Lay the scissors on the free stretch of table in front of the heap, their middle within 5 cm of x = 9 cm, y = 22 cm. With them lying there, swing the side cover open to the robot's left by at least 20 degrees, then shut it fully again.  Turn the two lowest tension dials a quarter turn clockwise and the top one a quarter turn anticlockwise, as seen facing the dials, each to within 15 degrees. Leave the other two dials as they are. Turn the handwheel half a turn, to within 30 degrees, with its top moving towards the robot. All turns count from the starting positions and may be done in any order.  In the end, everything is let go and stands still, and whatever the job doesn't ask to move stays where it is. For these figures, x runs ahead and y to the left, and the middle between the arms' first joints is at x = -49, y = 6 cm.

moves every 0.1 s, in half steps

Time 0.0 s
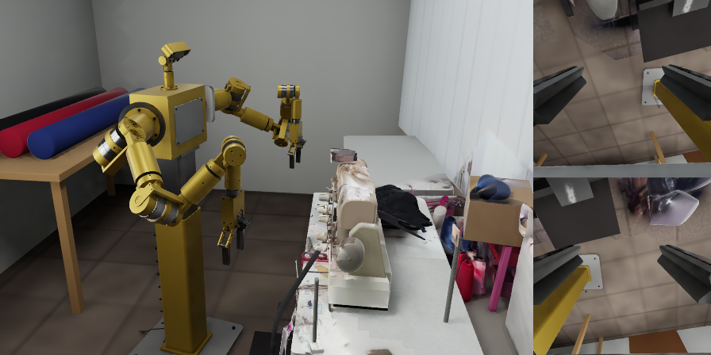C520 R473687584498600501465500406090e428635564 L535686811500600497465497407090e525640855

L514474463491512493460
R494500496 L523446417482524485460
R494500496 L530434402478528480463e529452481
R497500497 L530434402476530481482e525448493
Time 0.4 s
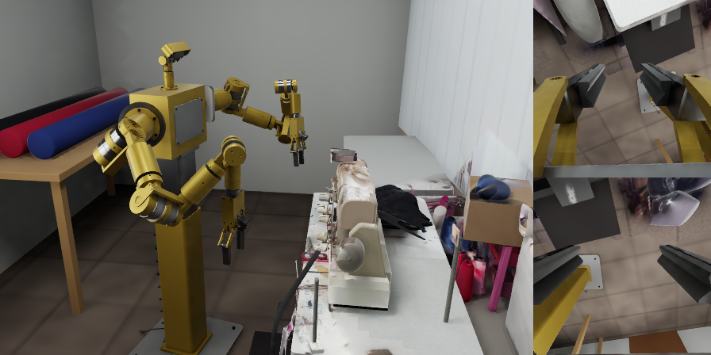C520 R474687584499600501465500406090e428635564 L541676796509598484449491415044e529634851

R496500495 L533434414479526482500
R496502495 L531434408479526482500
L527436405479526482500
L525436404479528482500e514476474
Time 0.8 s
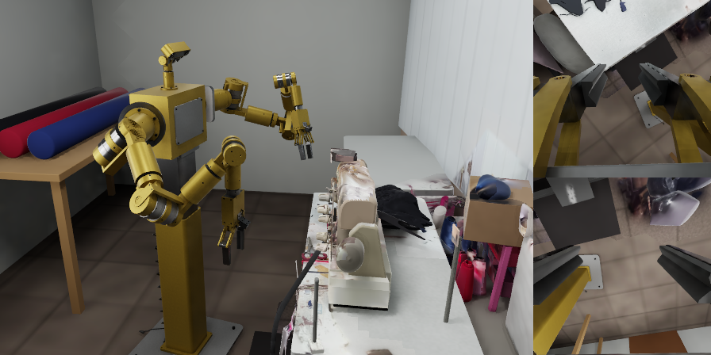C520 R474687584499600501465500406090e428635564 L547664780517594470434488426043e532629847

L511462443488516490500e509484488
L501490485
L495498493
L494500494
L494500494
L495500493
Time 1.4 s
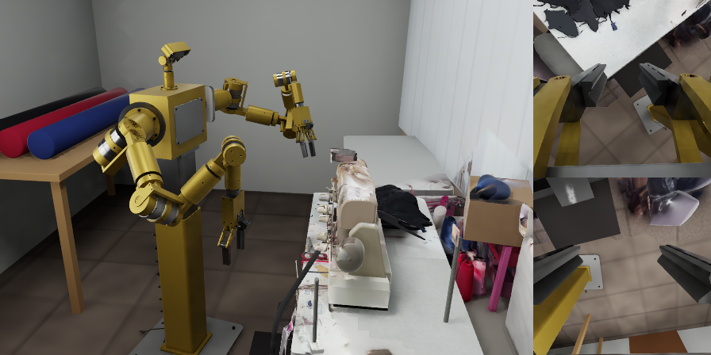C520 R473687584499600501465500406090e428635564 L550659773519591463429487431043e533627845

L496500495
hold
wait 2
L499500492499502503500e501500497
L495504474497504503500e501500491
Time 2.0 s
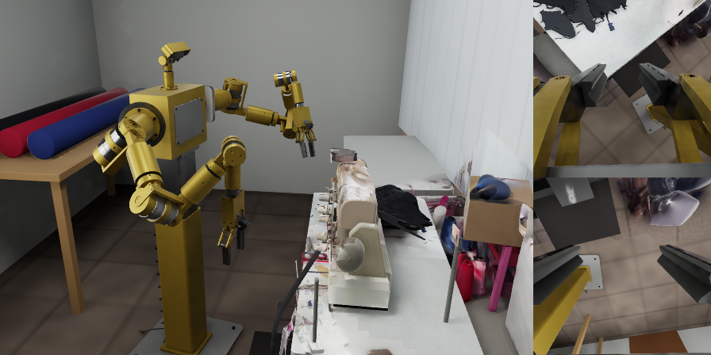C520 R473687584499600501465500406090e428635564 L549659771518591462428486432043e533627844

L491510450496506506500e502502482
L485516424495508508500e502502471
L482522404493510511500e503502461
L478528387491512512500e500504453
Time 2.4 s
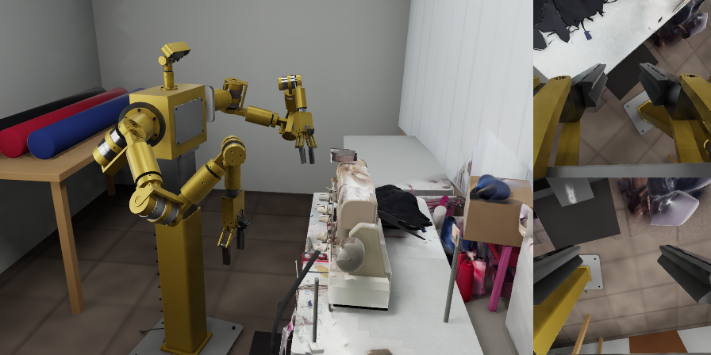C520 R473687584499600501465500406090e428635564 L546662753509589456425477438043e533627838

L477534372489510510500e498506448
L478542361489510510500e496506442
L477548355490512508500e495504434
L481554354491510503500e491504429
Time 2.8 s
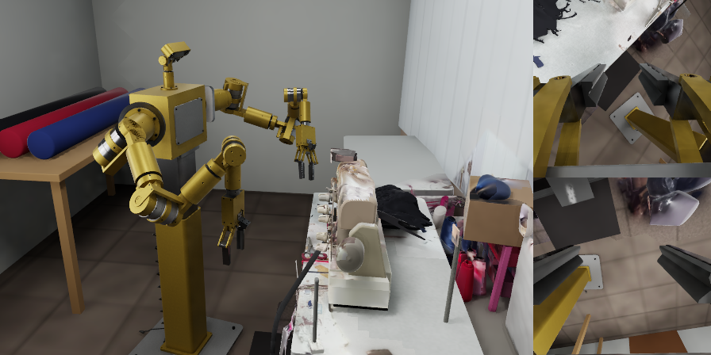C520 R473687584499600501465500406090e428635564 L543671722500585447422468447043e532629826

L483560353489510500500e487506428
L486566354490510497500e482506428
L490568359491508493500e479506425
L494568366489508487500e475508426
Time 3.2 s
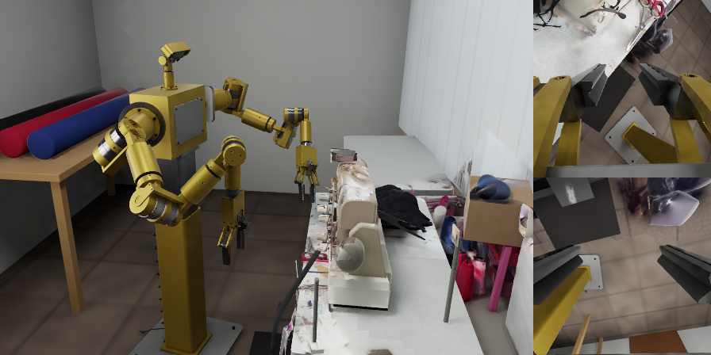C520 R473687584499600501465500406090e428635564 L542684690501580440417467455043e529630810

L497564374489510483500e471508432
L498560384491512480500e469506431
L497550393489512476500e466504436
L499540403489512474500e466504442
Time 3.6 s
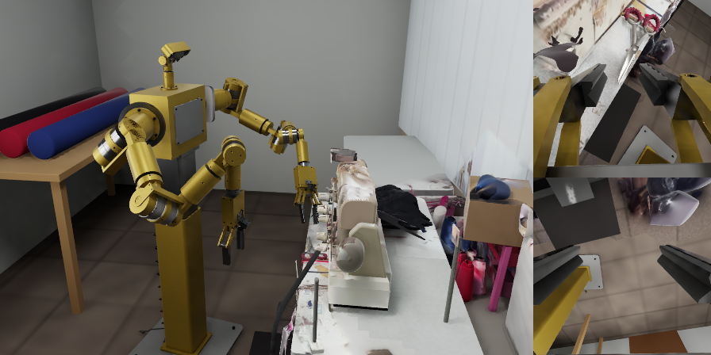C520 R473687584499600501465500406090e428635564 L543695665508573432409478465043e522631796

L498532411489514474500e466504446
L497522420489512476500e467502450
L493512434492512477500e469502456
L492504443493512479500e472502463
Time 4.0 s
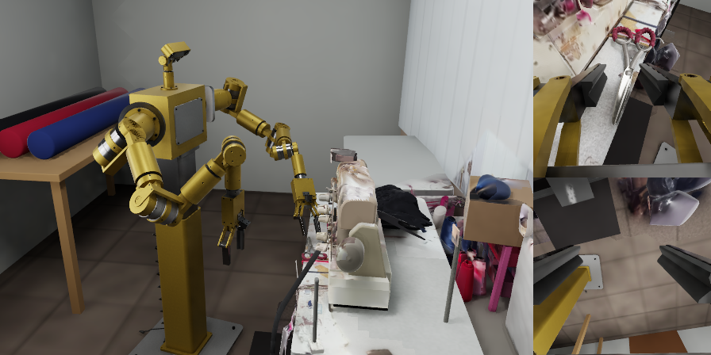C520 R473687584499600501465500406090e428635564 L543698649514565426403493475043e516631787

L492502454494510483500e477502472
L493500469495508487500e484502480
L493498481497504492500e492500490
L498500494e497500497
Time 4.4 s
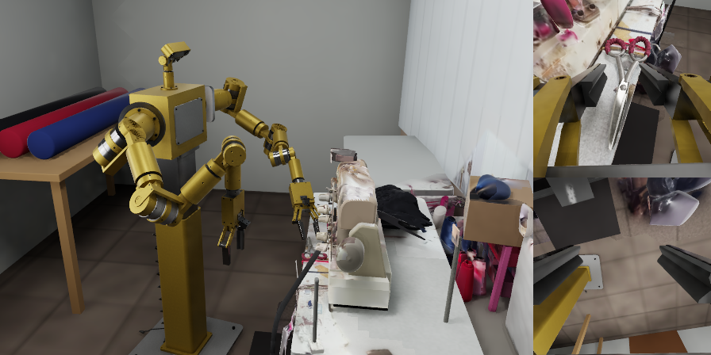C520 R473687584499600501465500406090e428635564 L542698643516562423402500480043e513632783

hold
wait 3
L499510496e494502494
L495530487501502502500e477504478
L496540482e464504466
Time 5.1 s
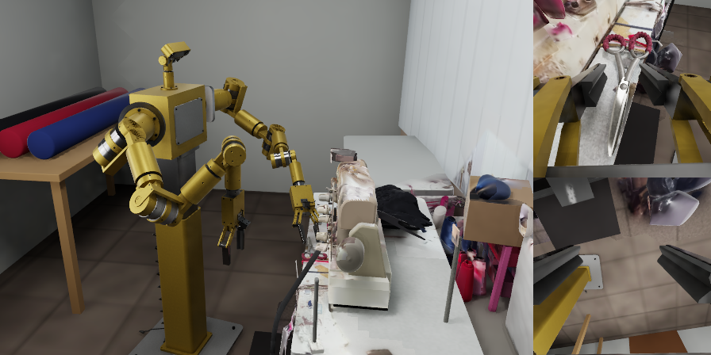C520 R473687584499600501465500406090e428635564 L542702642515562423402500481043e510632780

L498526484498500501500e471504472
L497510491e487502488
L497504499
hold
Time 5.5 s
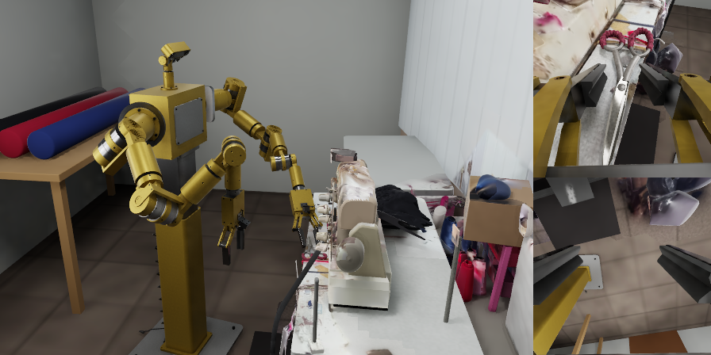C520 R473687584499600501465500406090e428635564 L542704640515561423402500481043e507632777

hold
hold
L500502500
L500504500
L500504500
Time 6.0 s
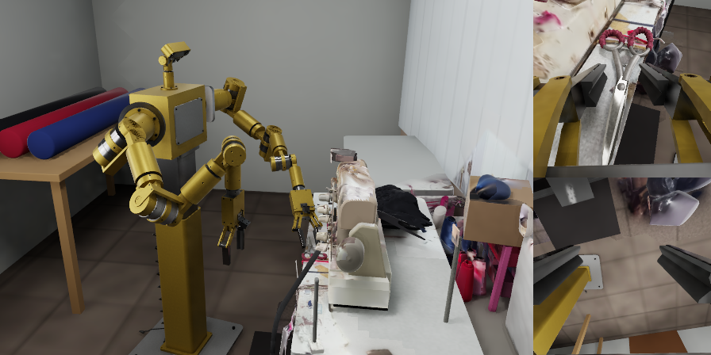C520 R473687584499600501465500406090e428635564 L541705640515561422402500481043e507633777

L500506500
L500504500
L500504500
L500504500
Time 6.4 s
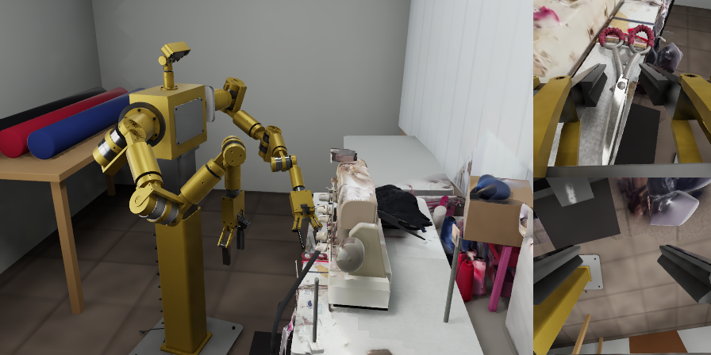C520 R473687584499600501465500406090e428635564 L542706640515561422402500481043e506633777

L500504500
L500506500
hold
Le503490497
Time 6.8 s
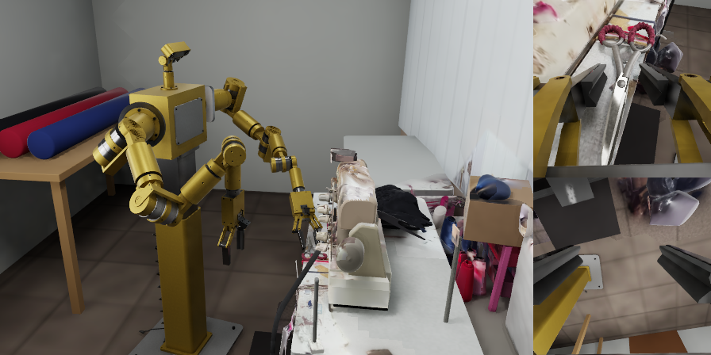C520 R473687584499600501465500406090e428635564 L542706640515561423402500481043e506633777

L500504500e503490497
L503504501
hold
hold
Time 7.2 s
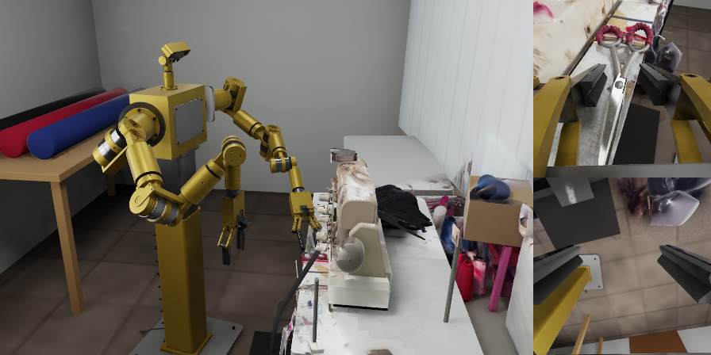C520 R473687584499600501465500406090e428635564 L541707640514561422402500482043e506632776

L501498502
L499496503
hold
hold
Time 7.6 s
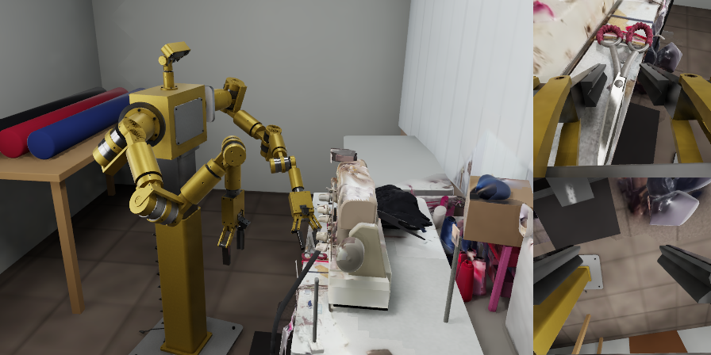C520 R473687584499600501465500406090e428635564 L541706640515561422402500481043e507632777

hold
hold
L500498500500500500487
L500496500500500500487
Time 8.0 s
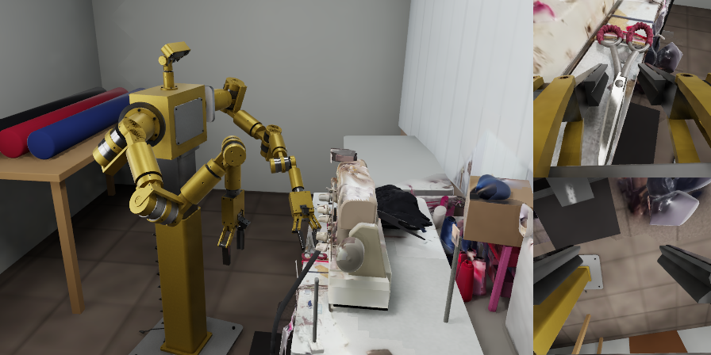C520 R473687584499600501465500406090e428635564 L541706640515561422402500481035e507632777

L500496500500500500461
L500498500500500500469
L500500500500500500482
L500500500500500500482
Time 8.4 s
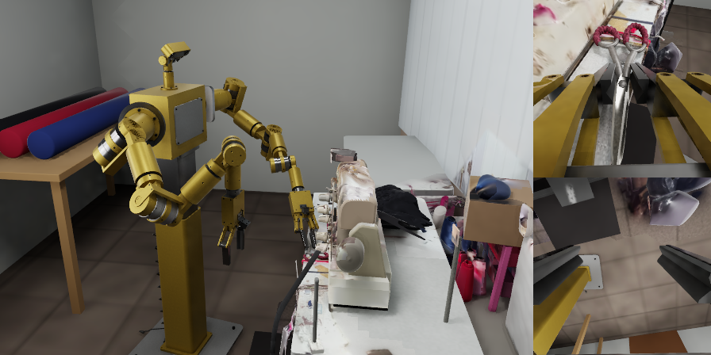C520 R473687584499600501465500406090e428635564 L541706640515561422402500481018e507632777

L500498500500500500483
L500488500
L500480500
L502466499
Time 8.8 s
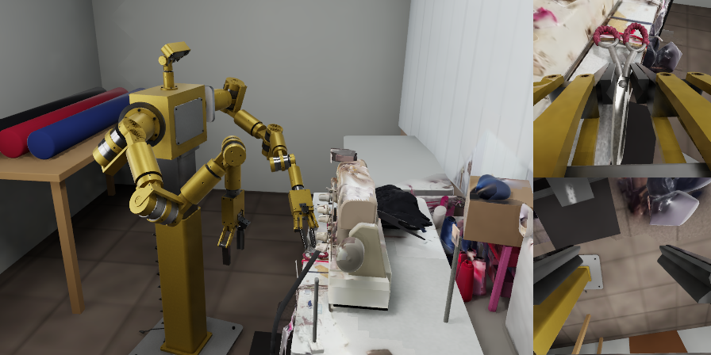C520 R473687584499600501465500406090e428635564 L540704641514562423402500481018e510630779

L502456499
L501442538500514500490
L501436578502528499490
L520432597502528499490
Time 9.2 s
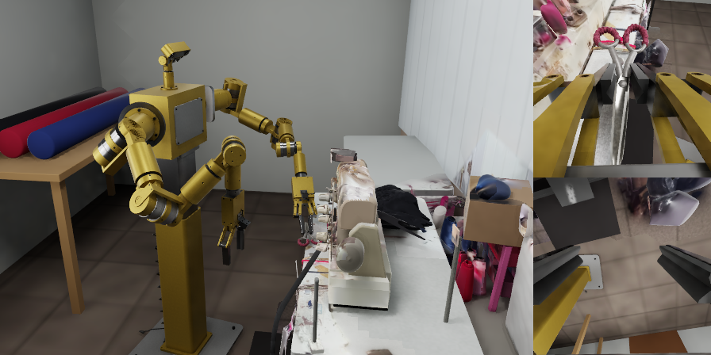C520 R473687584499600501465500406090e428635564 L538693651503564423400501497018e521625790

L519430595502528499490
L517430594502528499490
L512430591500528500490
L509430590501528502490
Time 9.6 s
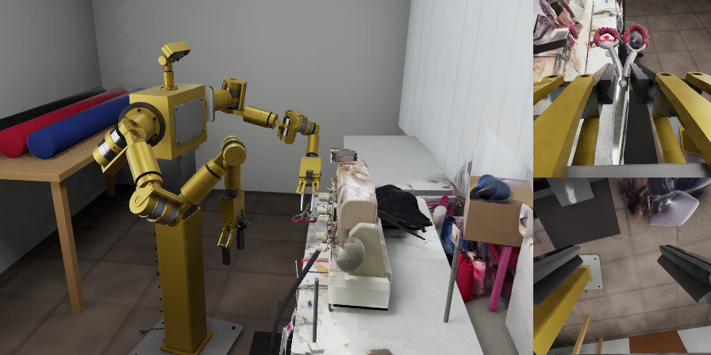C520 R473687584499600501465500406090e428635564 L538680671484565426402501522018e531618805

L509432590503528501490
L511456549500514500490
L512484509
hold
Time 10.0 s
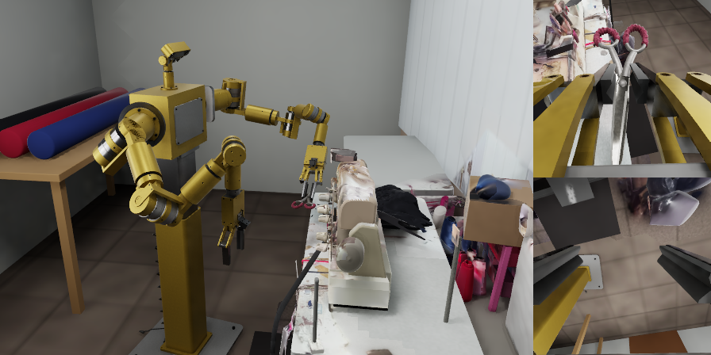C520 R473687584499600501465500406090e428635564 L540672680477566428405501530018e533615810

hold
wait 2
L507508508e501504504
L524528530e502512516
L542554557501500504490e503524531
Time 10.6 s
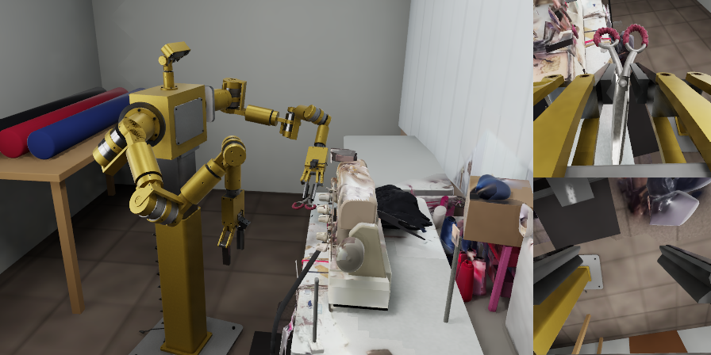C520 R473687584499600501465500406090e428635564 L542676684476565428405501532018e533617812

L557576581e502532542
L562586597499498504490e502536552
L563590609e499536556
L559584611499496503490e497534556
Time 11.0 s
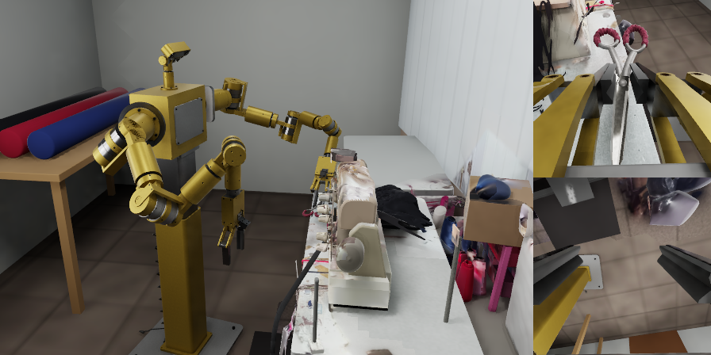C520 R473687584499600501465500406090e428635564 L554693704475564427405500533018e533624822

L549570601e496530553
L538556582498496501490e495522540
L522532549e497514527
L510514522e498506511
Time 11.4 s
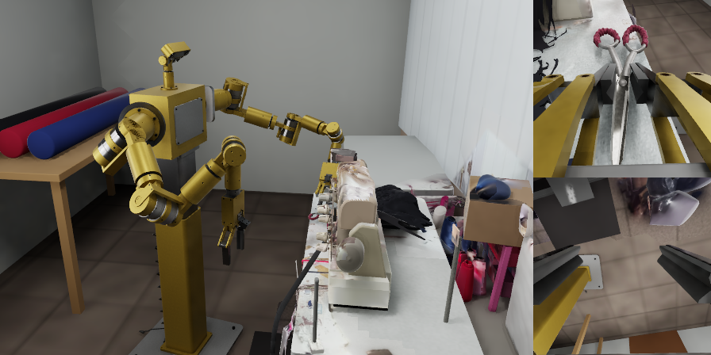C520 R473687584499600501465500406090e428635564 L561703719476563426405500531018e533628830

L503504503
hold
hold
hold
L500506500
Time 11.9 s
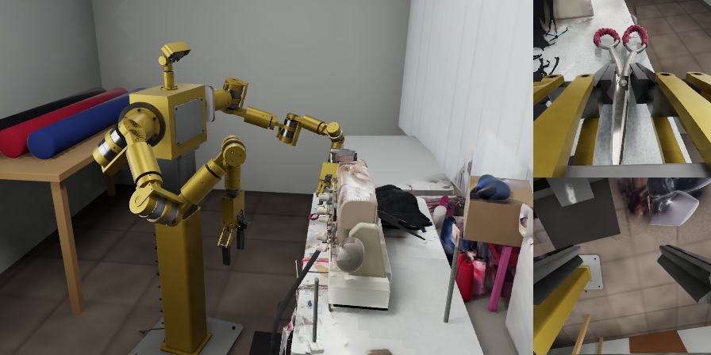C520 R473687584499600501465500406090e428635564 L561703719476563426405500531018e533628830

L498514501
L498514501
L500512500
L500508500
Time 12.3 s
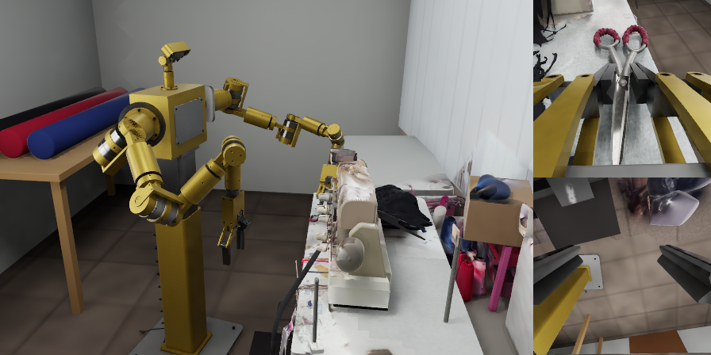C520 R473687584499600501465500406090e428635564 L562705719476563426405500531018e532629829

L497504499
L500502500500500500519
L500500500500500500519
L500500500500500500516
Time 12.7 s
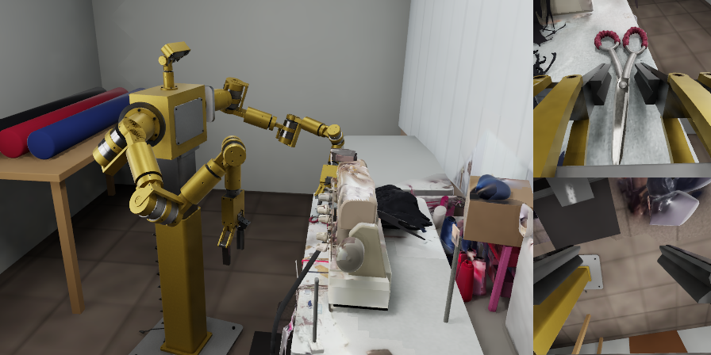C520 R473687584499600501465500406090e428635564 L561706719476563426405500531033e532629829

L500500500500500500505
hold
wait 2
L502470506500500500509
L504440511500500500509
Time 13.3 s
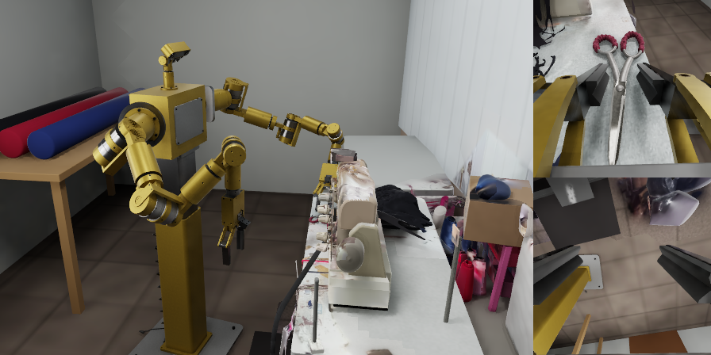C520 R473687584499600501465500406090e428635564 L561702719475563426405499531039e532628831

L500446494497484499507
L490466474497466499500
L475478479499466498500
L475476477499466496500
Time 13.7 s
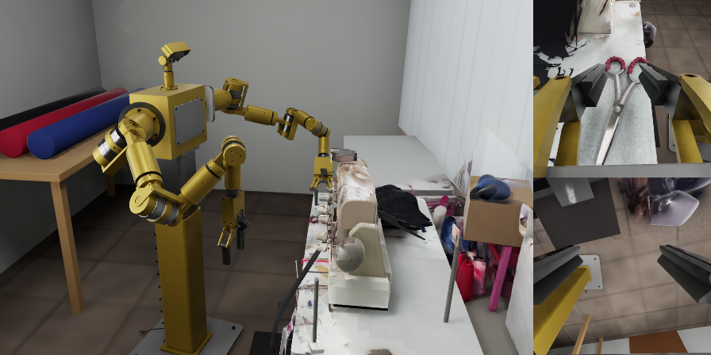C520 R473687584499600501465500406090e428635564 L560694714492562422400499509042e533625845

L482482481501470496500
L480482486499486496500
L482484485499486496500
L488486485499484498500
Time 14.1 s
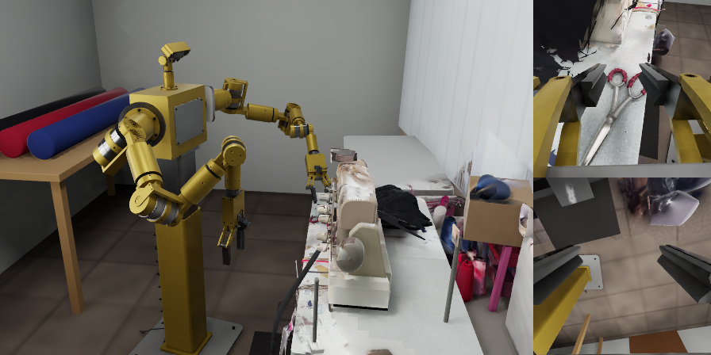C520 R473687584499600501465500406090e428635564 L558689710510561422401501488043e533622849

L480482475499478496500
L476478468498466501500
L464476460497466499500
L462476459497468499500
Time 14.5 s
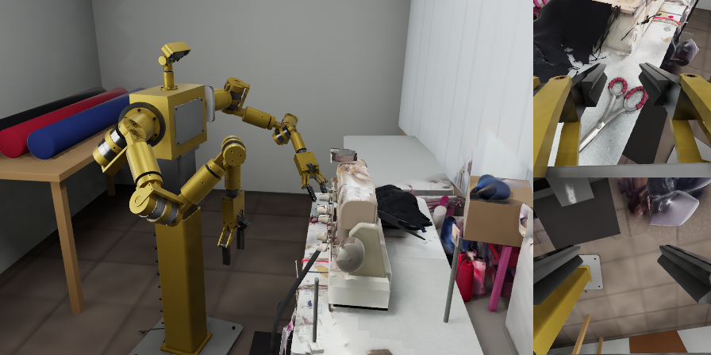C520 R473687584499600501465500406090e428635564 L556684705531561427408502462043e529634841

L464474458497468499500
L462474454496468499500
L464472453496468499500
L463470452498468501500
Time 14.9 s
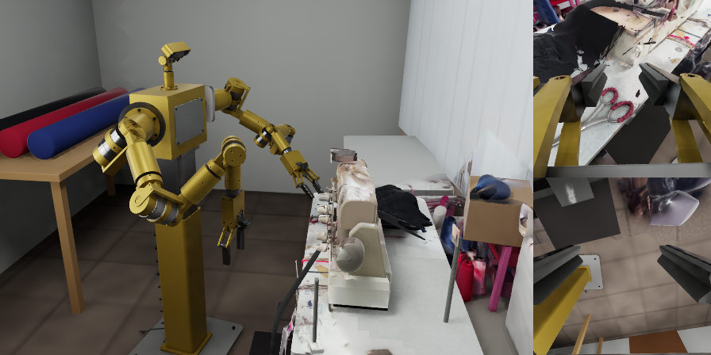C520 R473687584499600501465500406090e428635564 L552679698551559437422501438043e524642819

L463468452498468501500
L463466450496468499500e440506364
L473480465497484499500e459506421
L478494480
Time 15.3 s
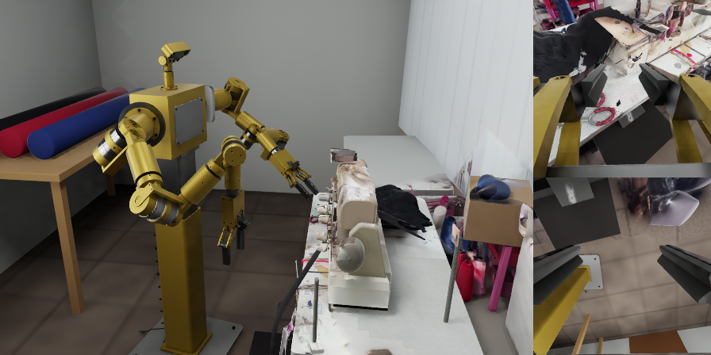C520 R473687584499600501465500406090e428635564 L547674691561558446434500425043e516643798

L497498499
hold
hold
L497508492e498498494
L493528475503498501500e496488478
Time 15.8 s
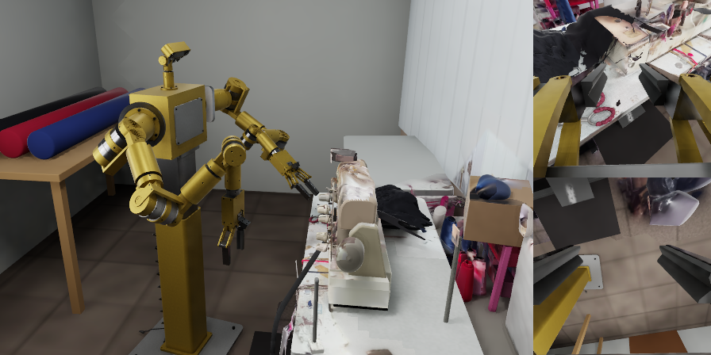C520 R473687584499600501465500406090e428635564 L547676690562558447435500424043e516642797

L491550457506496504500e493472458
L497558446505494502500e489460445
L513558447504488501500e484454438
L531546451503484497500e478450433
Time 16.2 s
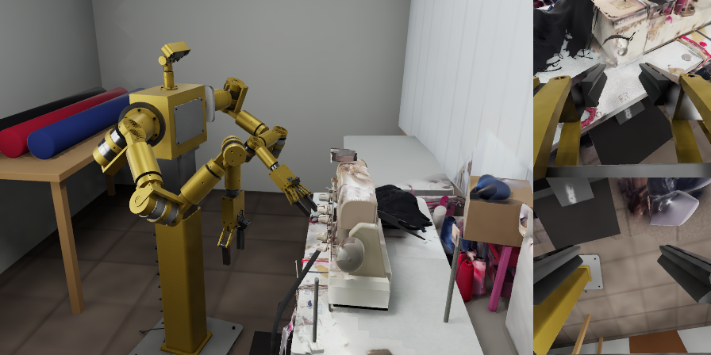C520 R473687584499600501465500406090e428635564 L548690679563562454441501420043e513635786

L546524456498484494500e476450439
L553504464495484493500e478456451
L551490475495486491500e479464461
L532486482495492493500e487478475
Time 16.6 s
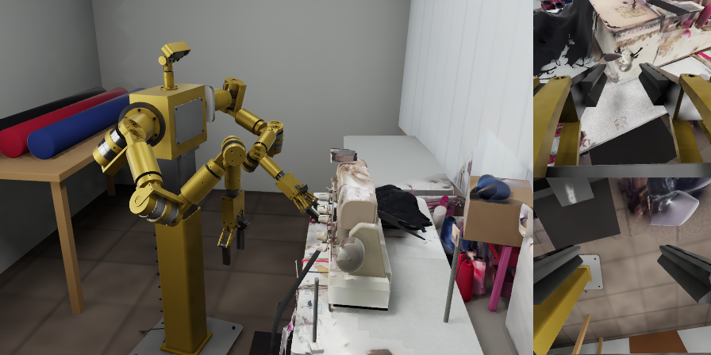C520 R473687584499600501465500406090e428635564 L558692673571558459450500413043e509627776

L512492493e495492491
hold
hold
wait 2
L506508494
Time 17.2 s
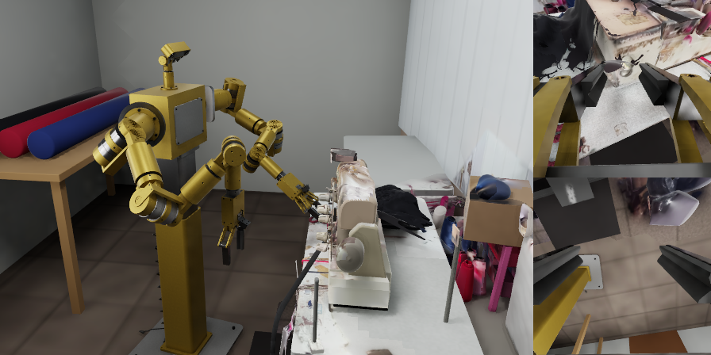C520 R473687584499600501465500406090e428635564 L559691672571557459450500413043e508626775

L514516486
L514516486
L510510492
L505506496
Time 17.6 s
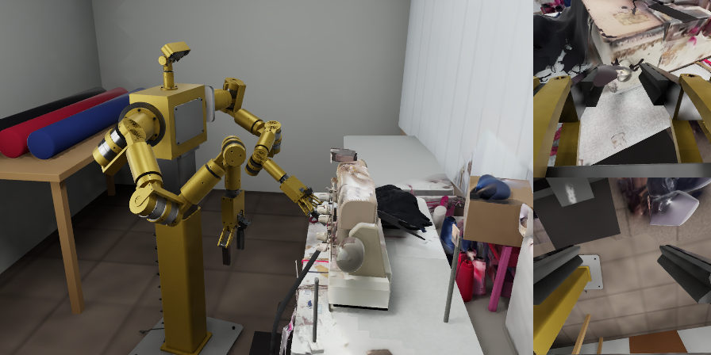C520 R473687584499600501465500406090e428635564 L562693670572557459451500413043e507627774

L501504497500500500495
L500502500500500500495
L500500500500500500492
L500500500500500500492
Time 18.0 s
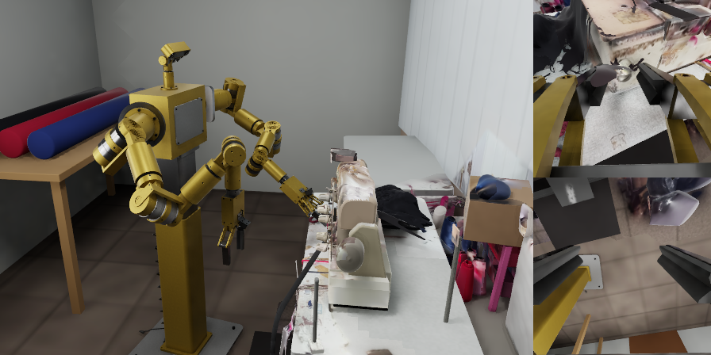C520 R473687584499600501465500406090e428635564 L562693669572557459451500413035e506627774

L498500501500500500492
L500500500500500500492
L500500500500500500495
L500500500500500500495
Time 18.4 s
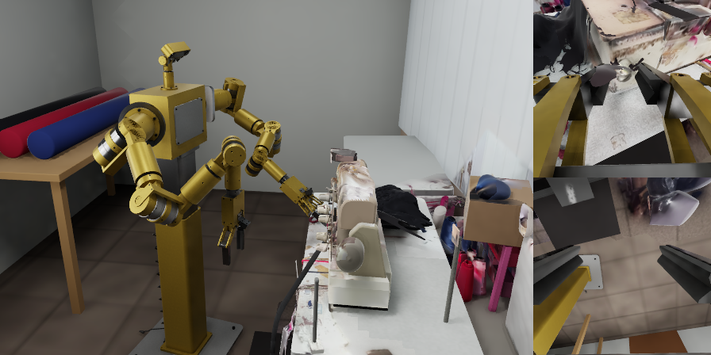C520 R473687584499600501465500406090e428635564 L562693669572557459451500413033e507627774

L499500509500506500506
L501500521500512500500
L506502528500514500506
L512500532500514500500
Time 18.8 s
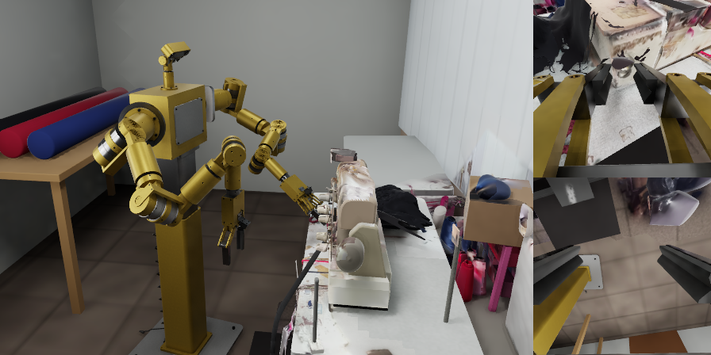C520 R473687584499600501465500406090e428635564 L561694673567557453442500418029e514627782

L512500532501514502506
L513502531500512500500
L513502529500512500500
L510502528500512500500
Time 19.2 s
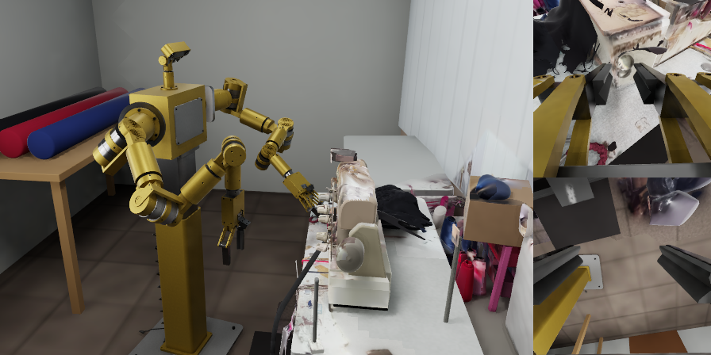C520 R473687584499600501465500406090e428635564 L561694678561557445434500425029e522627793

L513500525500510500500
L513500523500508500500
L512500521500508500500
L511500519500508500500
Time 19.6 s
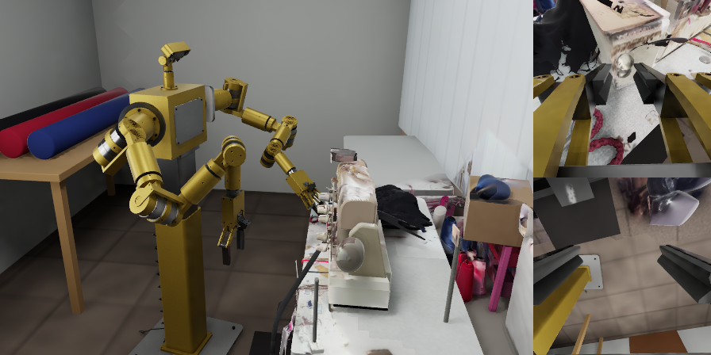C520 R473687584499600501465500406090e428635564 L562694681557557441428499431029e527627802

L511500519502506499500
L510500516502504499500
L509498514500504500500
L506500511500504500500
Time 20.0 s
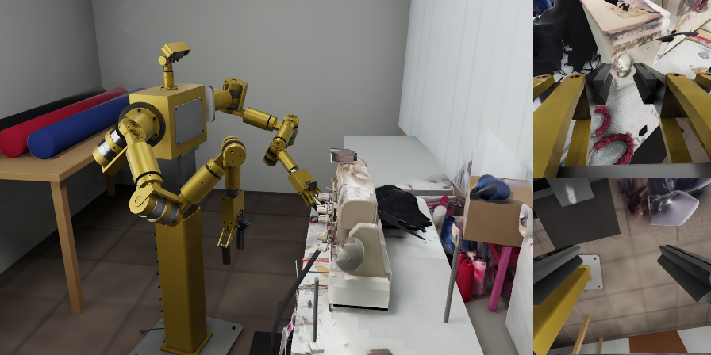C520 R473687584499600501465500406090e428635564 L563694684554557438425500434028e529627807

L508500510500504500500
L508500510
L509500512500504500500
L505500509
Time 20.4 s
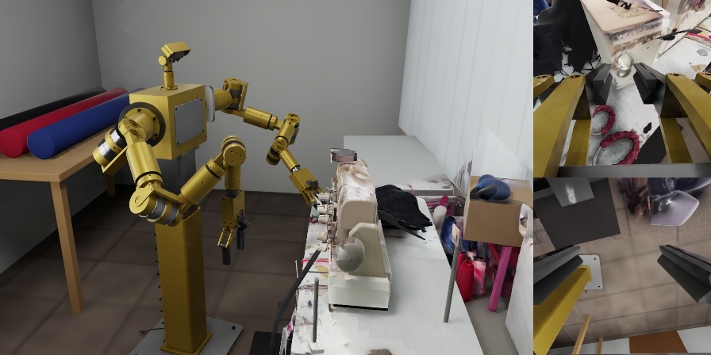C520 R473687584499600501465500406090e428635564 L564694685551557436423499437028e530626811

L510500509499502498500
L506500506
L505502509500502500500
L505500507
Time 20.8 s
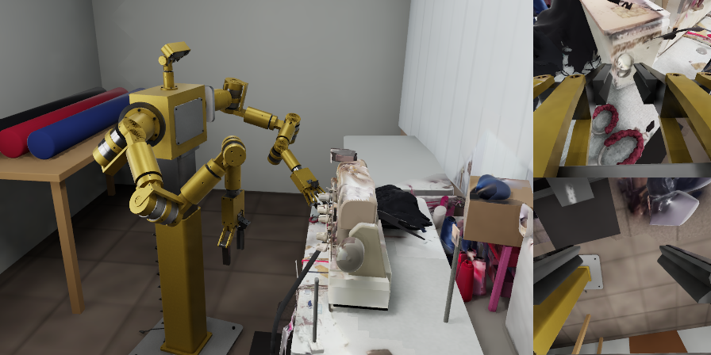C520 R473687584499600501465500406090e428635564 L564694686550557435421499438028e531626813

L507500508500502500500
L506498506
L507500508502502499500
L505500507
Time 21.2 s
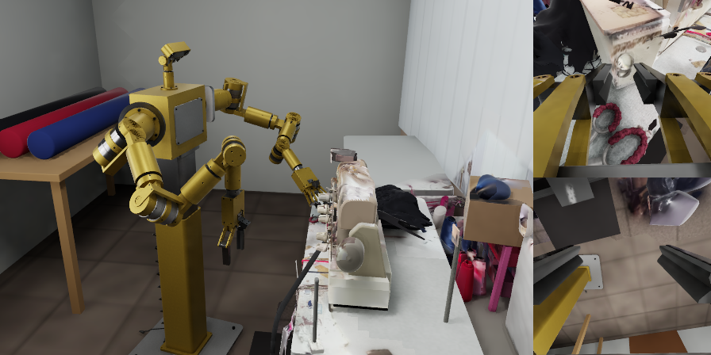C520 R473687584499600501465500406090e428635564 L564694687549557434420499440028e532626815

L506498506500502500500
L506500506
L507500508499502498500
L506500506
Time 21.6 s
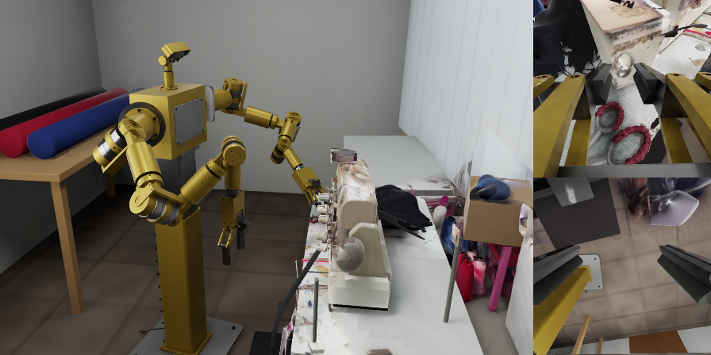C520 R473687584499600501465500406090e428635564 L565694688548557433419499442028e532626817

L506500506
L503500503
L503500503
L503498503
L504498501
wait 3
L503500503
L503500503500500500514
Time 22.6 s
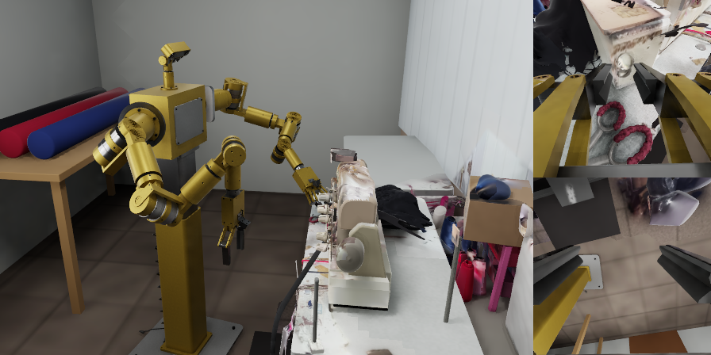C520 R473687584499600501465500406090e428635564 L565694688548557433419500442030e532626818

L503500501500500500507
hold
hold
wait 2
L494498489500494500500
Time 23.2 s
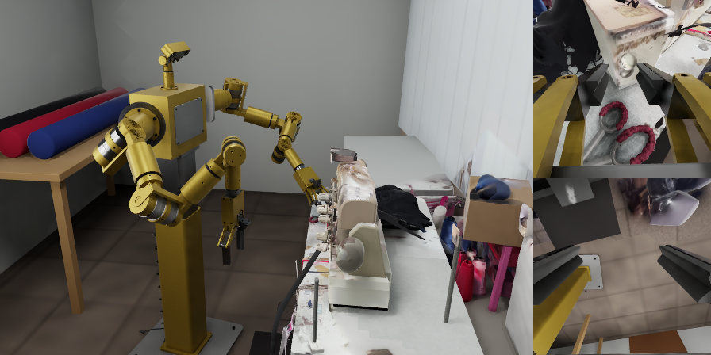C520 R473687584499600501465500406090e428635564 L566694689549557434420500440036e532626817

L489498481500486500500
L480496473500486500500
L480496475500490500500
L485498476500490500500
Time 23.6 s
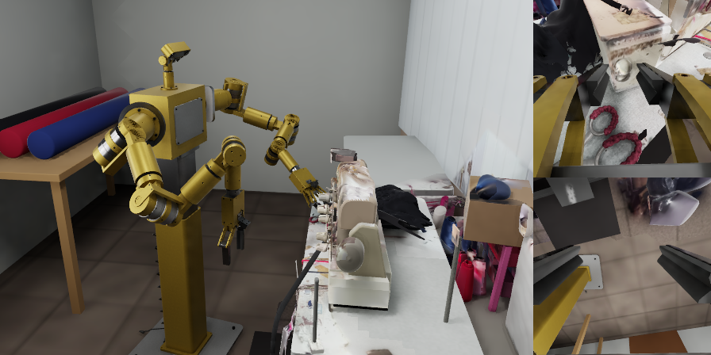C520 R473687584499600501465500406090e428635564 L565693685556557440427501432036e529627807

L485500471500488500500
L484500467500486500500
L485498471500488500500
L485498471500490500500
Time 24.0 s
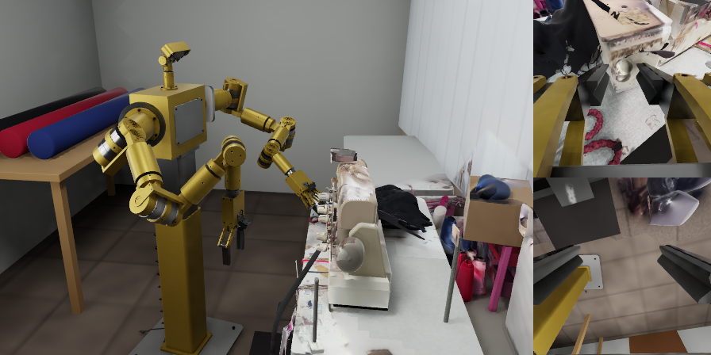C520 R473687584499600501465500406090e428635564 L563693680562557446434501425036e524627795

L490498472500486500500
L488498468498486501500
L487498471498490501500
L489500474500490500500
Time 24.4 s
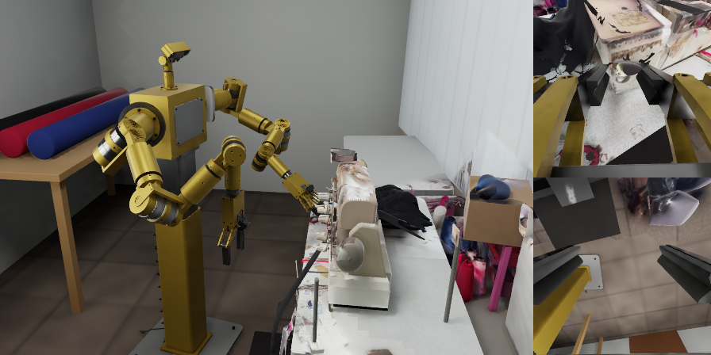C520 R473687584499600501465500406090e428635564 L562693675567557452442500418036e516627785

L490500472500486500500
L488498466500486500500
L489498474500492500500
L491498480
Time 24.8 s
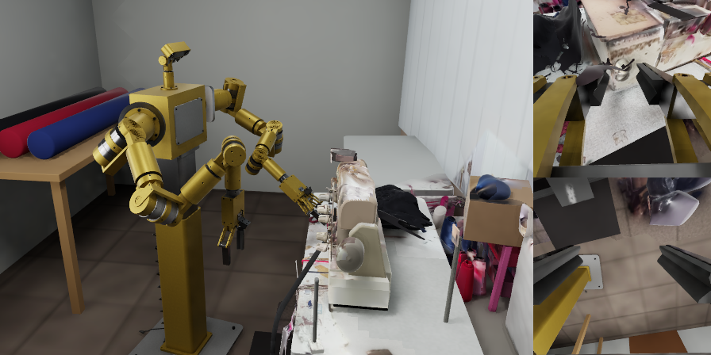C520 R473687584499600501465500406090e428635564 L561693670571557458449500414036e508627775

L492500484500496500500
L494498489
L492498490
L489486506500502500508
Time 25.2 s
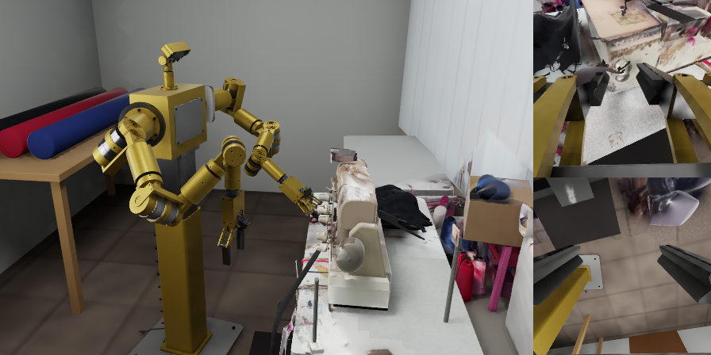C520 R473687584499600501465500406090e428635564 L560693669572557460451500413037e505626773

L483474517500502500508
L455448516500500500506
L434424517
L421414510
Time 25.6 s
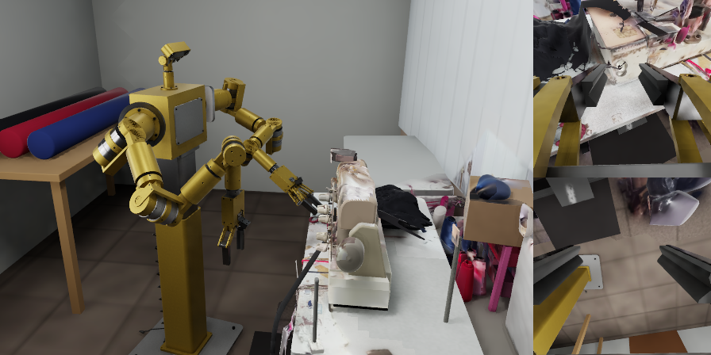C520 R473687584499600501465500406090e428635564 L550681674572557461452501412042e508622773

L422412509
L454448502e500466489
L485484495e503482497
L502496499
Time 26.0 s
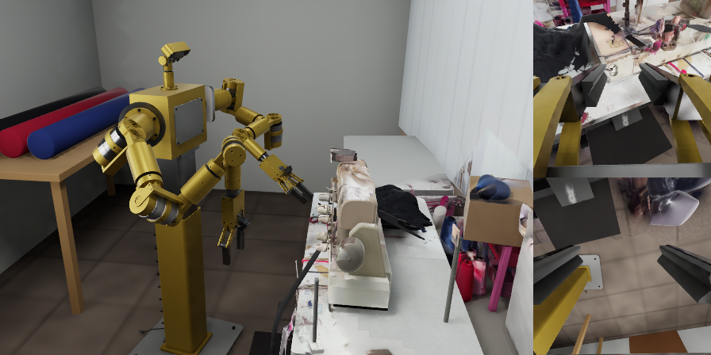C520 R473687584499600501465500406090e428635564 L541672674571557459451500413042e507616771

hold
hold
hold
R530478495488490491460
R563456492479482482460
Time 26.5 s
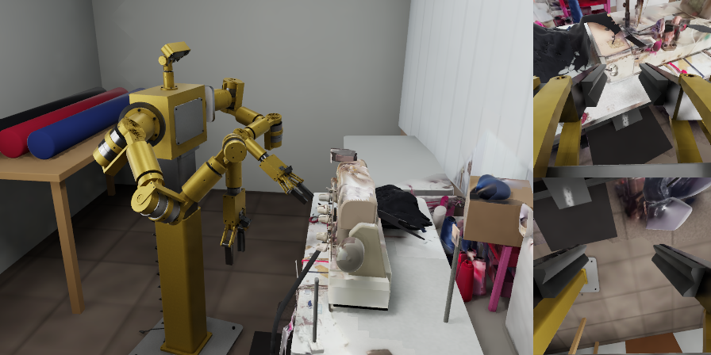C520 R477685582502600495469495405070e430633565 L542672674571557459451500413042e508616771

R578446493477478478460
R578446493477478478478e525446499
R576446492475480479495e519446495
R573444484474480480500
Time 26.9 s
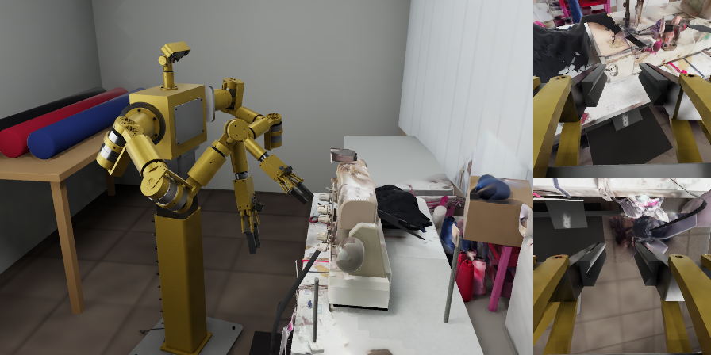C520 R493674580519596478482482403038e435624566 L542672674571557460451500413042e508616771

R575444490475478479500
R575446494477478478500
R574448493477478478500e508468499
R574448493475480479500e506468498
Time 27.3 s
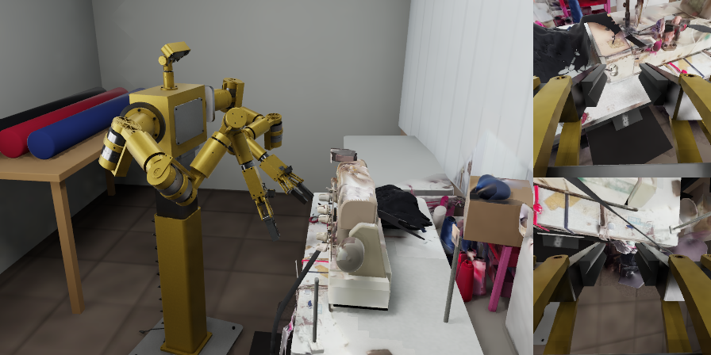C520 R510663578539586467494466406038e438619567 L542672674571557460451500413042e508616771

R540468494485490488500
R506490500
hold
hold
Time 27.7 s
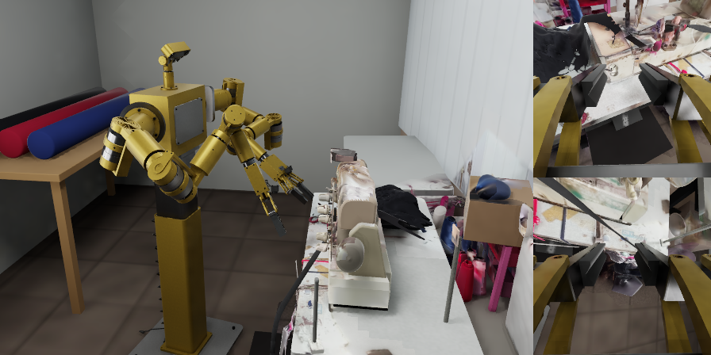C520 R513660578542583464495463407038e439617567 L542672674571557460451500413042e508616771

R502500499e500498500
R501504496496500501500e500498500
R501510491494502500500e501500502
R503514490490504497500e501500502
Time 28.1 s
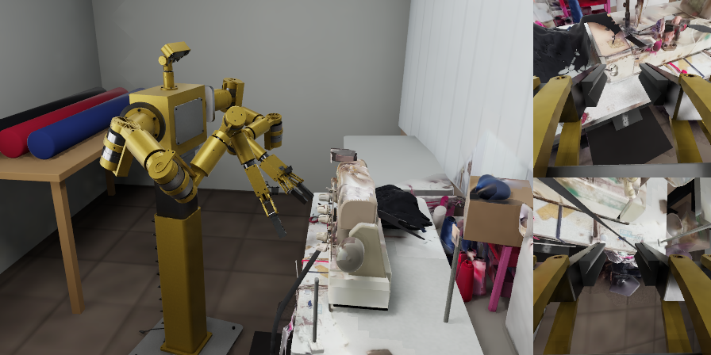C520 R513662576542582461494459409038e439617567 L542672674571557460451500413042e508616771

R503516486487504498500e503498503
R504518482482504498500e504496505
R507518478479504495500e504496505
R507516478476502494500e503494503
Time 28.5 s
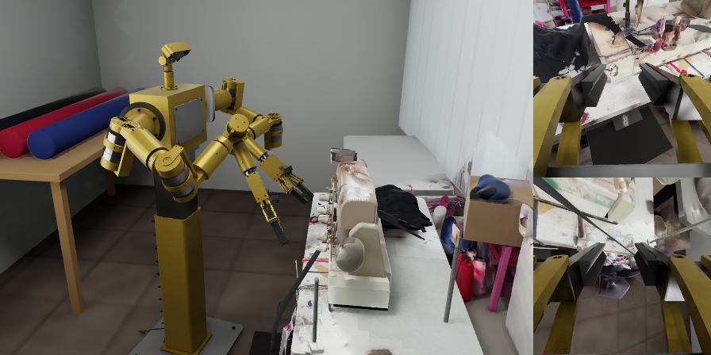C520 R514665572543574448489447416038e439616568 L542672674571557460451500413042e508616771

R508512476476502492500e503492503
R512508474473500491500e503492503
R514504474473496489500e503490503
R519498476471494485500e503488501
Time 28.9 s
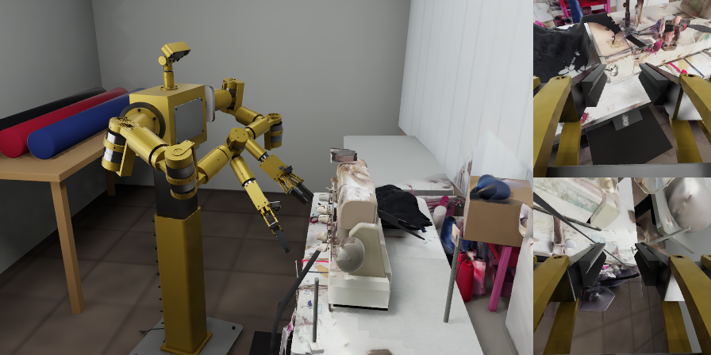C520 R517667566549558435483433428038e440614568 L542672674571557460451500413042e508616771

R519494476469492484500e505486502
R524488483469486484500e505484502
R526482489470482483500e504480499
R525480493472480482500e504478501
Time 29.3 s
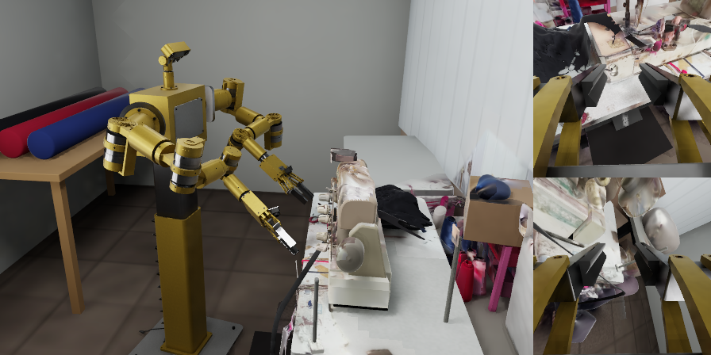C520 R522664562563535430479421442038e440611568 L542672674571557460451500413042e508616771

R525478499473478484500e504478501
R525478506473474484500e505476502
R526478514476470485500e507474502
R524480519477470489500e504472501
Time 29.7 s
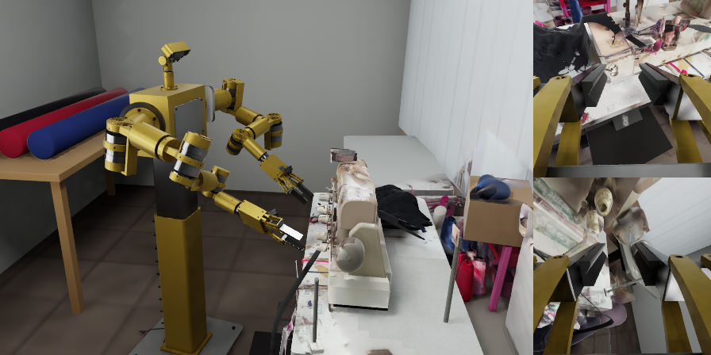C520 R528659564579514440480414453038e441606568 L542672674571557460451500413042e508616771

R519482523480470490500e507474502
R516488526481468494500e505472502
R512492528482470496500e505472502
R507496525484472497500e506474504
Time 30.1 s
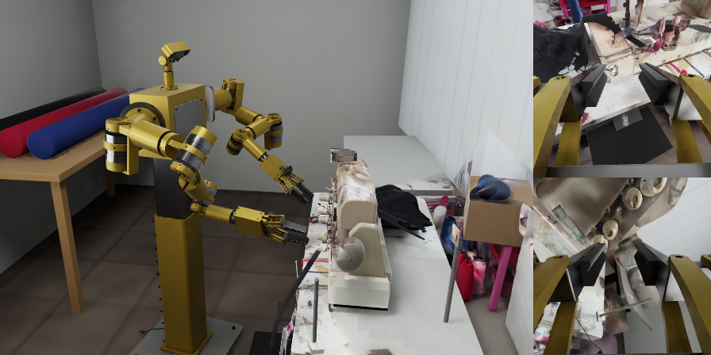C520 R531657570591503459485410460038e442600569 L542672674571557460451500413042e508616771

R503502526487472500500e506474504
R502502523488474502500e505474502
R500502519491478503500e503476503
R497504516492482503500e503482503
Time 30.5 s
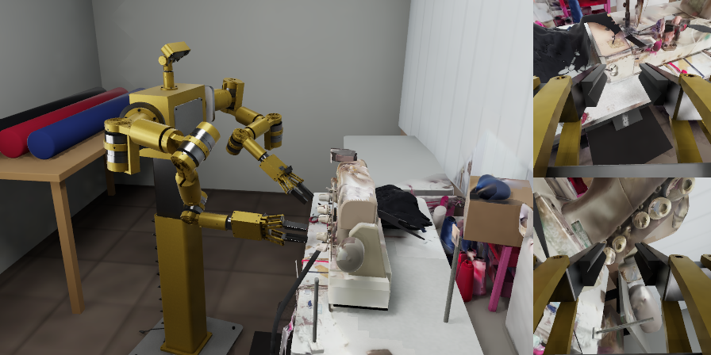C520 R531657575597502476493407465038e443595569 L542672674571557460451500413042e508616771

R496504512492486503500e503488503
R496504508494490502500e503490503
Re503494501
Re500498500
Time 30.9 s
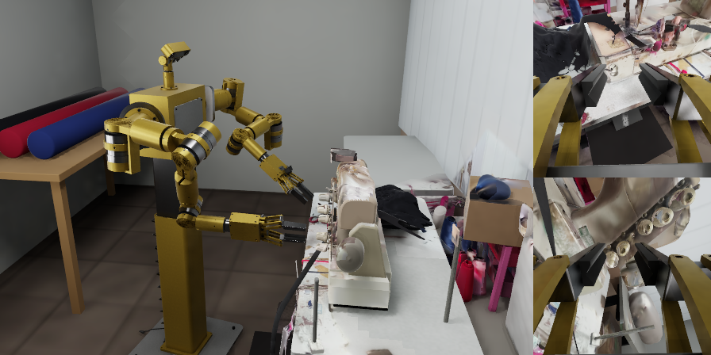C520 R530658576598502482496406467038e444594570 L542672674571557460451500413042e508616771

hold
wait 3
R512500498
R523498494
R527494492
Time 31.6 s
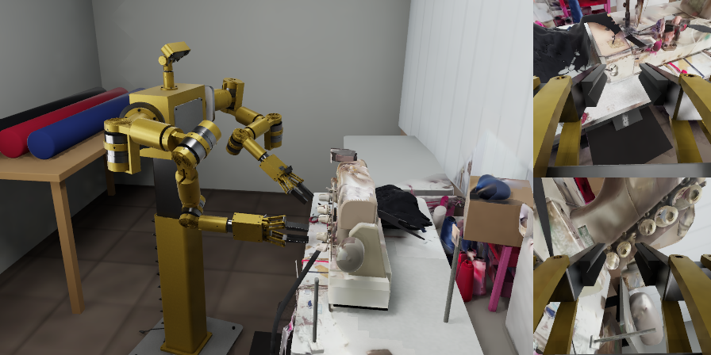C520 R533658576598503482497406467038e444593570 L542672674571557460451500413042e508616771

R527494492
R527494492
R527494492
R521496494
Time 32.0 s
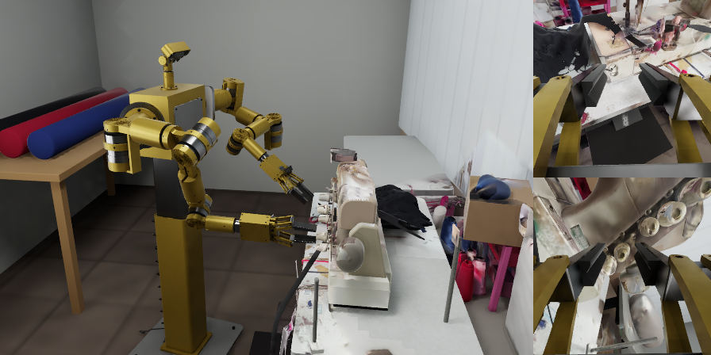C520 R538658574598503482496406467038e444591571 L542672674571557460451500413042e508616771

R518496496
R518498496
R512498498500500500494
R503500501500500500494
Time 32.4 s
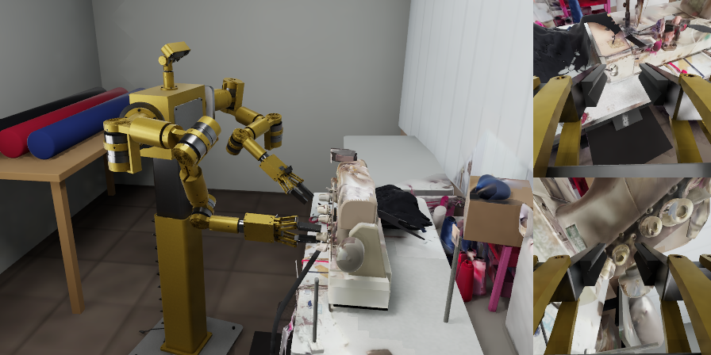C520 R541657574598503482496406467035e444591571 L542672674571557460451500413042e508616771

R500500500500500500488
R500500500500500500488
R500500500500500500488
R500500500500500500488
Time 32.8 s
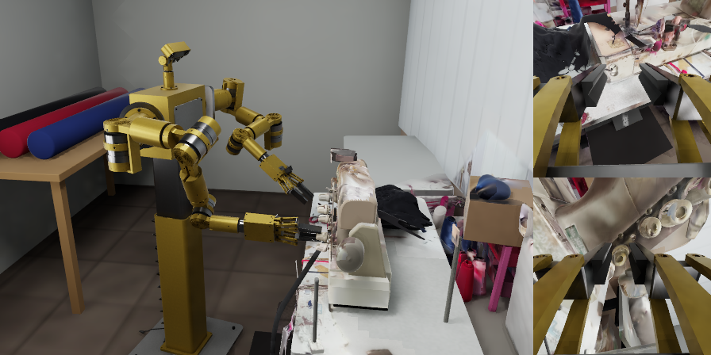C520 R541657574598502482496406467022e444591571 L542672674571557460451500413042e508616771

R500500500500500500488
R500500500500500500494
R500500500500500500494
R500500500516500498494
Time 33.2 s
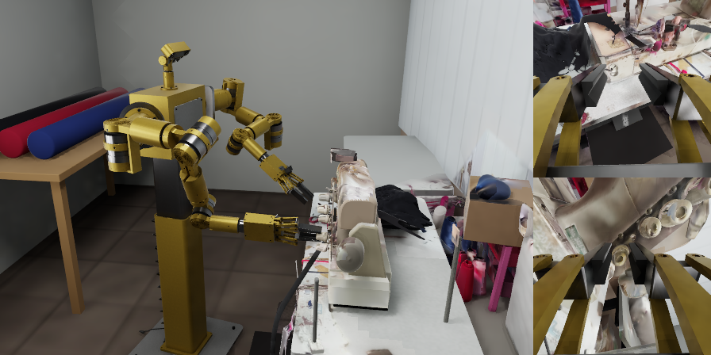C520 R541657574598503482496407464022e444591570 L542672674571557460451500413042e508616771

R500498500532500495504
R499496496536500493500
R499498496536502493500
R500498494536502493500
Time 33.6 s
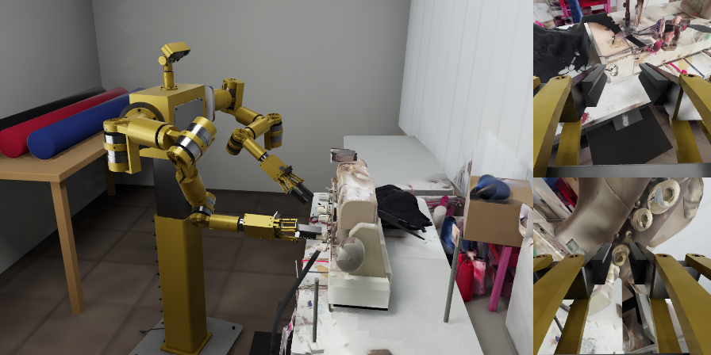C520 R541657573598503482491420440022e440591567 L542672674571557460451500413042e508616771

R499498496536500493500
R499496496536502493500
R501498496536502493500
R501498496537500491500
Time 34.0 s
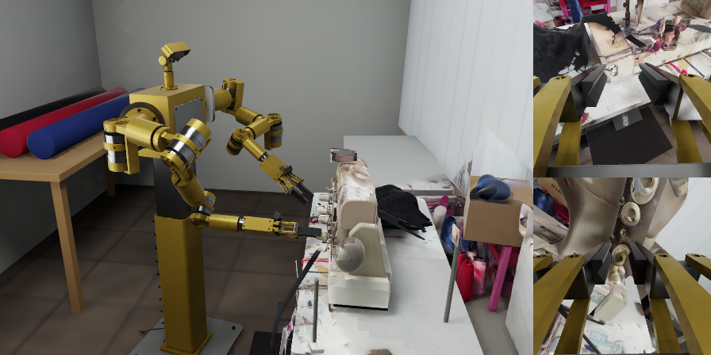C520 R541656573598503482487441420022e437593563 L542672674571557460451500413042e508616771

R499498496536500493500
R498500494536502493500
R498498494536502493500
R499500496536500493500
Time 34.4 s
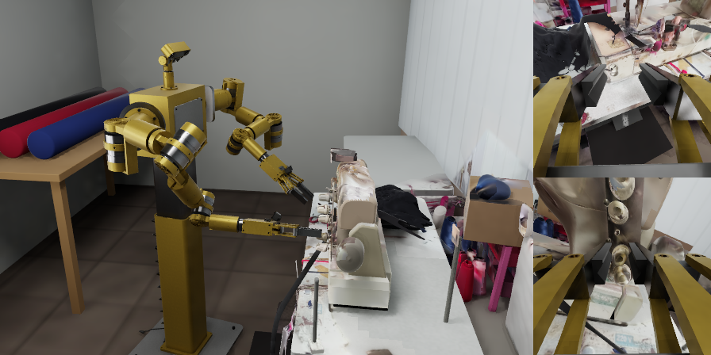C520 R541656572598503482484463408022e433595560 L542672674571557460451500413042e508616771

R501498496536500493500
R499500496536502493500
R499500496536502493500
R499502496536500493500
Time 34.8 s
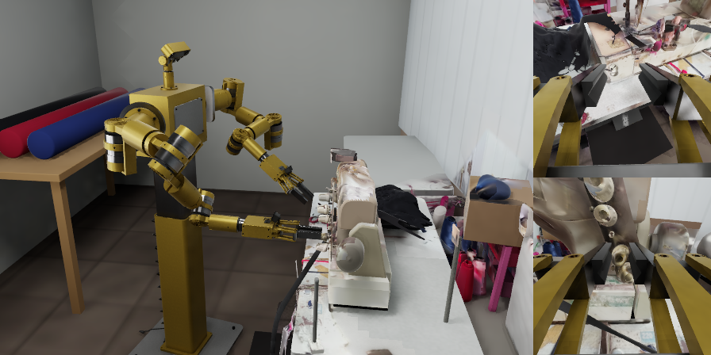C520 R541656572598503482482495402022e430597557 L542672674571557460451500413042e508616771

R498500494536500493500
R499500496536502493500
R501500496536502493500
R499502496536500493500
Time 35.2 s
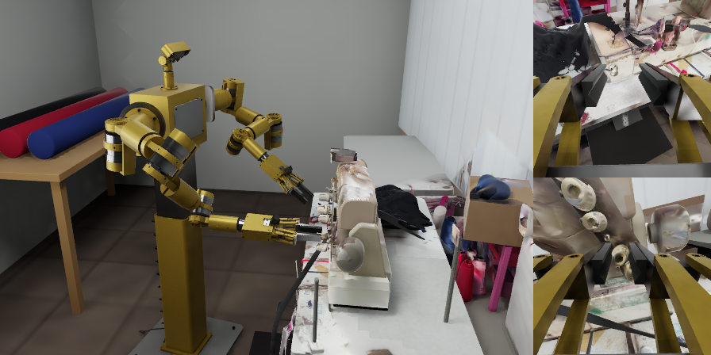C520 R541656571598503482482524405022e426599555 L542672674571557460451500413042e508616771

R499500496536500493500
R499502496520500497517
R499500498504500499517
R500498500500500500512
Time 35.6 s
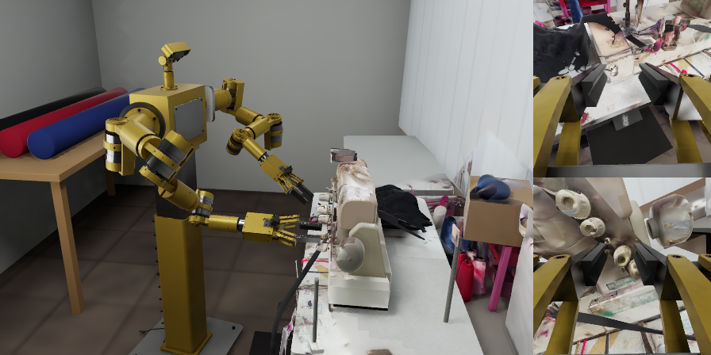C520 R541656571599502483484536408036e425600553 L542672674571557460451500413042e508616771

hold
hold
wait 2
R490500502
R478500504
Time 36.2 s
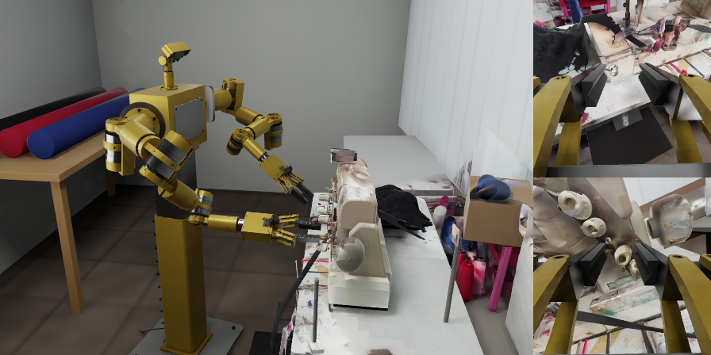C520 R541656572599502483484537408037e425600553 L542672674571557460451500413042e508616771

R472502504e473516484
R476502504e471520485
R486468509501502497500
R500430523500500494500
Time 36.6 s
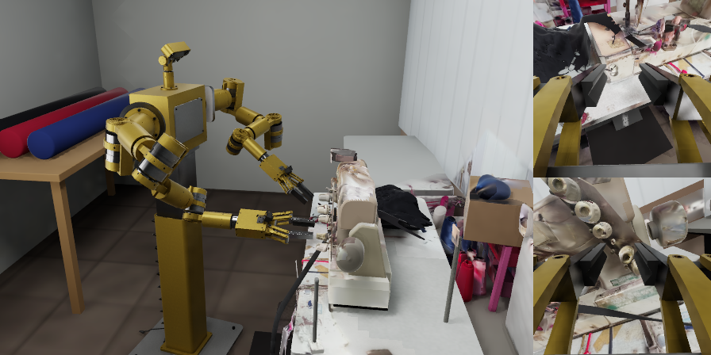C520 R536652574599501483484536408037e420600551 L542672674571557460451500413042e508616771

R507412531499498492500
R507408531499498492500
R507408531499498492500
R507408531499498492500
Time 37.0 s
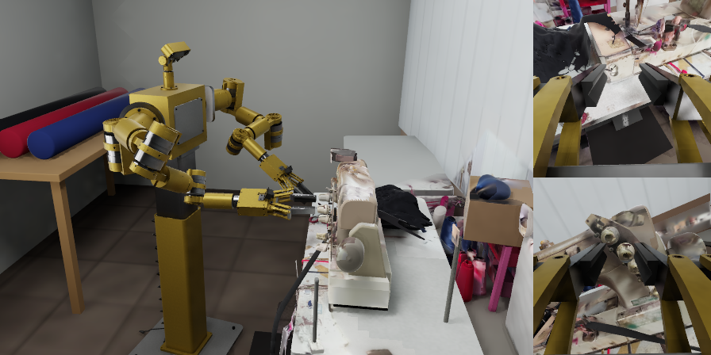C520 R537634581599496485487536408037e419594551 L542672674571557460451500413042e508616771

R504444518
R502480506
hold
hold
R511502496
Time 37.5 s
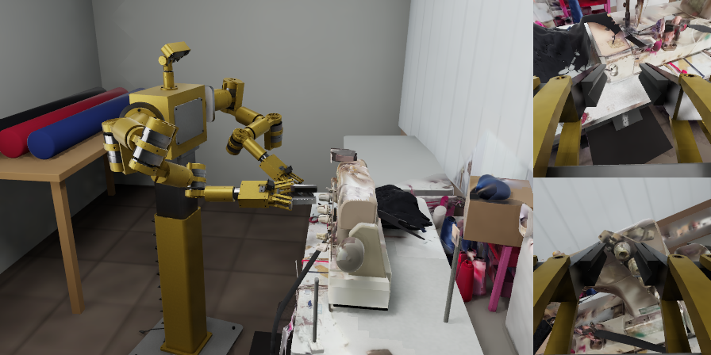C520 R538629582599494485488536408037e419592551 L542672674571557460451500413042e508616771

R523502492
R519502493
R516500496
R518500498
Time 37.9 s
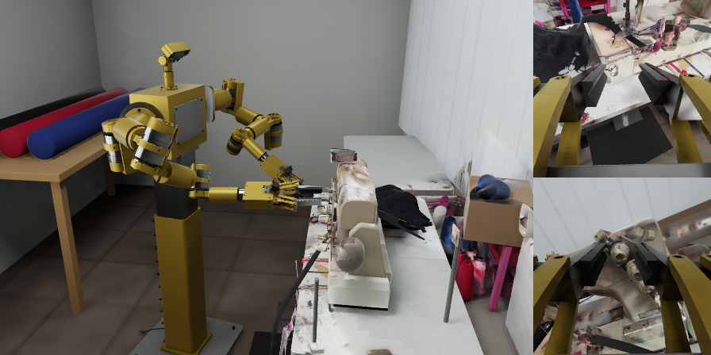C520 R542629581599494485488536407037e420592551 L542672674571557460451500413042e508616771

R510498498500500500494e512488509
R503498501500500500494e508490505
R501498504500500500488
R500500500500500500488
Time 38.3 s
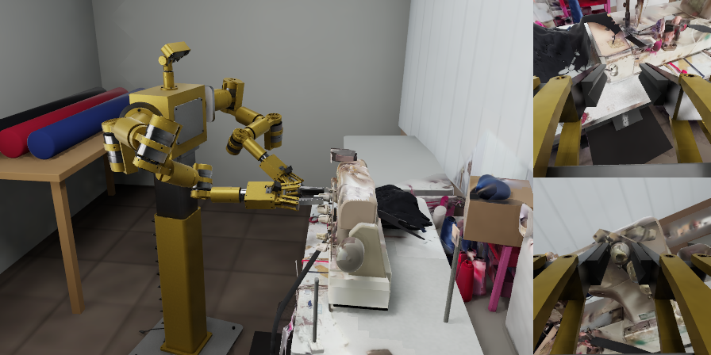C520 R543629581599495485488536408027e421590552 L542672674571557460451500413042e508616771

R500500500500500500488
R500500500500500500488
R500500500500500500494
R500500500500500500494
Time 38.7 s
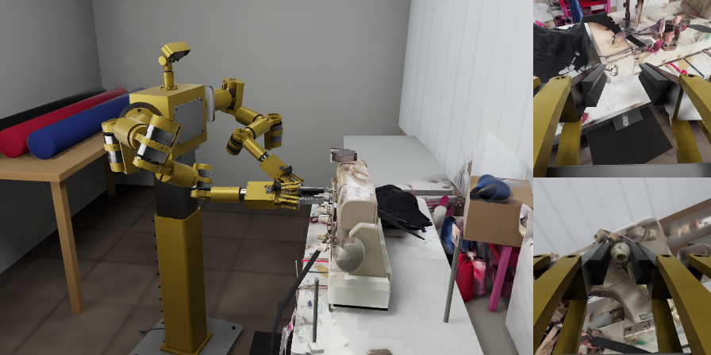C520 R543629581599495485488536408025e421590552 L542672674571557460451500413042e508616771

R501500502484500502494
R501500502466502506504
R501498504464502507500
R501496504464502507500
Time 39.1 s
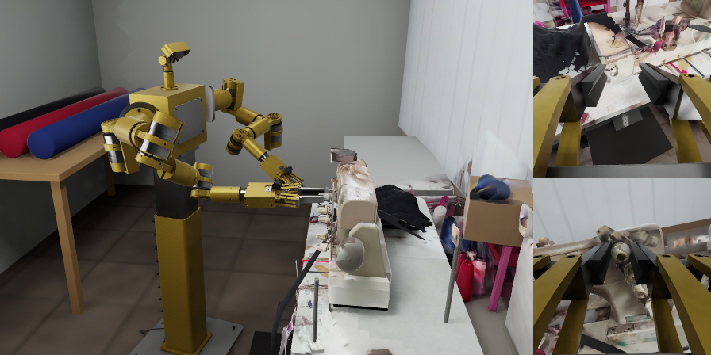C520 R543629582599495485486513402025e423588554 L542672674571557460451500413042e508616771

R501500504463502505500
R502498506463502505500e525476521
R499502504464502507500e525472521
R503498509464500507500
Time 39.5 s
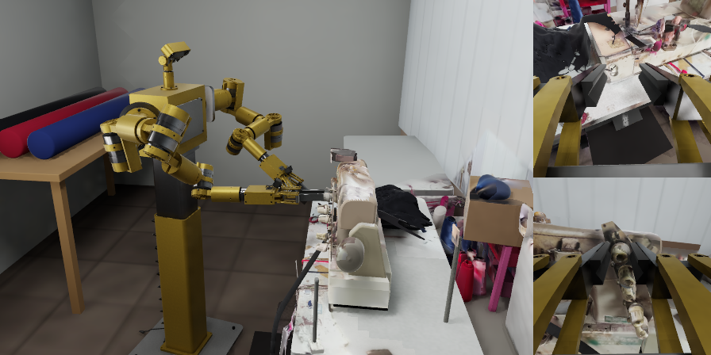C520 R543629582599495485484485402025e428584557 L542672674571557460451500413042e508616771

R502498506462500507500
R502498506462502505500
R501498504463502505500
R500502506464500507500
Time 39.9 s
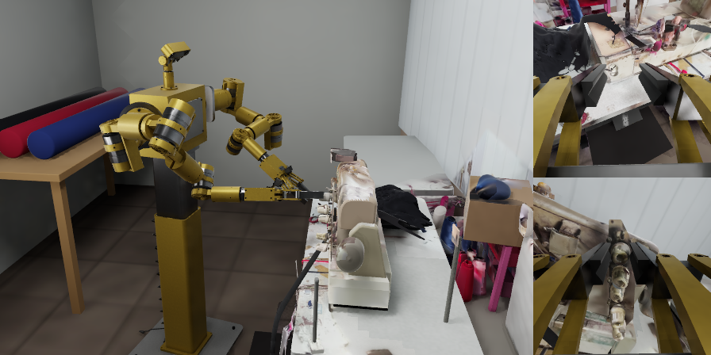C520 R543629583599495485484456411025e431580561 L542672674571557460451500413042e508616771

R501500504464502507500
R502500506464502507500e525480529
R503500508463502505500e526480531
R503500508463500505500
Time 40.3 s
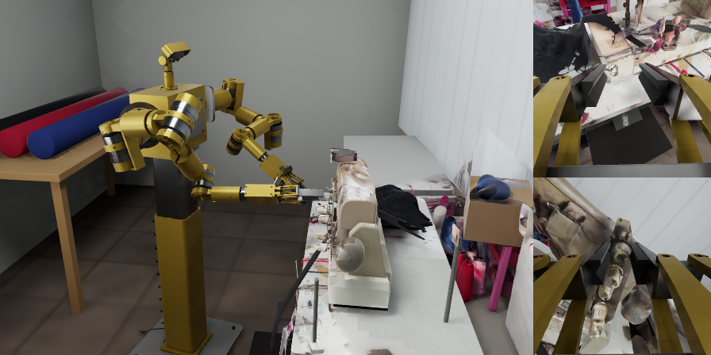C520 R543629583599495485485433428025e436576566 L542672674571557460451500413042e508616771

R502502506464500507500
R501502504464502507500
R501502504464502507500
R502502506462502507500
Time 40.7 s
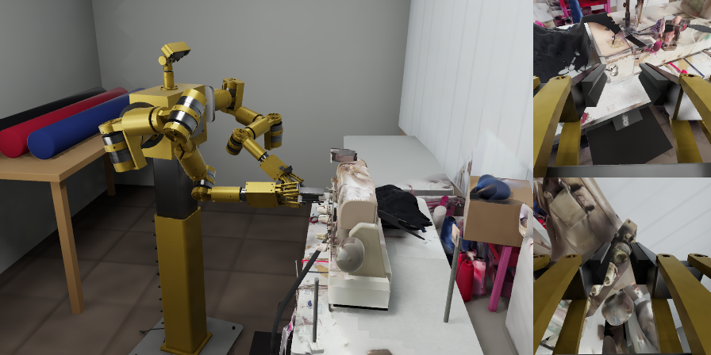C520 R543629583599495484488414450025e439574571 L542672674571557460451500413042e508616771

R502502506462502505500
R502502506463500505500
R501504504481500505517
R501500502496500501517e507492514
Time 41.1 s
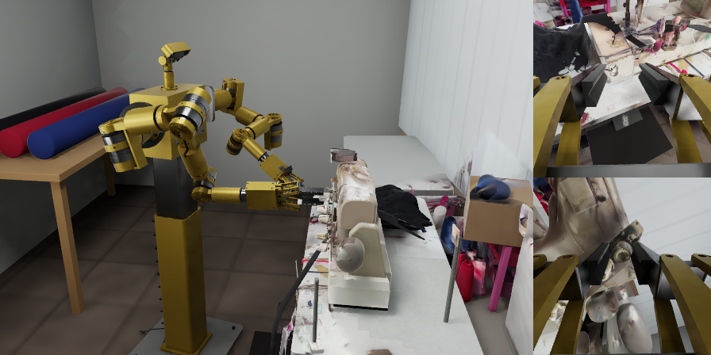C520 R543630583599495484490406468033e442572575 L542672674571557460451500413042e508616771

R500498500500500500512e506496511
hold
hold
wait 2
R494502500
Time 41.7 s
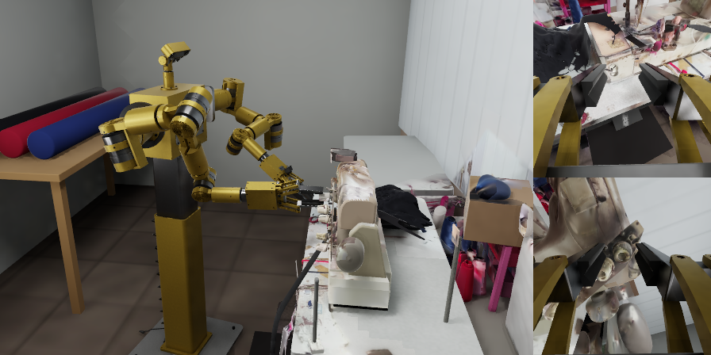C520 R543630583599495484490406469040e443572576 L542672674571557460451500413042e508616771

R488502502
R486502503
R488502502
R490502502
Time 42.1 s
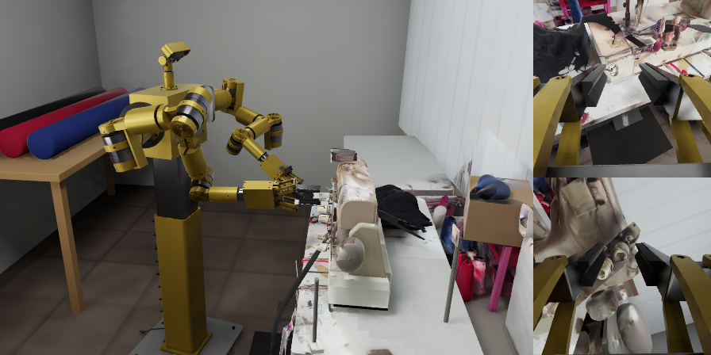C520 R541629584599495484490406468040e443572576 L542672674571557460451500413042e508616771

R490502502
R490502502
R492502501
R494500500e508498510
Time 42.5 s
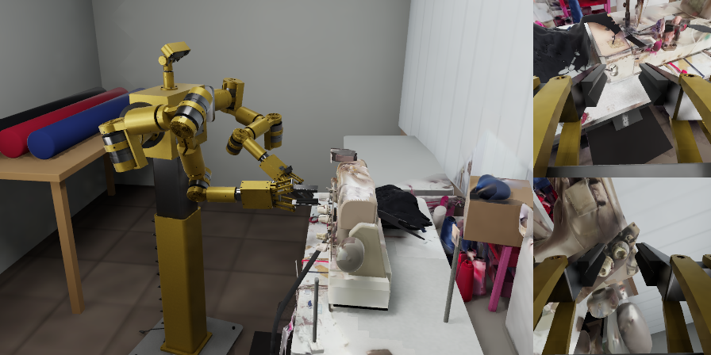C520 R539630584599495484490406468040e443572576 L542672674571557460451500413042e508616771

R494500500e509498512
R496500506
R495502504
R494502502
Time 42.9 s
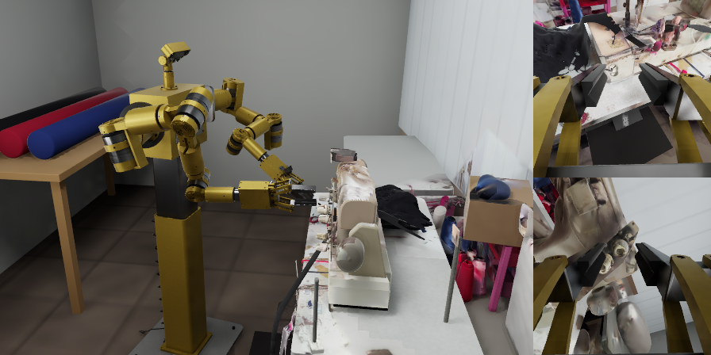C520 R538630584599495484490406469040e443572577 L542672674571557460451500413042e508616771

R496502499
R496500499
R494500502
R494502502e509500512
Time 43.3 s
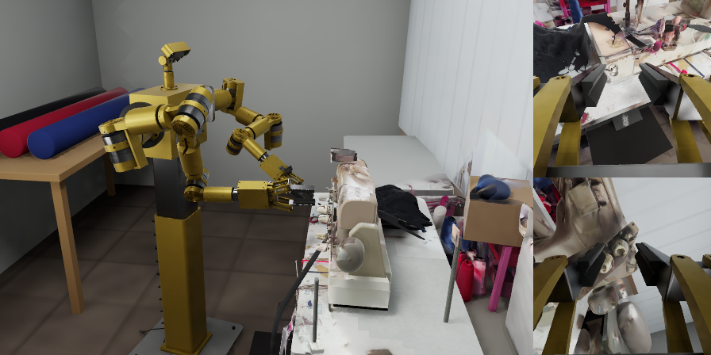C520 R536630584599495484490406468040e444572577 L542672674571557460451500413042e508616771

R496502501e509498512
R497500503
R496500501
R494500502
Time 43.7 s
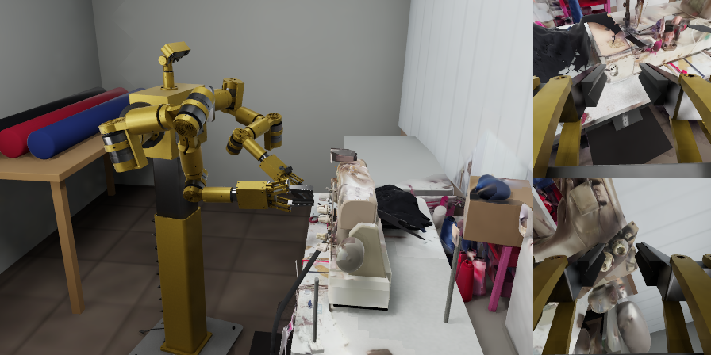C520 R536630584599495484490406469040e444572578 L542672674571557460451500413042e508616771

R496500501
hold
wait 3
R502518495503500501500e495512487
R505564479506498511500e479534454
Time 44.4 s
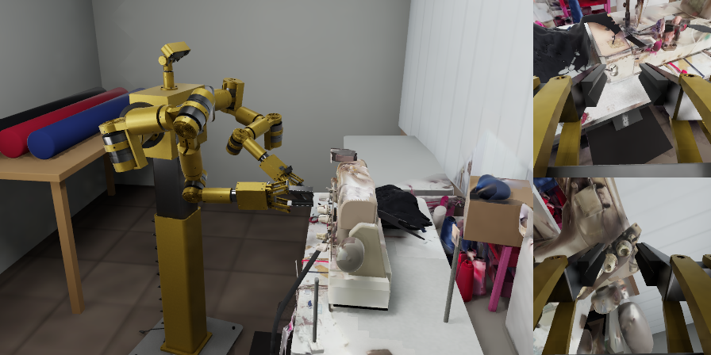C520 R536634585599497486492406467040e443574575 L542672674571557460451500413042e508616771

R501610455509498518500e455554423
R492628431507500521500e434568407
R480628414504502522500e422566409
R471606413498504518500e425554427
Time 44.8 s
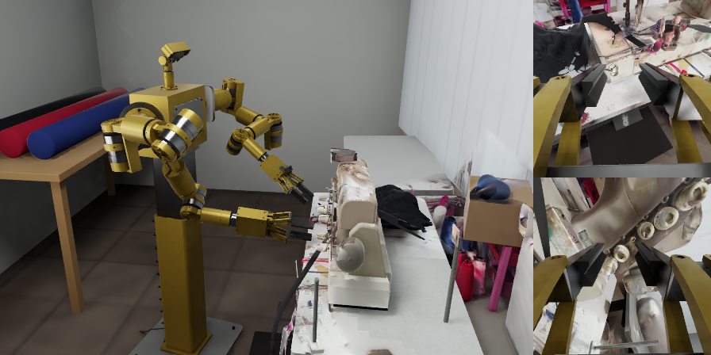C520 R535658574599512488507407464040e431585559 L542672674571557460451500413042e508616771

R474566435498504511500e448534455
R486530467e476512481
R496506489
hold
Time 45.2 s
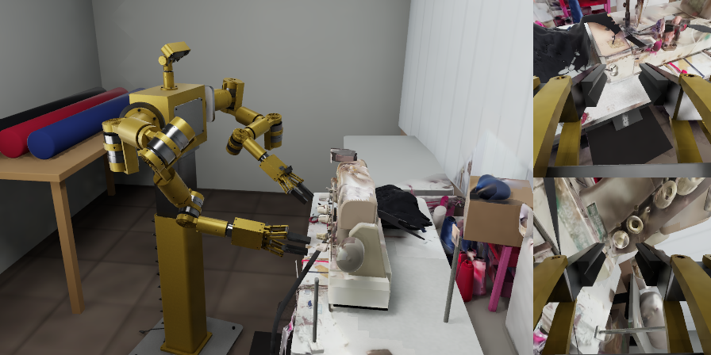C520 R532665567598516487510407464040e426589554 L542672674571557460451500413042e508616771

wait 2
R512502498
R525502498
R527502499
R527502499
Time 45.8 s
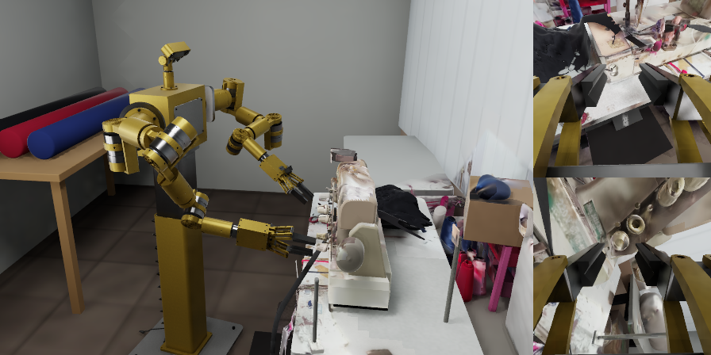C520 R537665567598516487510407465040e427589555 L542672674571557460451500413042e508616771

R518502498
R515500499
R516502498
R510502498500500500494
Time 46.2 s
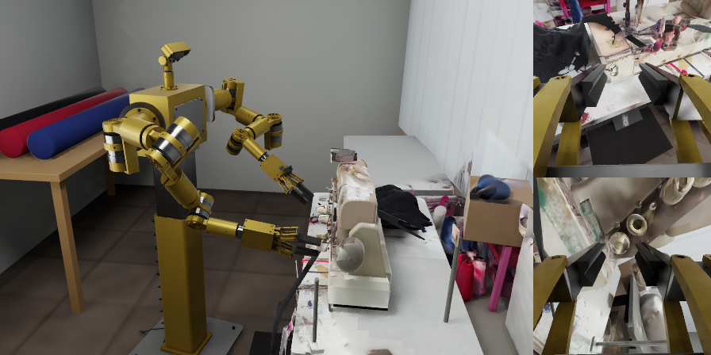C520 R540665566598516487510407465039e429589556 L542672674571557460451500413042e508616771

R502500499500500500494
R500500500500500500488
R500500500500500500488
R500500500500500500488
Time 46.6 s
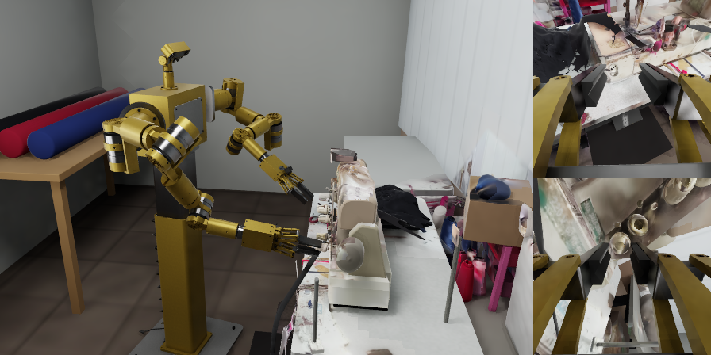C520 R540666566598516487510407465026e429590557 L542672674572557460451500413042e508616771

R500500500500500500488
R500500500500500500494
R500500500500500500494
R500500500516502496494
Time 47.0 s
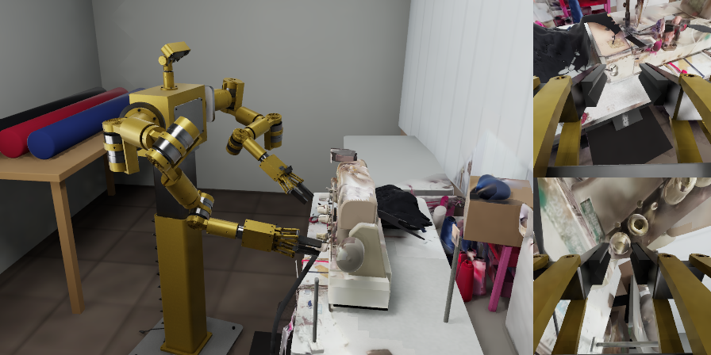C520 R540666566598516487510408462026e428590556 L542672674572557460451500413042e508616771

R501502502532504495504
R500504500537506495500
R499502498537506495500
R500502500535506496500
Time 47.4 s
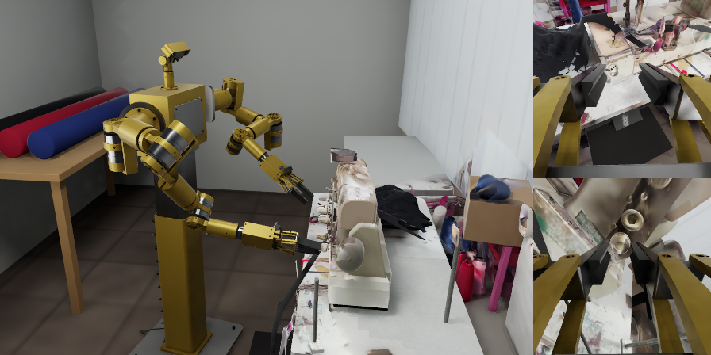C520 R540666567598516487504422438026e425592554 L542672674572557460451500413042e508616771

R500502500535506496500
R500502500536506493500
R500502500536506493500
R498502501537506495500
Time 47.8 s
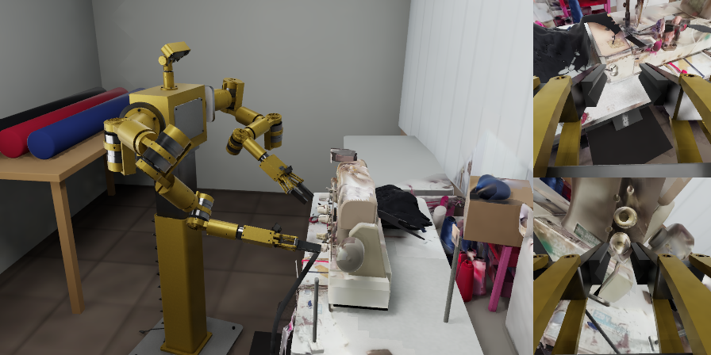C520 R540667567598516487498442418026e423595552 L542672674572557460451500413042e508616771

R498502501537506495500
R500502500535506496500
R500502500535506496500
R501500502536506493500
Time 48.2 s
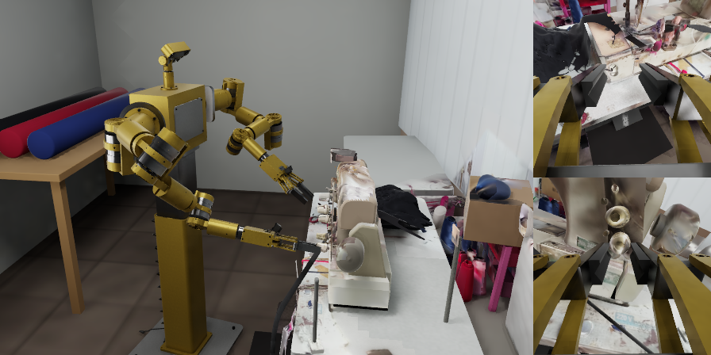C520 R540667567598516487493468406026e420597551 L542672674572557460451500413042e508616771

R500500500536506493500
R499504503537506495500
R499502503535506496500
R500500500535506496500
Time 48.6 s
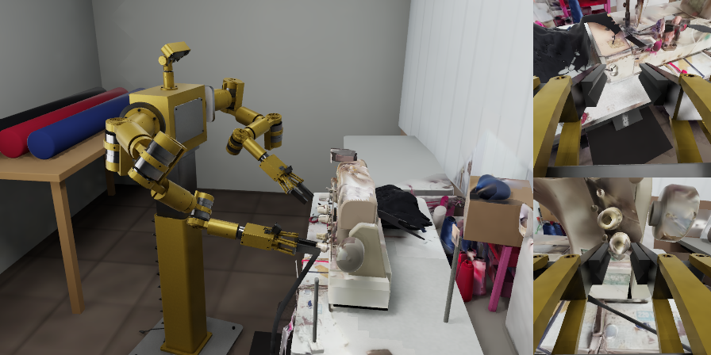C520 R540667568598516487487496401026e418600550 L542672674572557460451500413042e508616771

R500500500537506495500
R501500502536504493500
R501500502534504494500
R498500501535506496500
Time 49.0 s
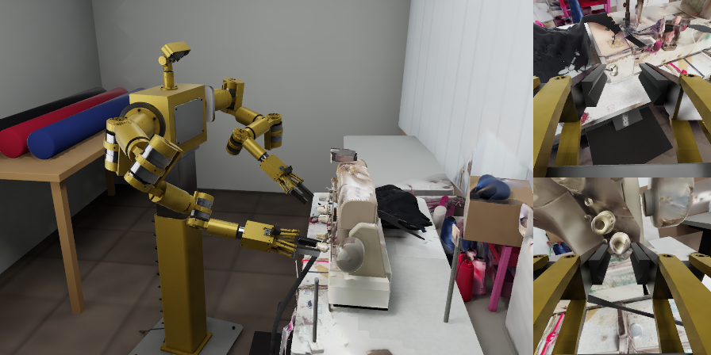C520 R540667569598516487484525404026e416602549 L542672674572557460451500413042e508616771

R499500503537506495500
R500500500520504497514
R499500498502502499513
R500500500500500500509
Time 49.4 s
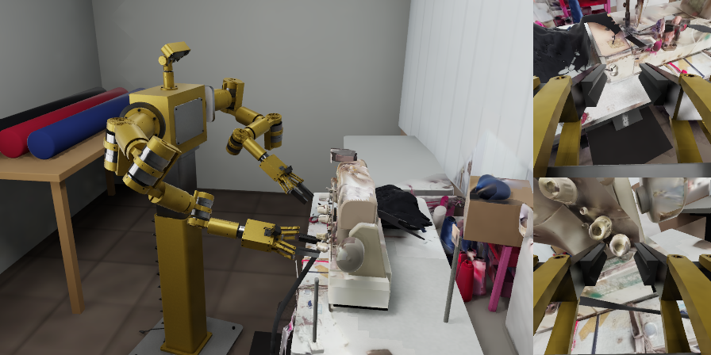C520 R541667569598515487482537409037e415603548 L542672674572557460451500413042e508616771

hold
hold
hold
R488498502
R478496504
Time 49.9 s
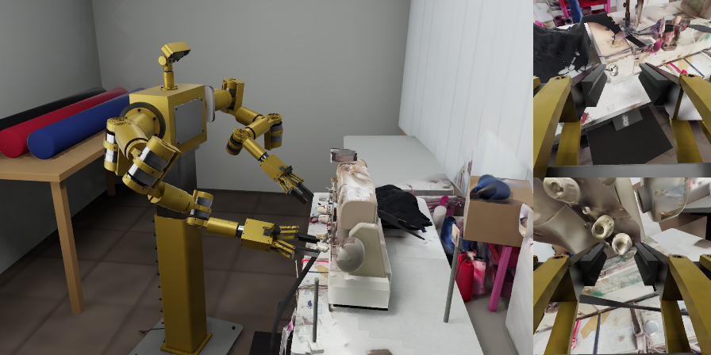C520 R539667569598515487482537409037e414603548 L542672674572557460451500413042e508616771

R474496503
R475496502
R480476467489500504494
R480452433479502506494
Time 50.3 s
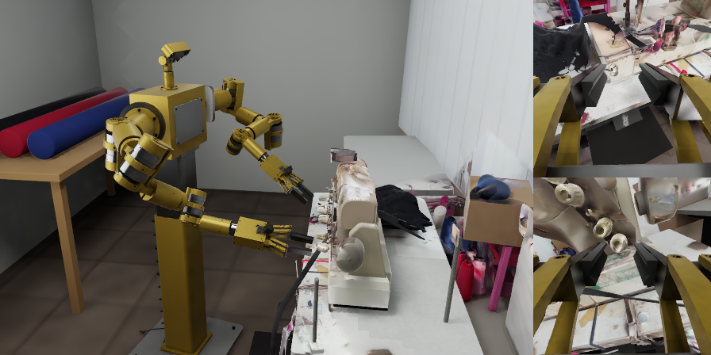C520 R534664566598517487482531407034e408599546 L542672674572557460451500413042e508616771

R480434416477504502488
R482434415478504504489
R512434434482504502488
R544430457485502499488
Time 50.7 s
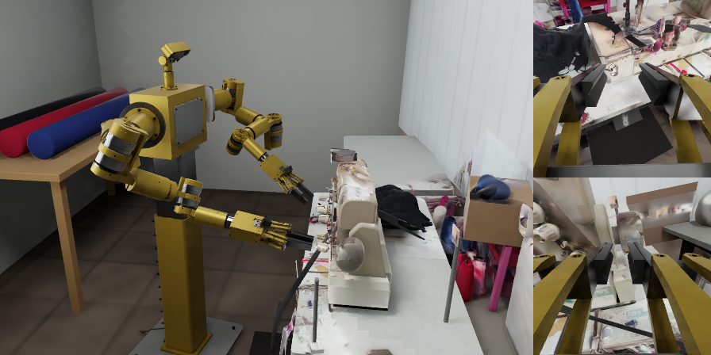C520 R534653551597518482479515403017e397591543 L542672674572557460451500413042e508616771

R553436470485502501489
R554438472485502501493
R557436475484500502500
R556438473484500502500
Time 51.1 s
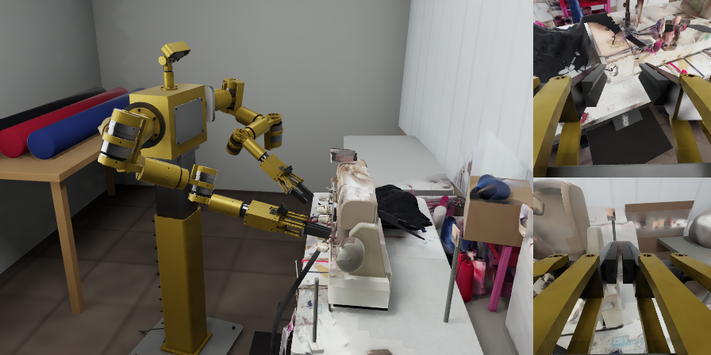C520 R545641545596518479478502402005e401585544 L542672674572557460451500413042e508616771

R534458488492500501500
R510484498
R503496501
hold
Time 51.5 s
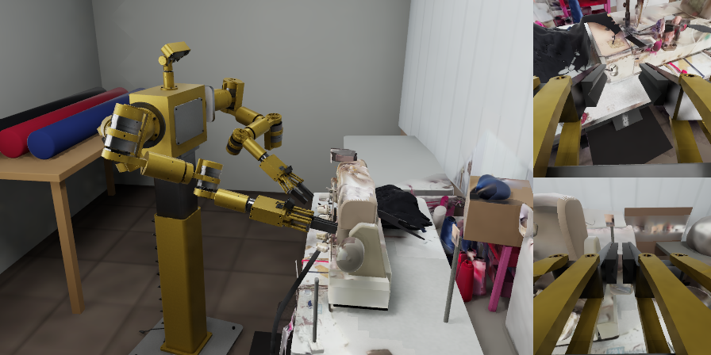C520 R548638544596518478478500402005e404582546 L542672674572557460451500413042e508616771

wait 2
R511500496e510502503
R542502487e534504511
R575506477497500499500e563510522
R594514479e581518530
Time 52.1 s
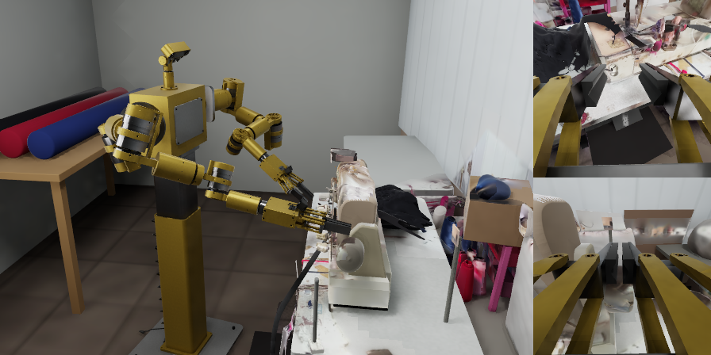C520 R559637540596517478478499402005e412583549 L542672674572557460451500413042e508616771

R595526485e583524536
R576530494e572526534
R549524499501500502500e545518524
R518516504e519508510
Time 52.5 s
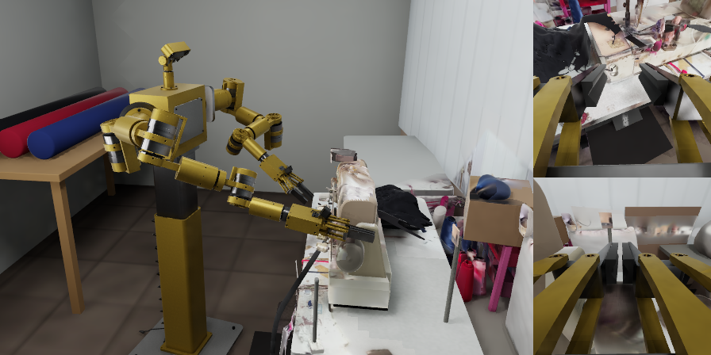C520 R572642538596518478478499402005e424587554 L542672674572557460451500413042e508616771

R503504501
hold
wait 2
R500504500
R500506500
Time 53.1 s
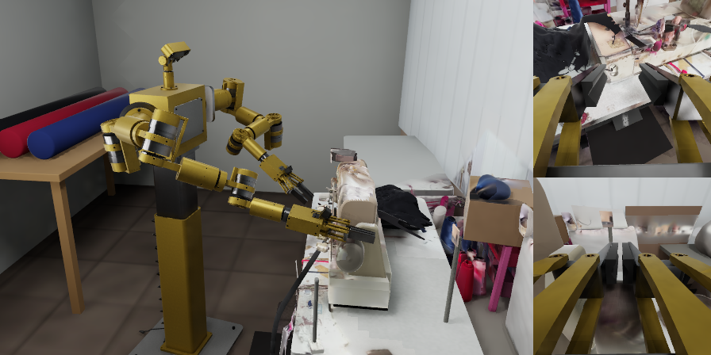C520 R573642538596518478478499402005e424588554 L542672674572557460451500413042e508616771

R498508501
R498508501
R498508501
R498506501
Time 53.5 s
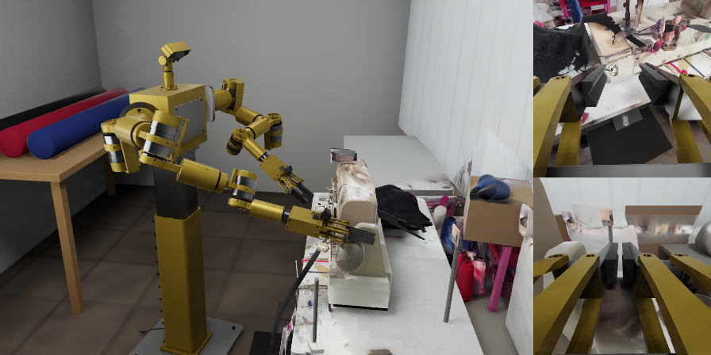C520 R573643538596518478478499402005e425589555 L542672674572557460451500413042e508616771

R497506499
R499506498
R500506500
R498506501
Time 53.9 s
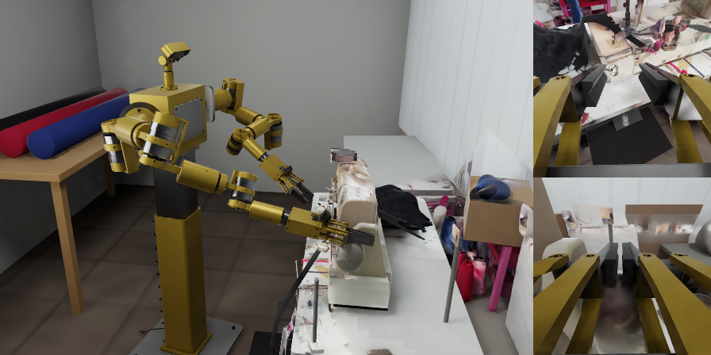C520 R573644539596518478478499402005e425589554 L542672674572557460451500413042e508616771

R498504501
R497504499
R497506499
R498506501
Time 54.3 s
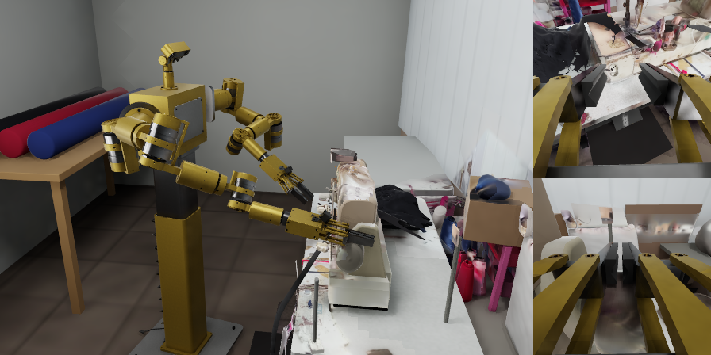C520 R572645538596517478478499402005e425590554 L542672674572557460451500413042e508616771

R500506500
hold
hold
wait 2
R498506501
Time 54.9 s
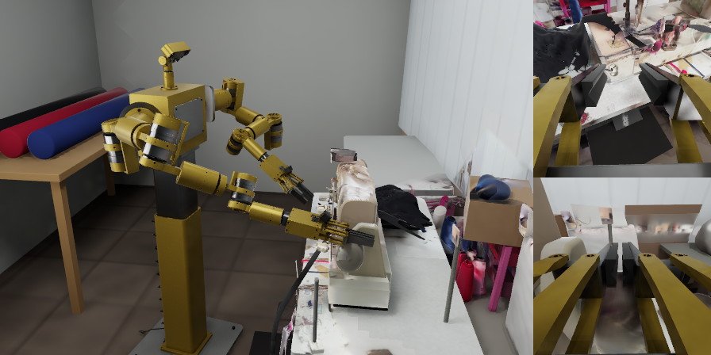C520 R572645538596517478478500402005e424590554 L542672674572557460451500413042e508616771

R496512501
R486508503
R476504504
R476504504
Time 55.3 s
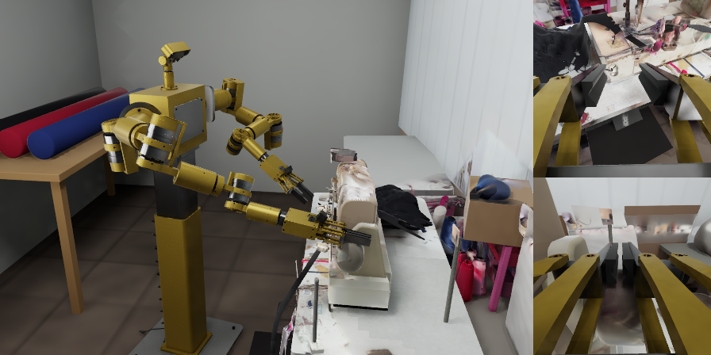C520 R570645539596516478478500403005e423590553 L542672674572557460451500413042e508616771

R476504504
R472506506
R478506504
R476508504
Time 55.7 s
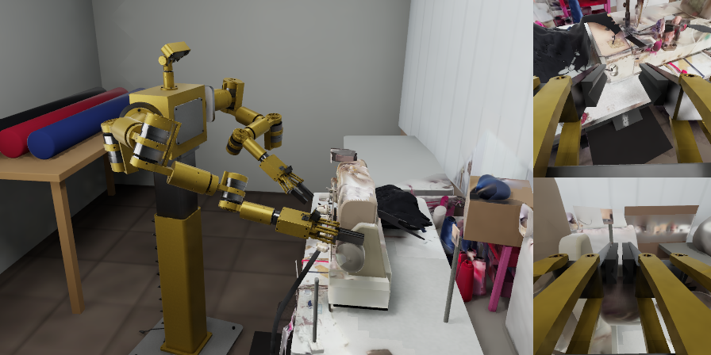C520 R565645540596516478478500403005e419589551 L542672674572557460451500413042e508616771

R472508506
R482506502
R480504503
R472506506
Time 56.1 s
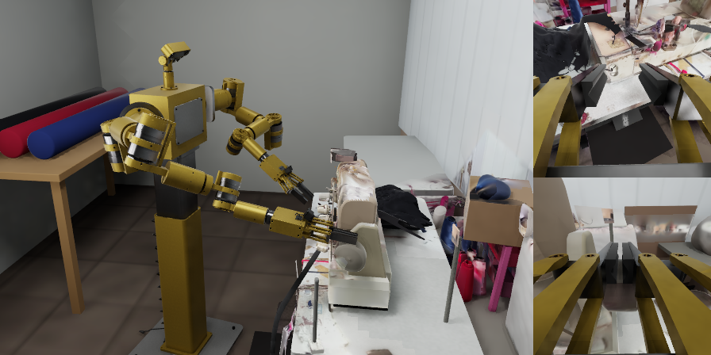C520 R561645541596516478478500403005e416589549 L542672674572557460451500413042e508616771

R482506502
R482508502
R474508505
R482508502
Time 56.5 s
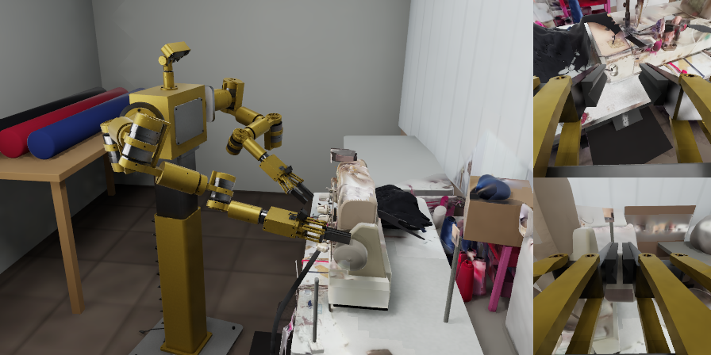C520 R557645542596516478478500403005e413588548 L542672674572557460451500413042e508616771

R496490499
R503474497
R515480495
R525490493
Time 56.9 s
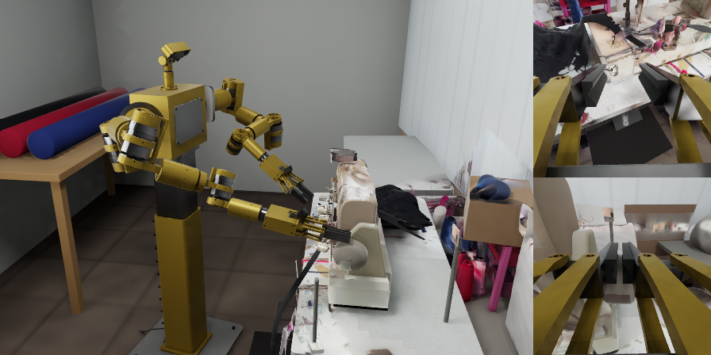C520 R558643541596518478478499402005e413587548 L542672674572557460451500413042e508616771

R528498496
R528500496
R526502497
R526502495
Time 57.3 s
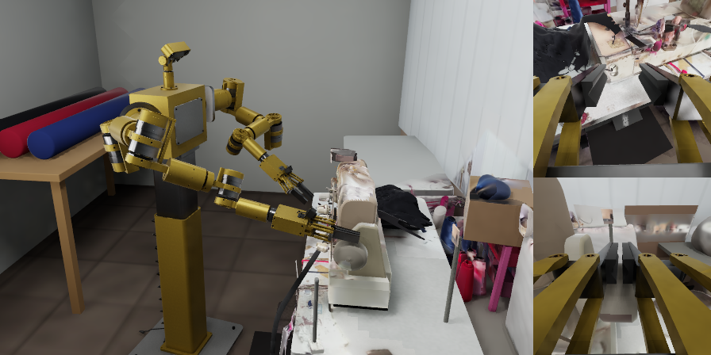C520 R563643540596518478478499402005e417587550 L542672674572557460451500413042e508616771

R516502498
R516504498
R524506496
R528508494
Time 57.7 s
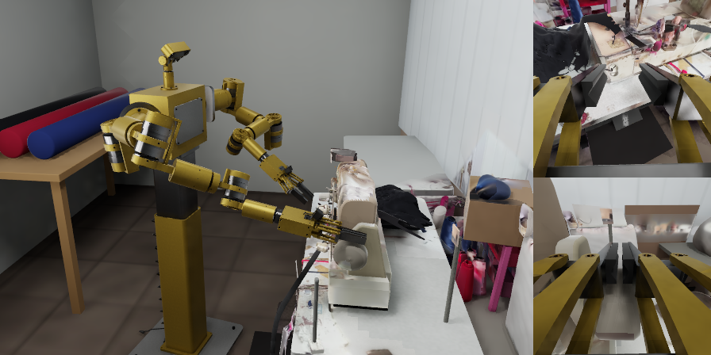C520 R568644539596518478478499402005e421588552 L542672674572557460451500413042e508616771

R526510495
R526510495
R526510497
R516506498
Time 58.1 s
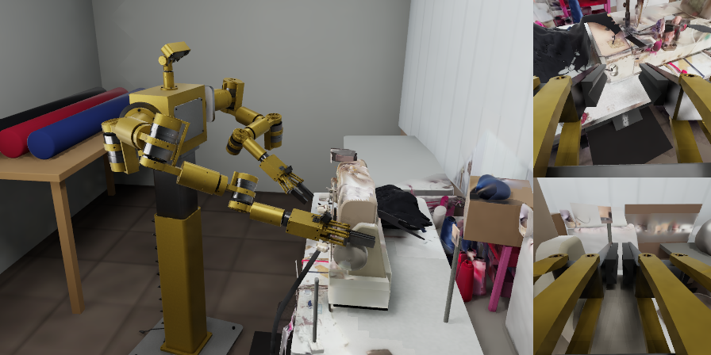C520 R573645538596518478478499402005e425591555 L542672674572557460451500413042e508616771

R503516501
R496524501
R494528500
R484516504
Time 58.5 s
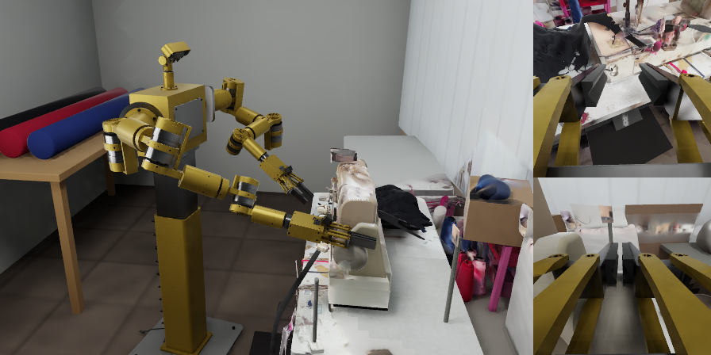C520 R573647539596516478478501403005e426593555 L542672674572557460451500413042e508616771

R474510505
R481508500
R481502500
R474500503
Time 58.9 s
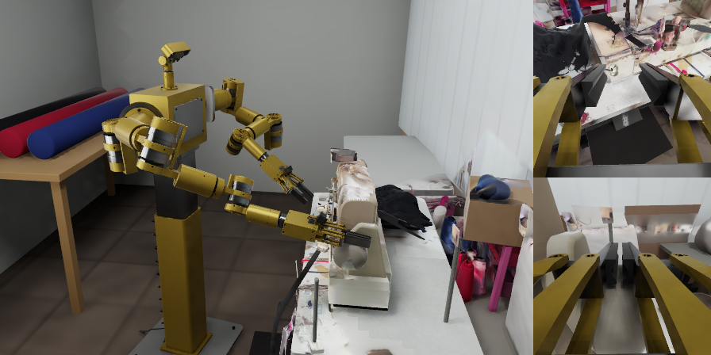C520 R570646539596516478478501403005e423592553 L542672674572557460451500413042e508616771

R477500502
R480498503
R474498503
R477500502
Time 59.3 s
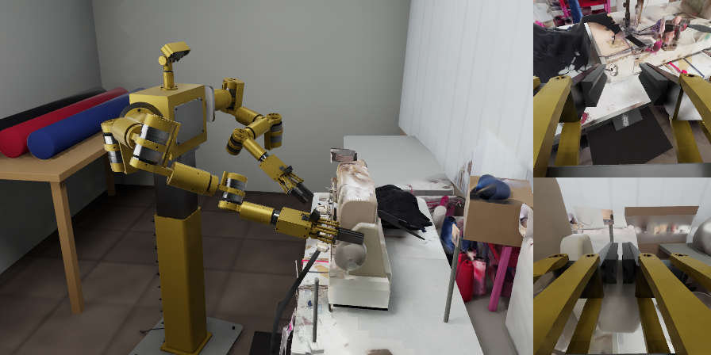C520 R565644540596516478478500403005e419590551 L542672674572557460451500413042e508616771

R477500502
R474500503
R477500502
R475502502
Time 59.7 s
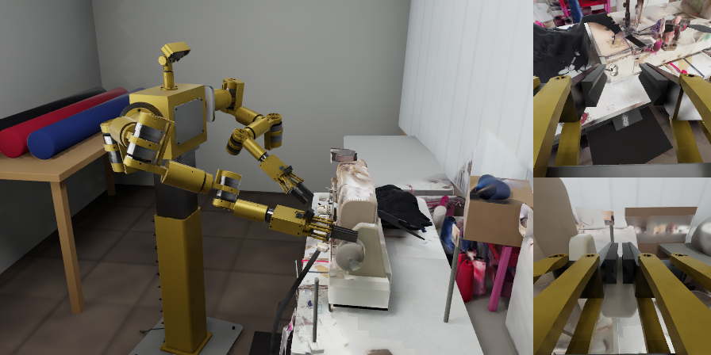C520 R561643541596516478478500402005e415588549 L542672674572557460451500413042e508616771

R472502504
R475504502
R489490500
R501474497
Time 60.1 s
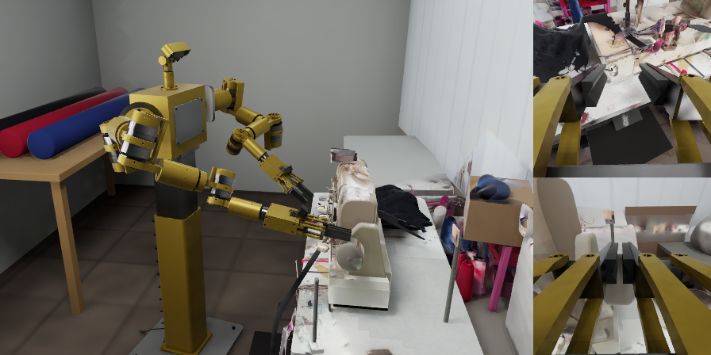C520 R557643542596518478478500402005e411586548 L542672674572557460451500413042e508616771

R485450501
R469432507
R451414511
R436408512
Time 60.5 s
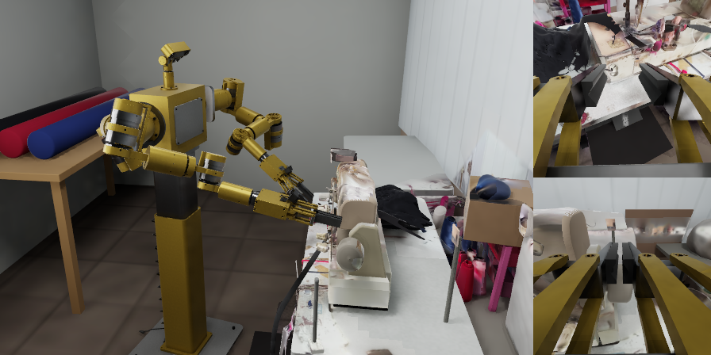C520 R548631544596519479478499402005e403579546 L542672674572557460451500413042e508616771

R462438507
R494470500
hold
hold
hold
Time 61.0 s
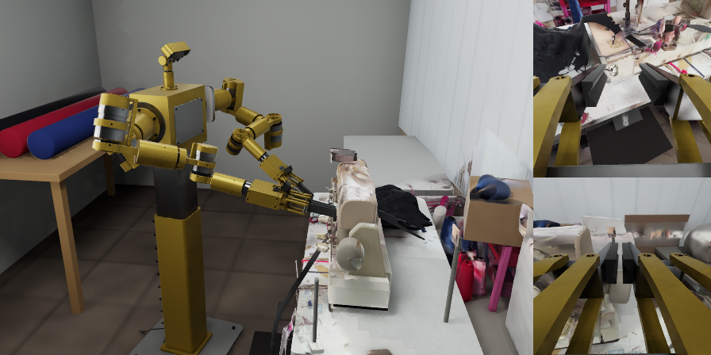C520 R545625545596518478478499402005e398576546 L542672674572557460451500413042e508616771

R500500500500500500540
R500500500500500500540
R499500498500500500529
R500500500500500500510
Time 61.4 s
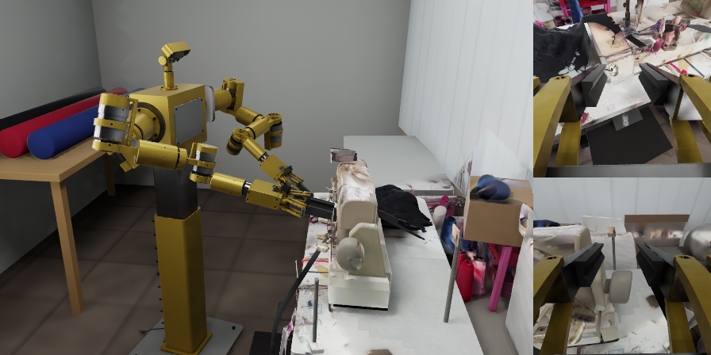C520 R545625545596518478478499402043e398576546 L542672674572557460451500413042e508616771

hold
hold
hold
hold
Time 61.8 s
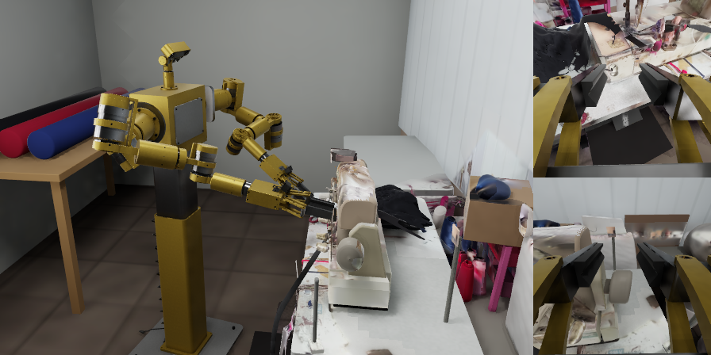C520 R545625545596518478478499402044e397576546 L542672674572557460451500413042e508616771

hold
hold
hold
hold
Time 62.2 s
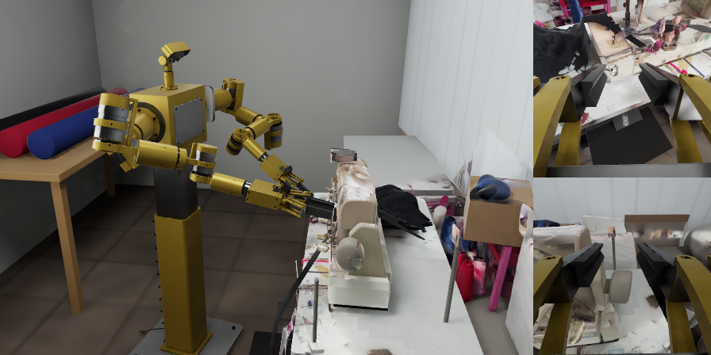C520 R545625545596518478478499402044e397576546 L542672674572557460451500413042e508616771

hold
hold
hold
hold
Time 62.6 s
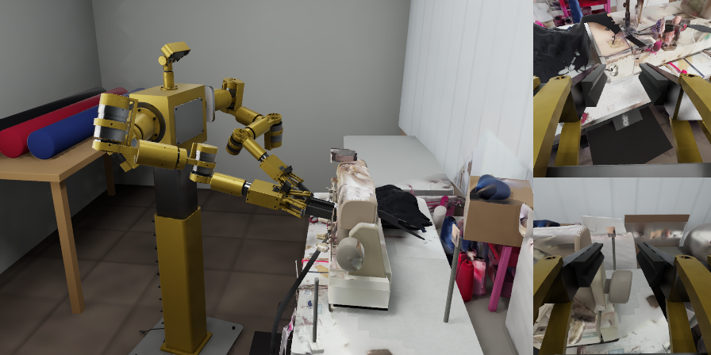C520 R545625545596518478478499402044e397576546 L542672674572557460451500413042e508616771

done
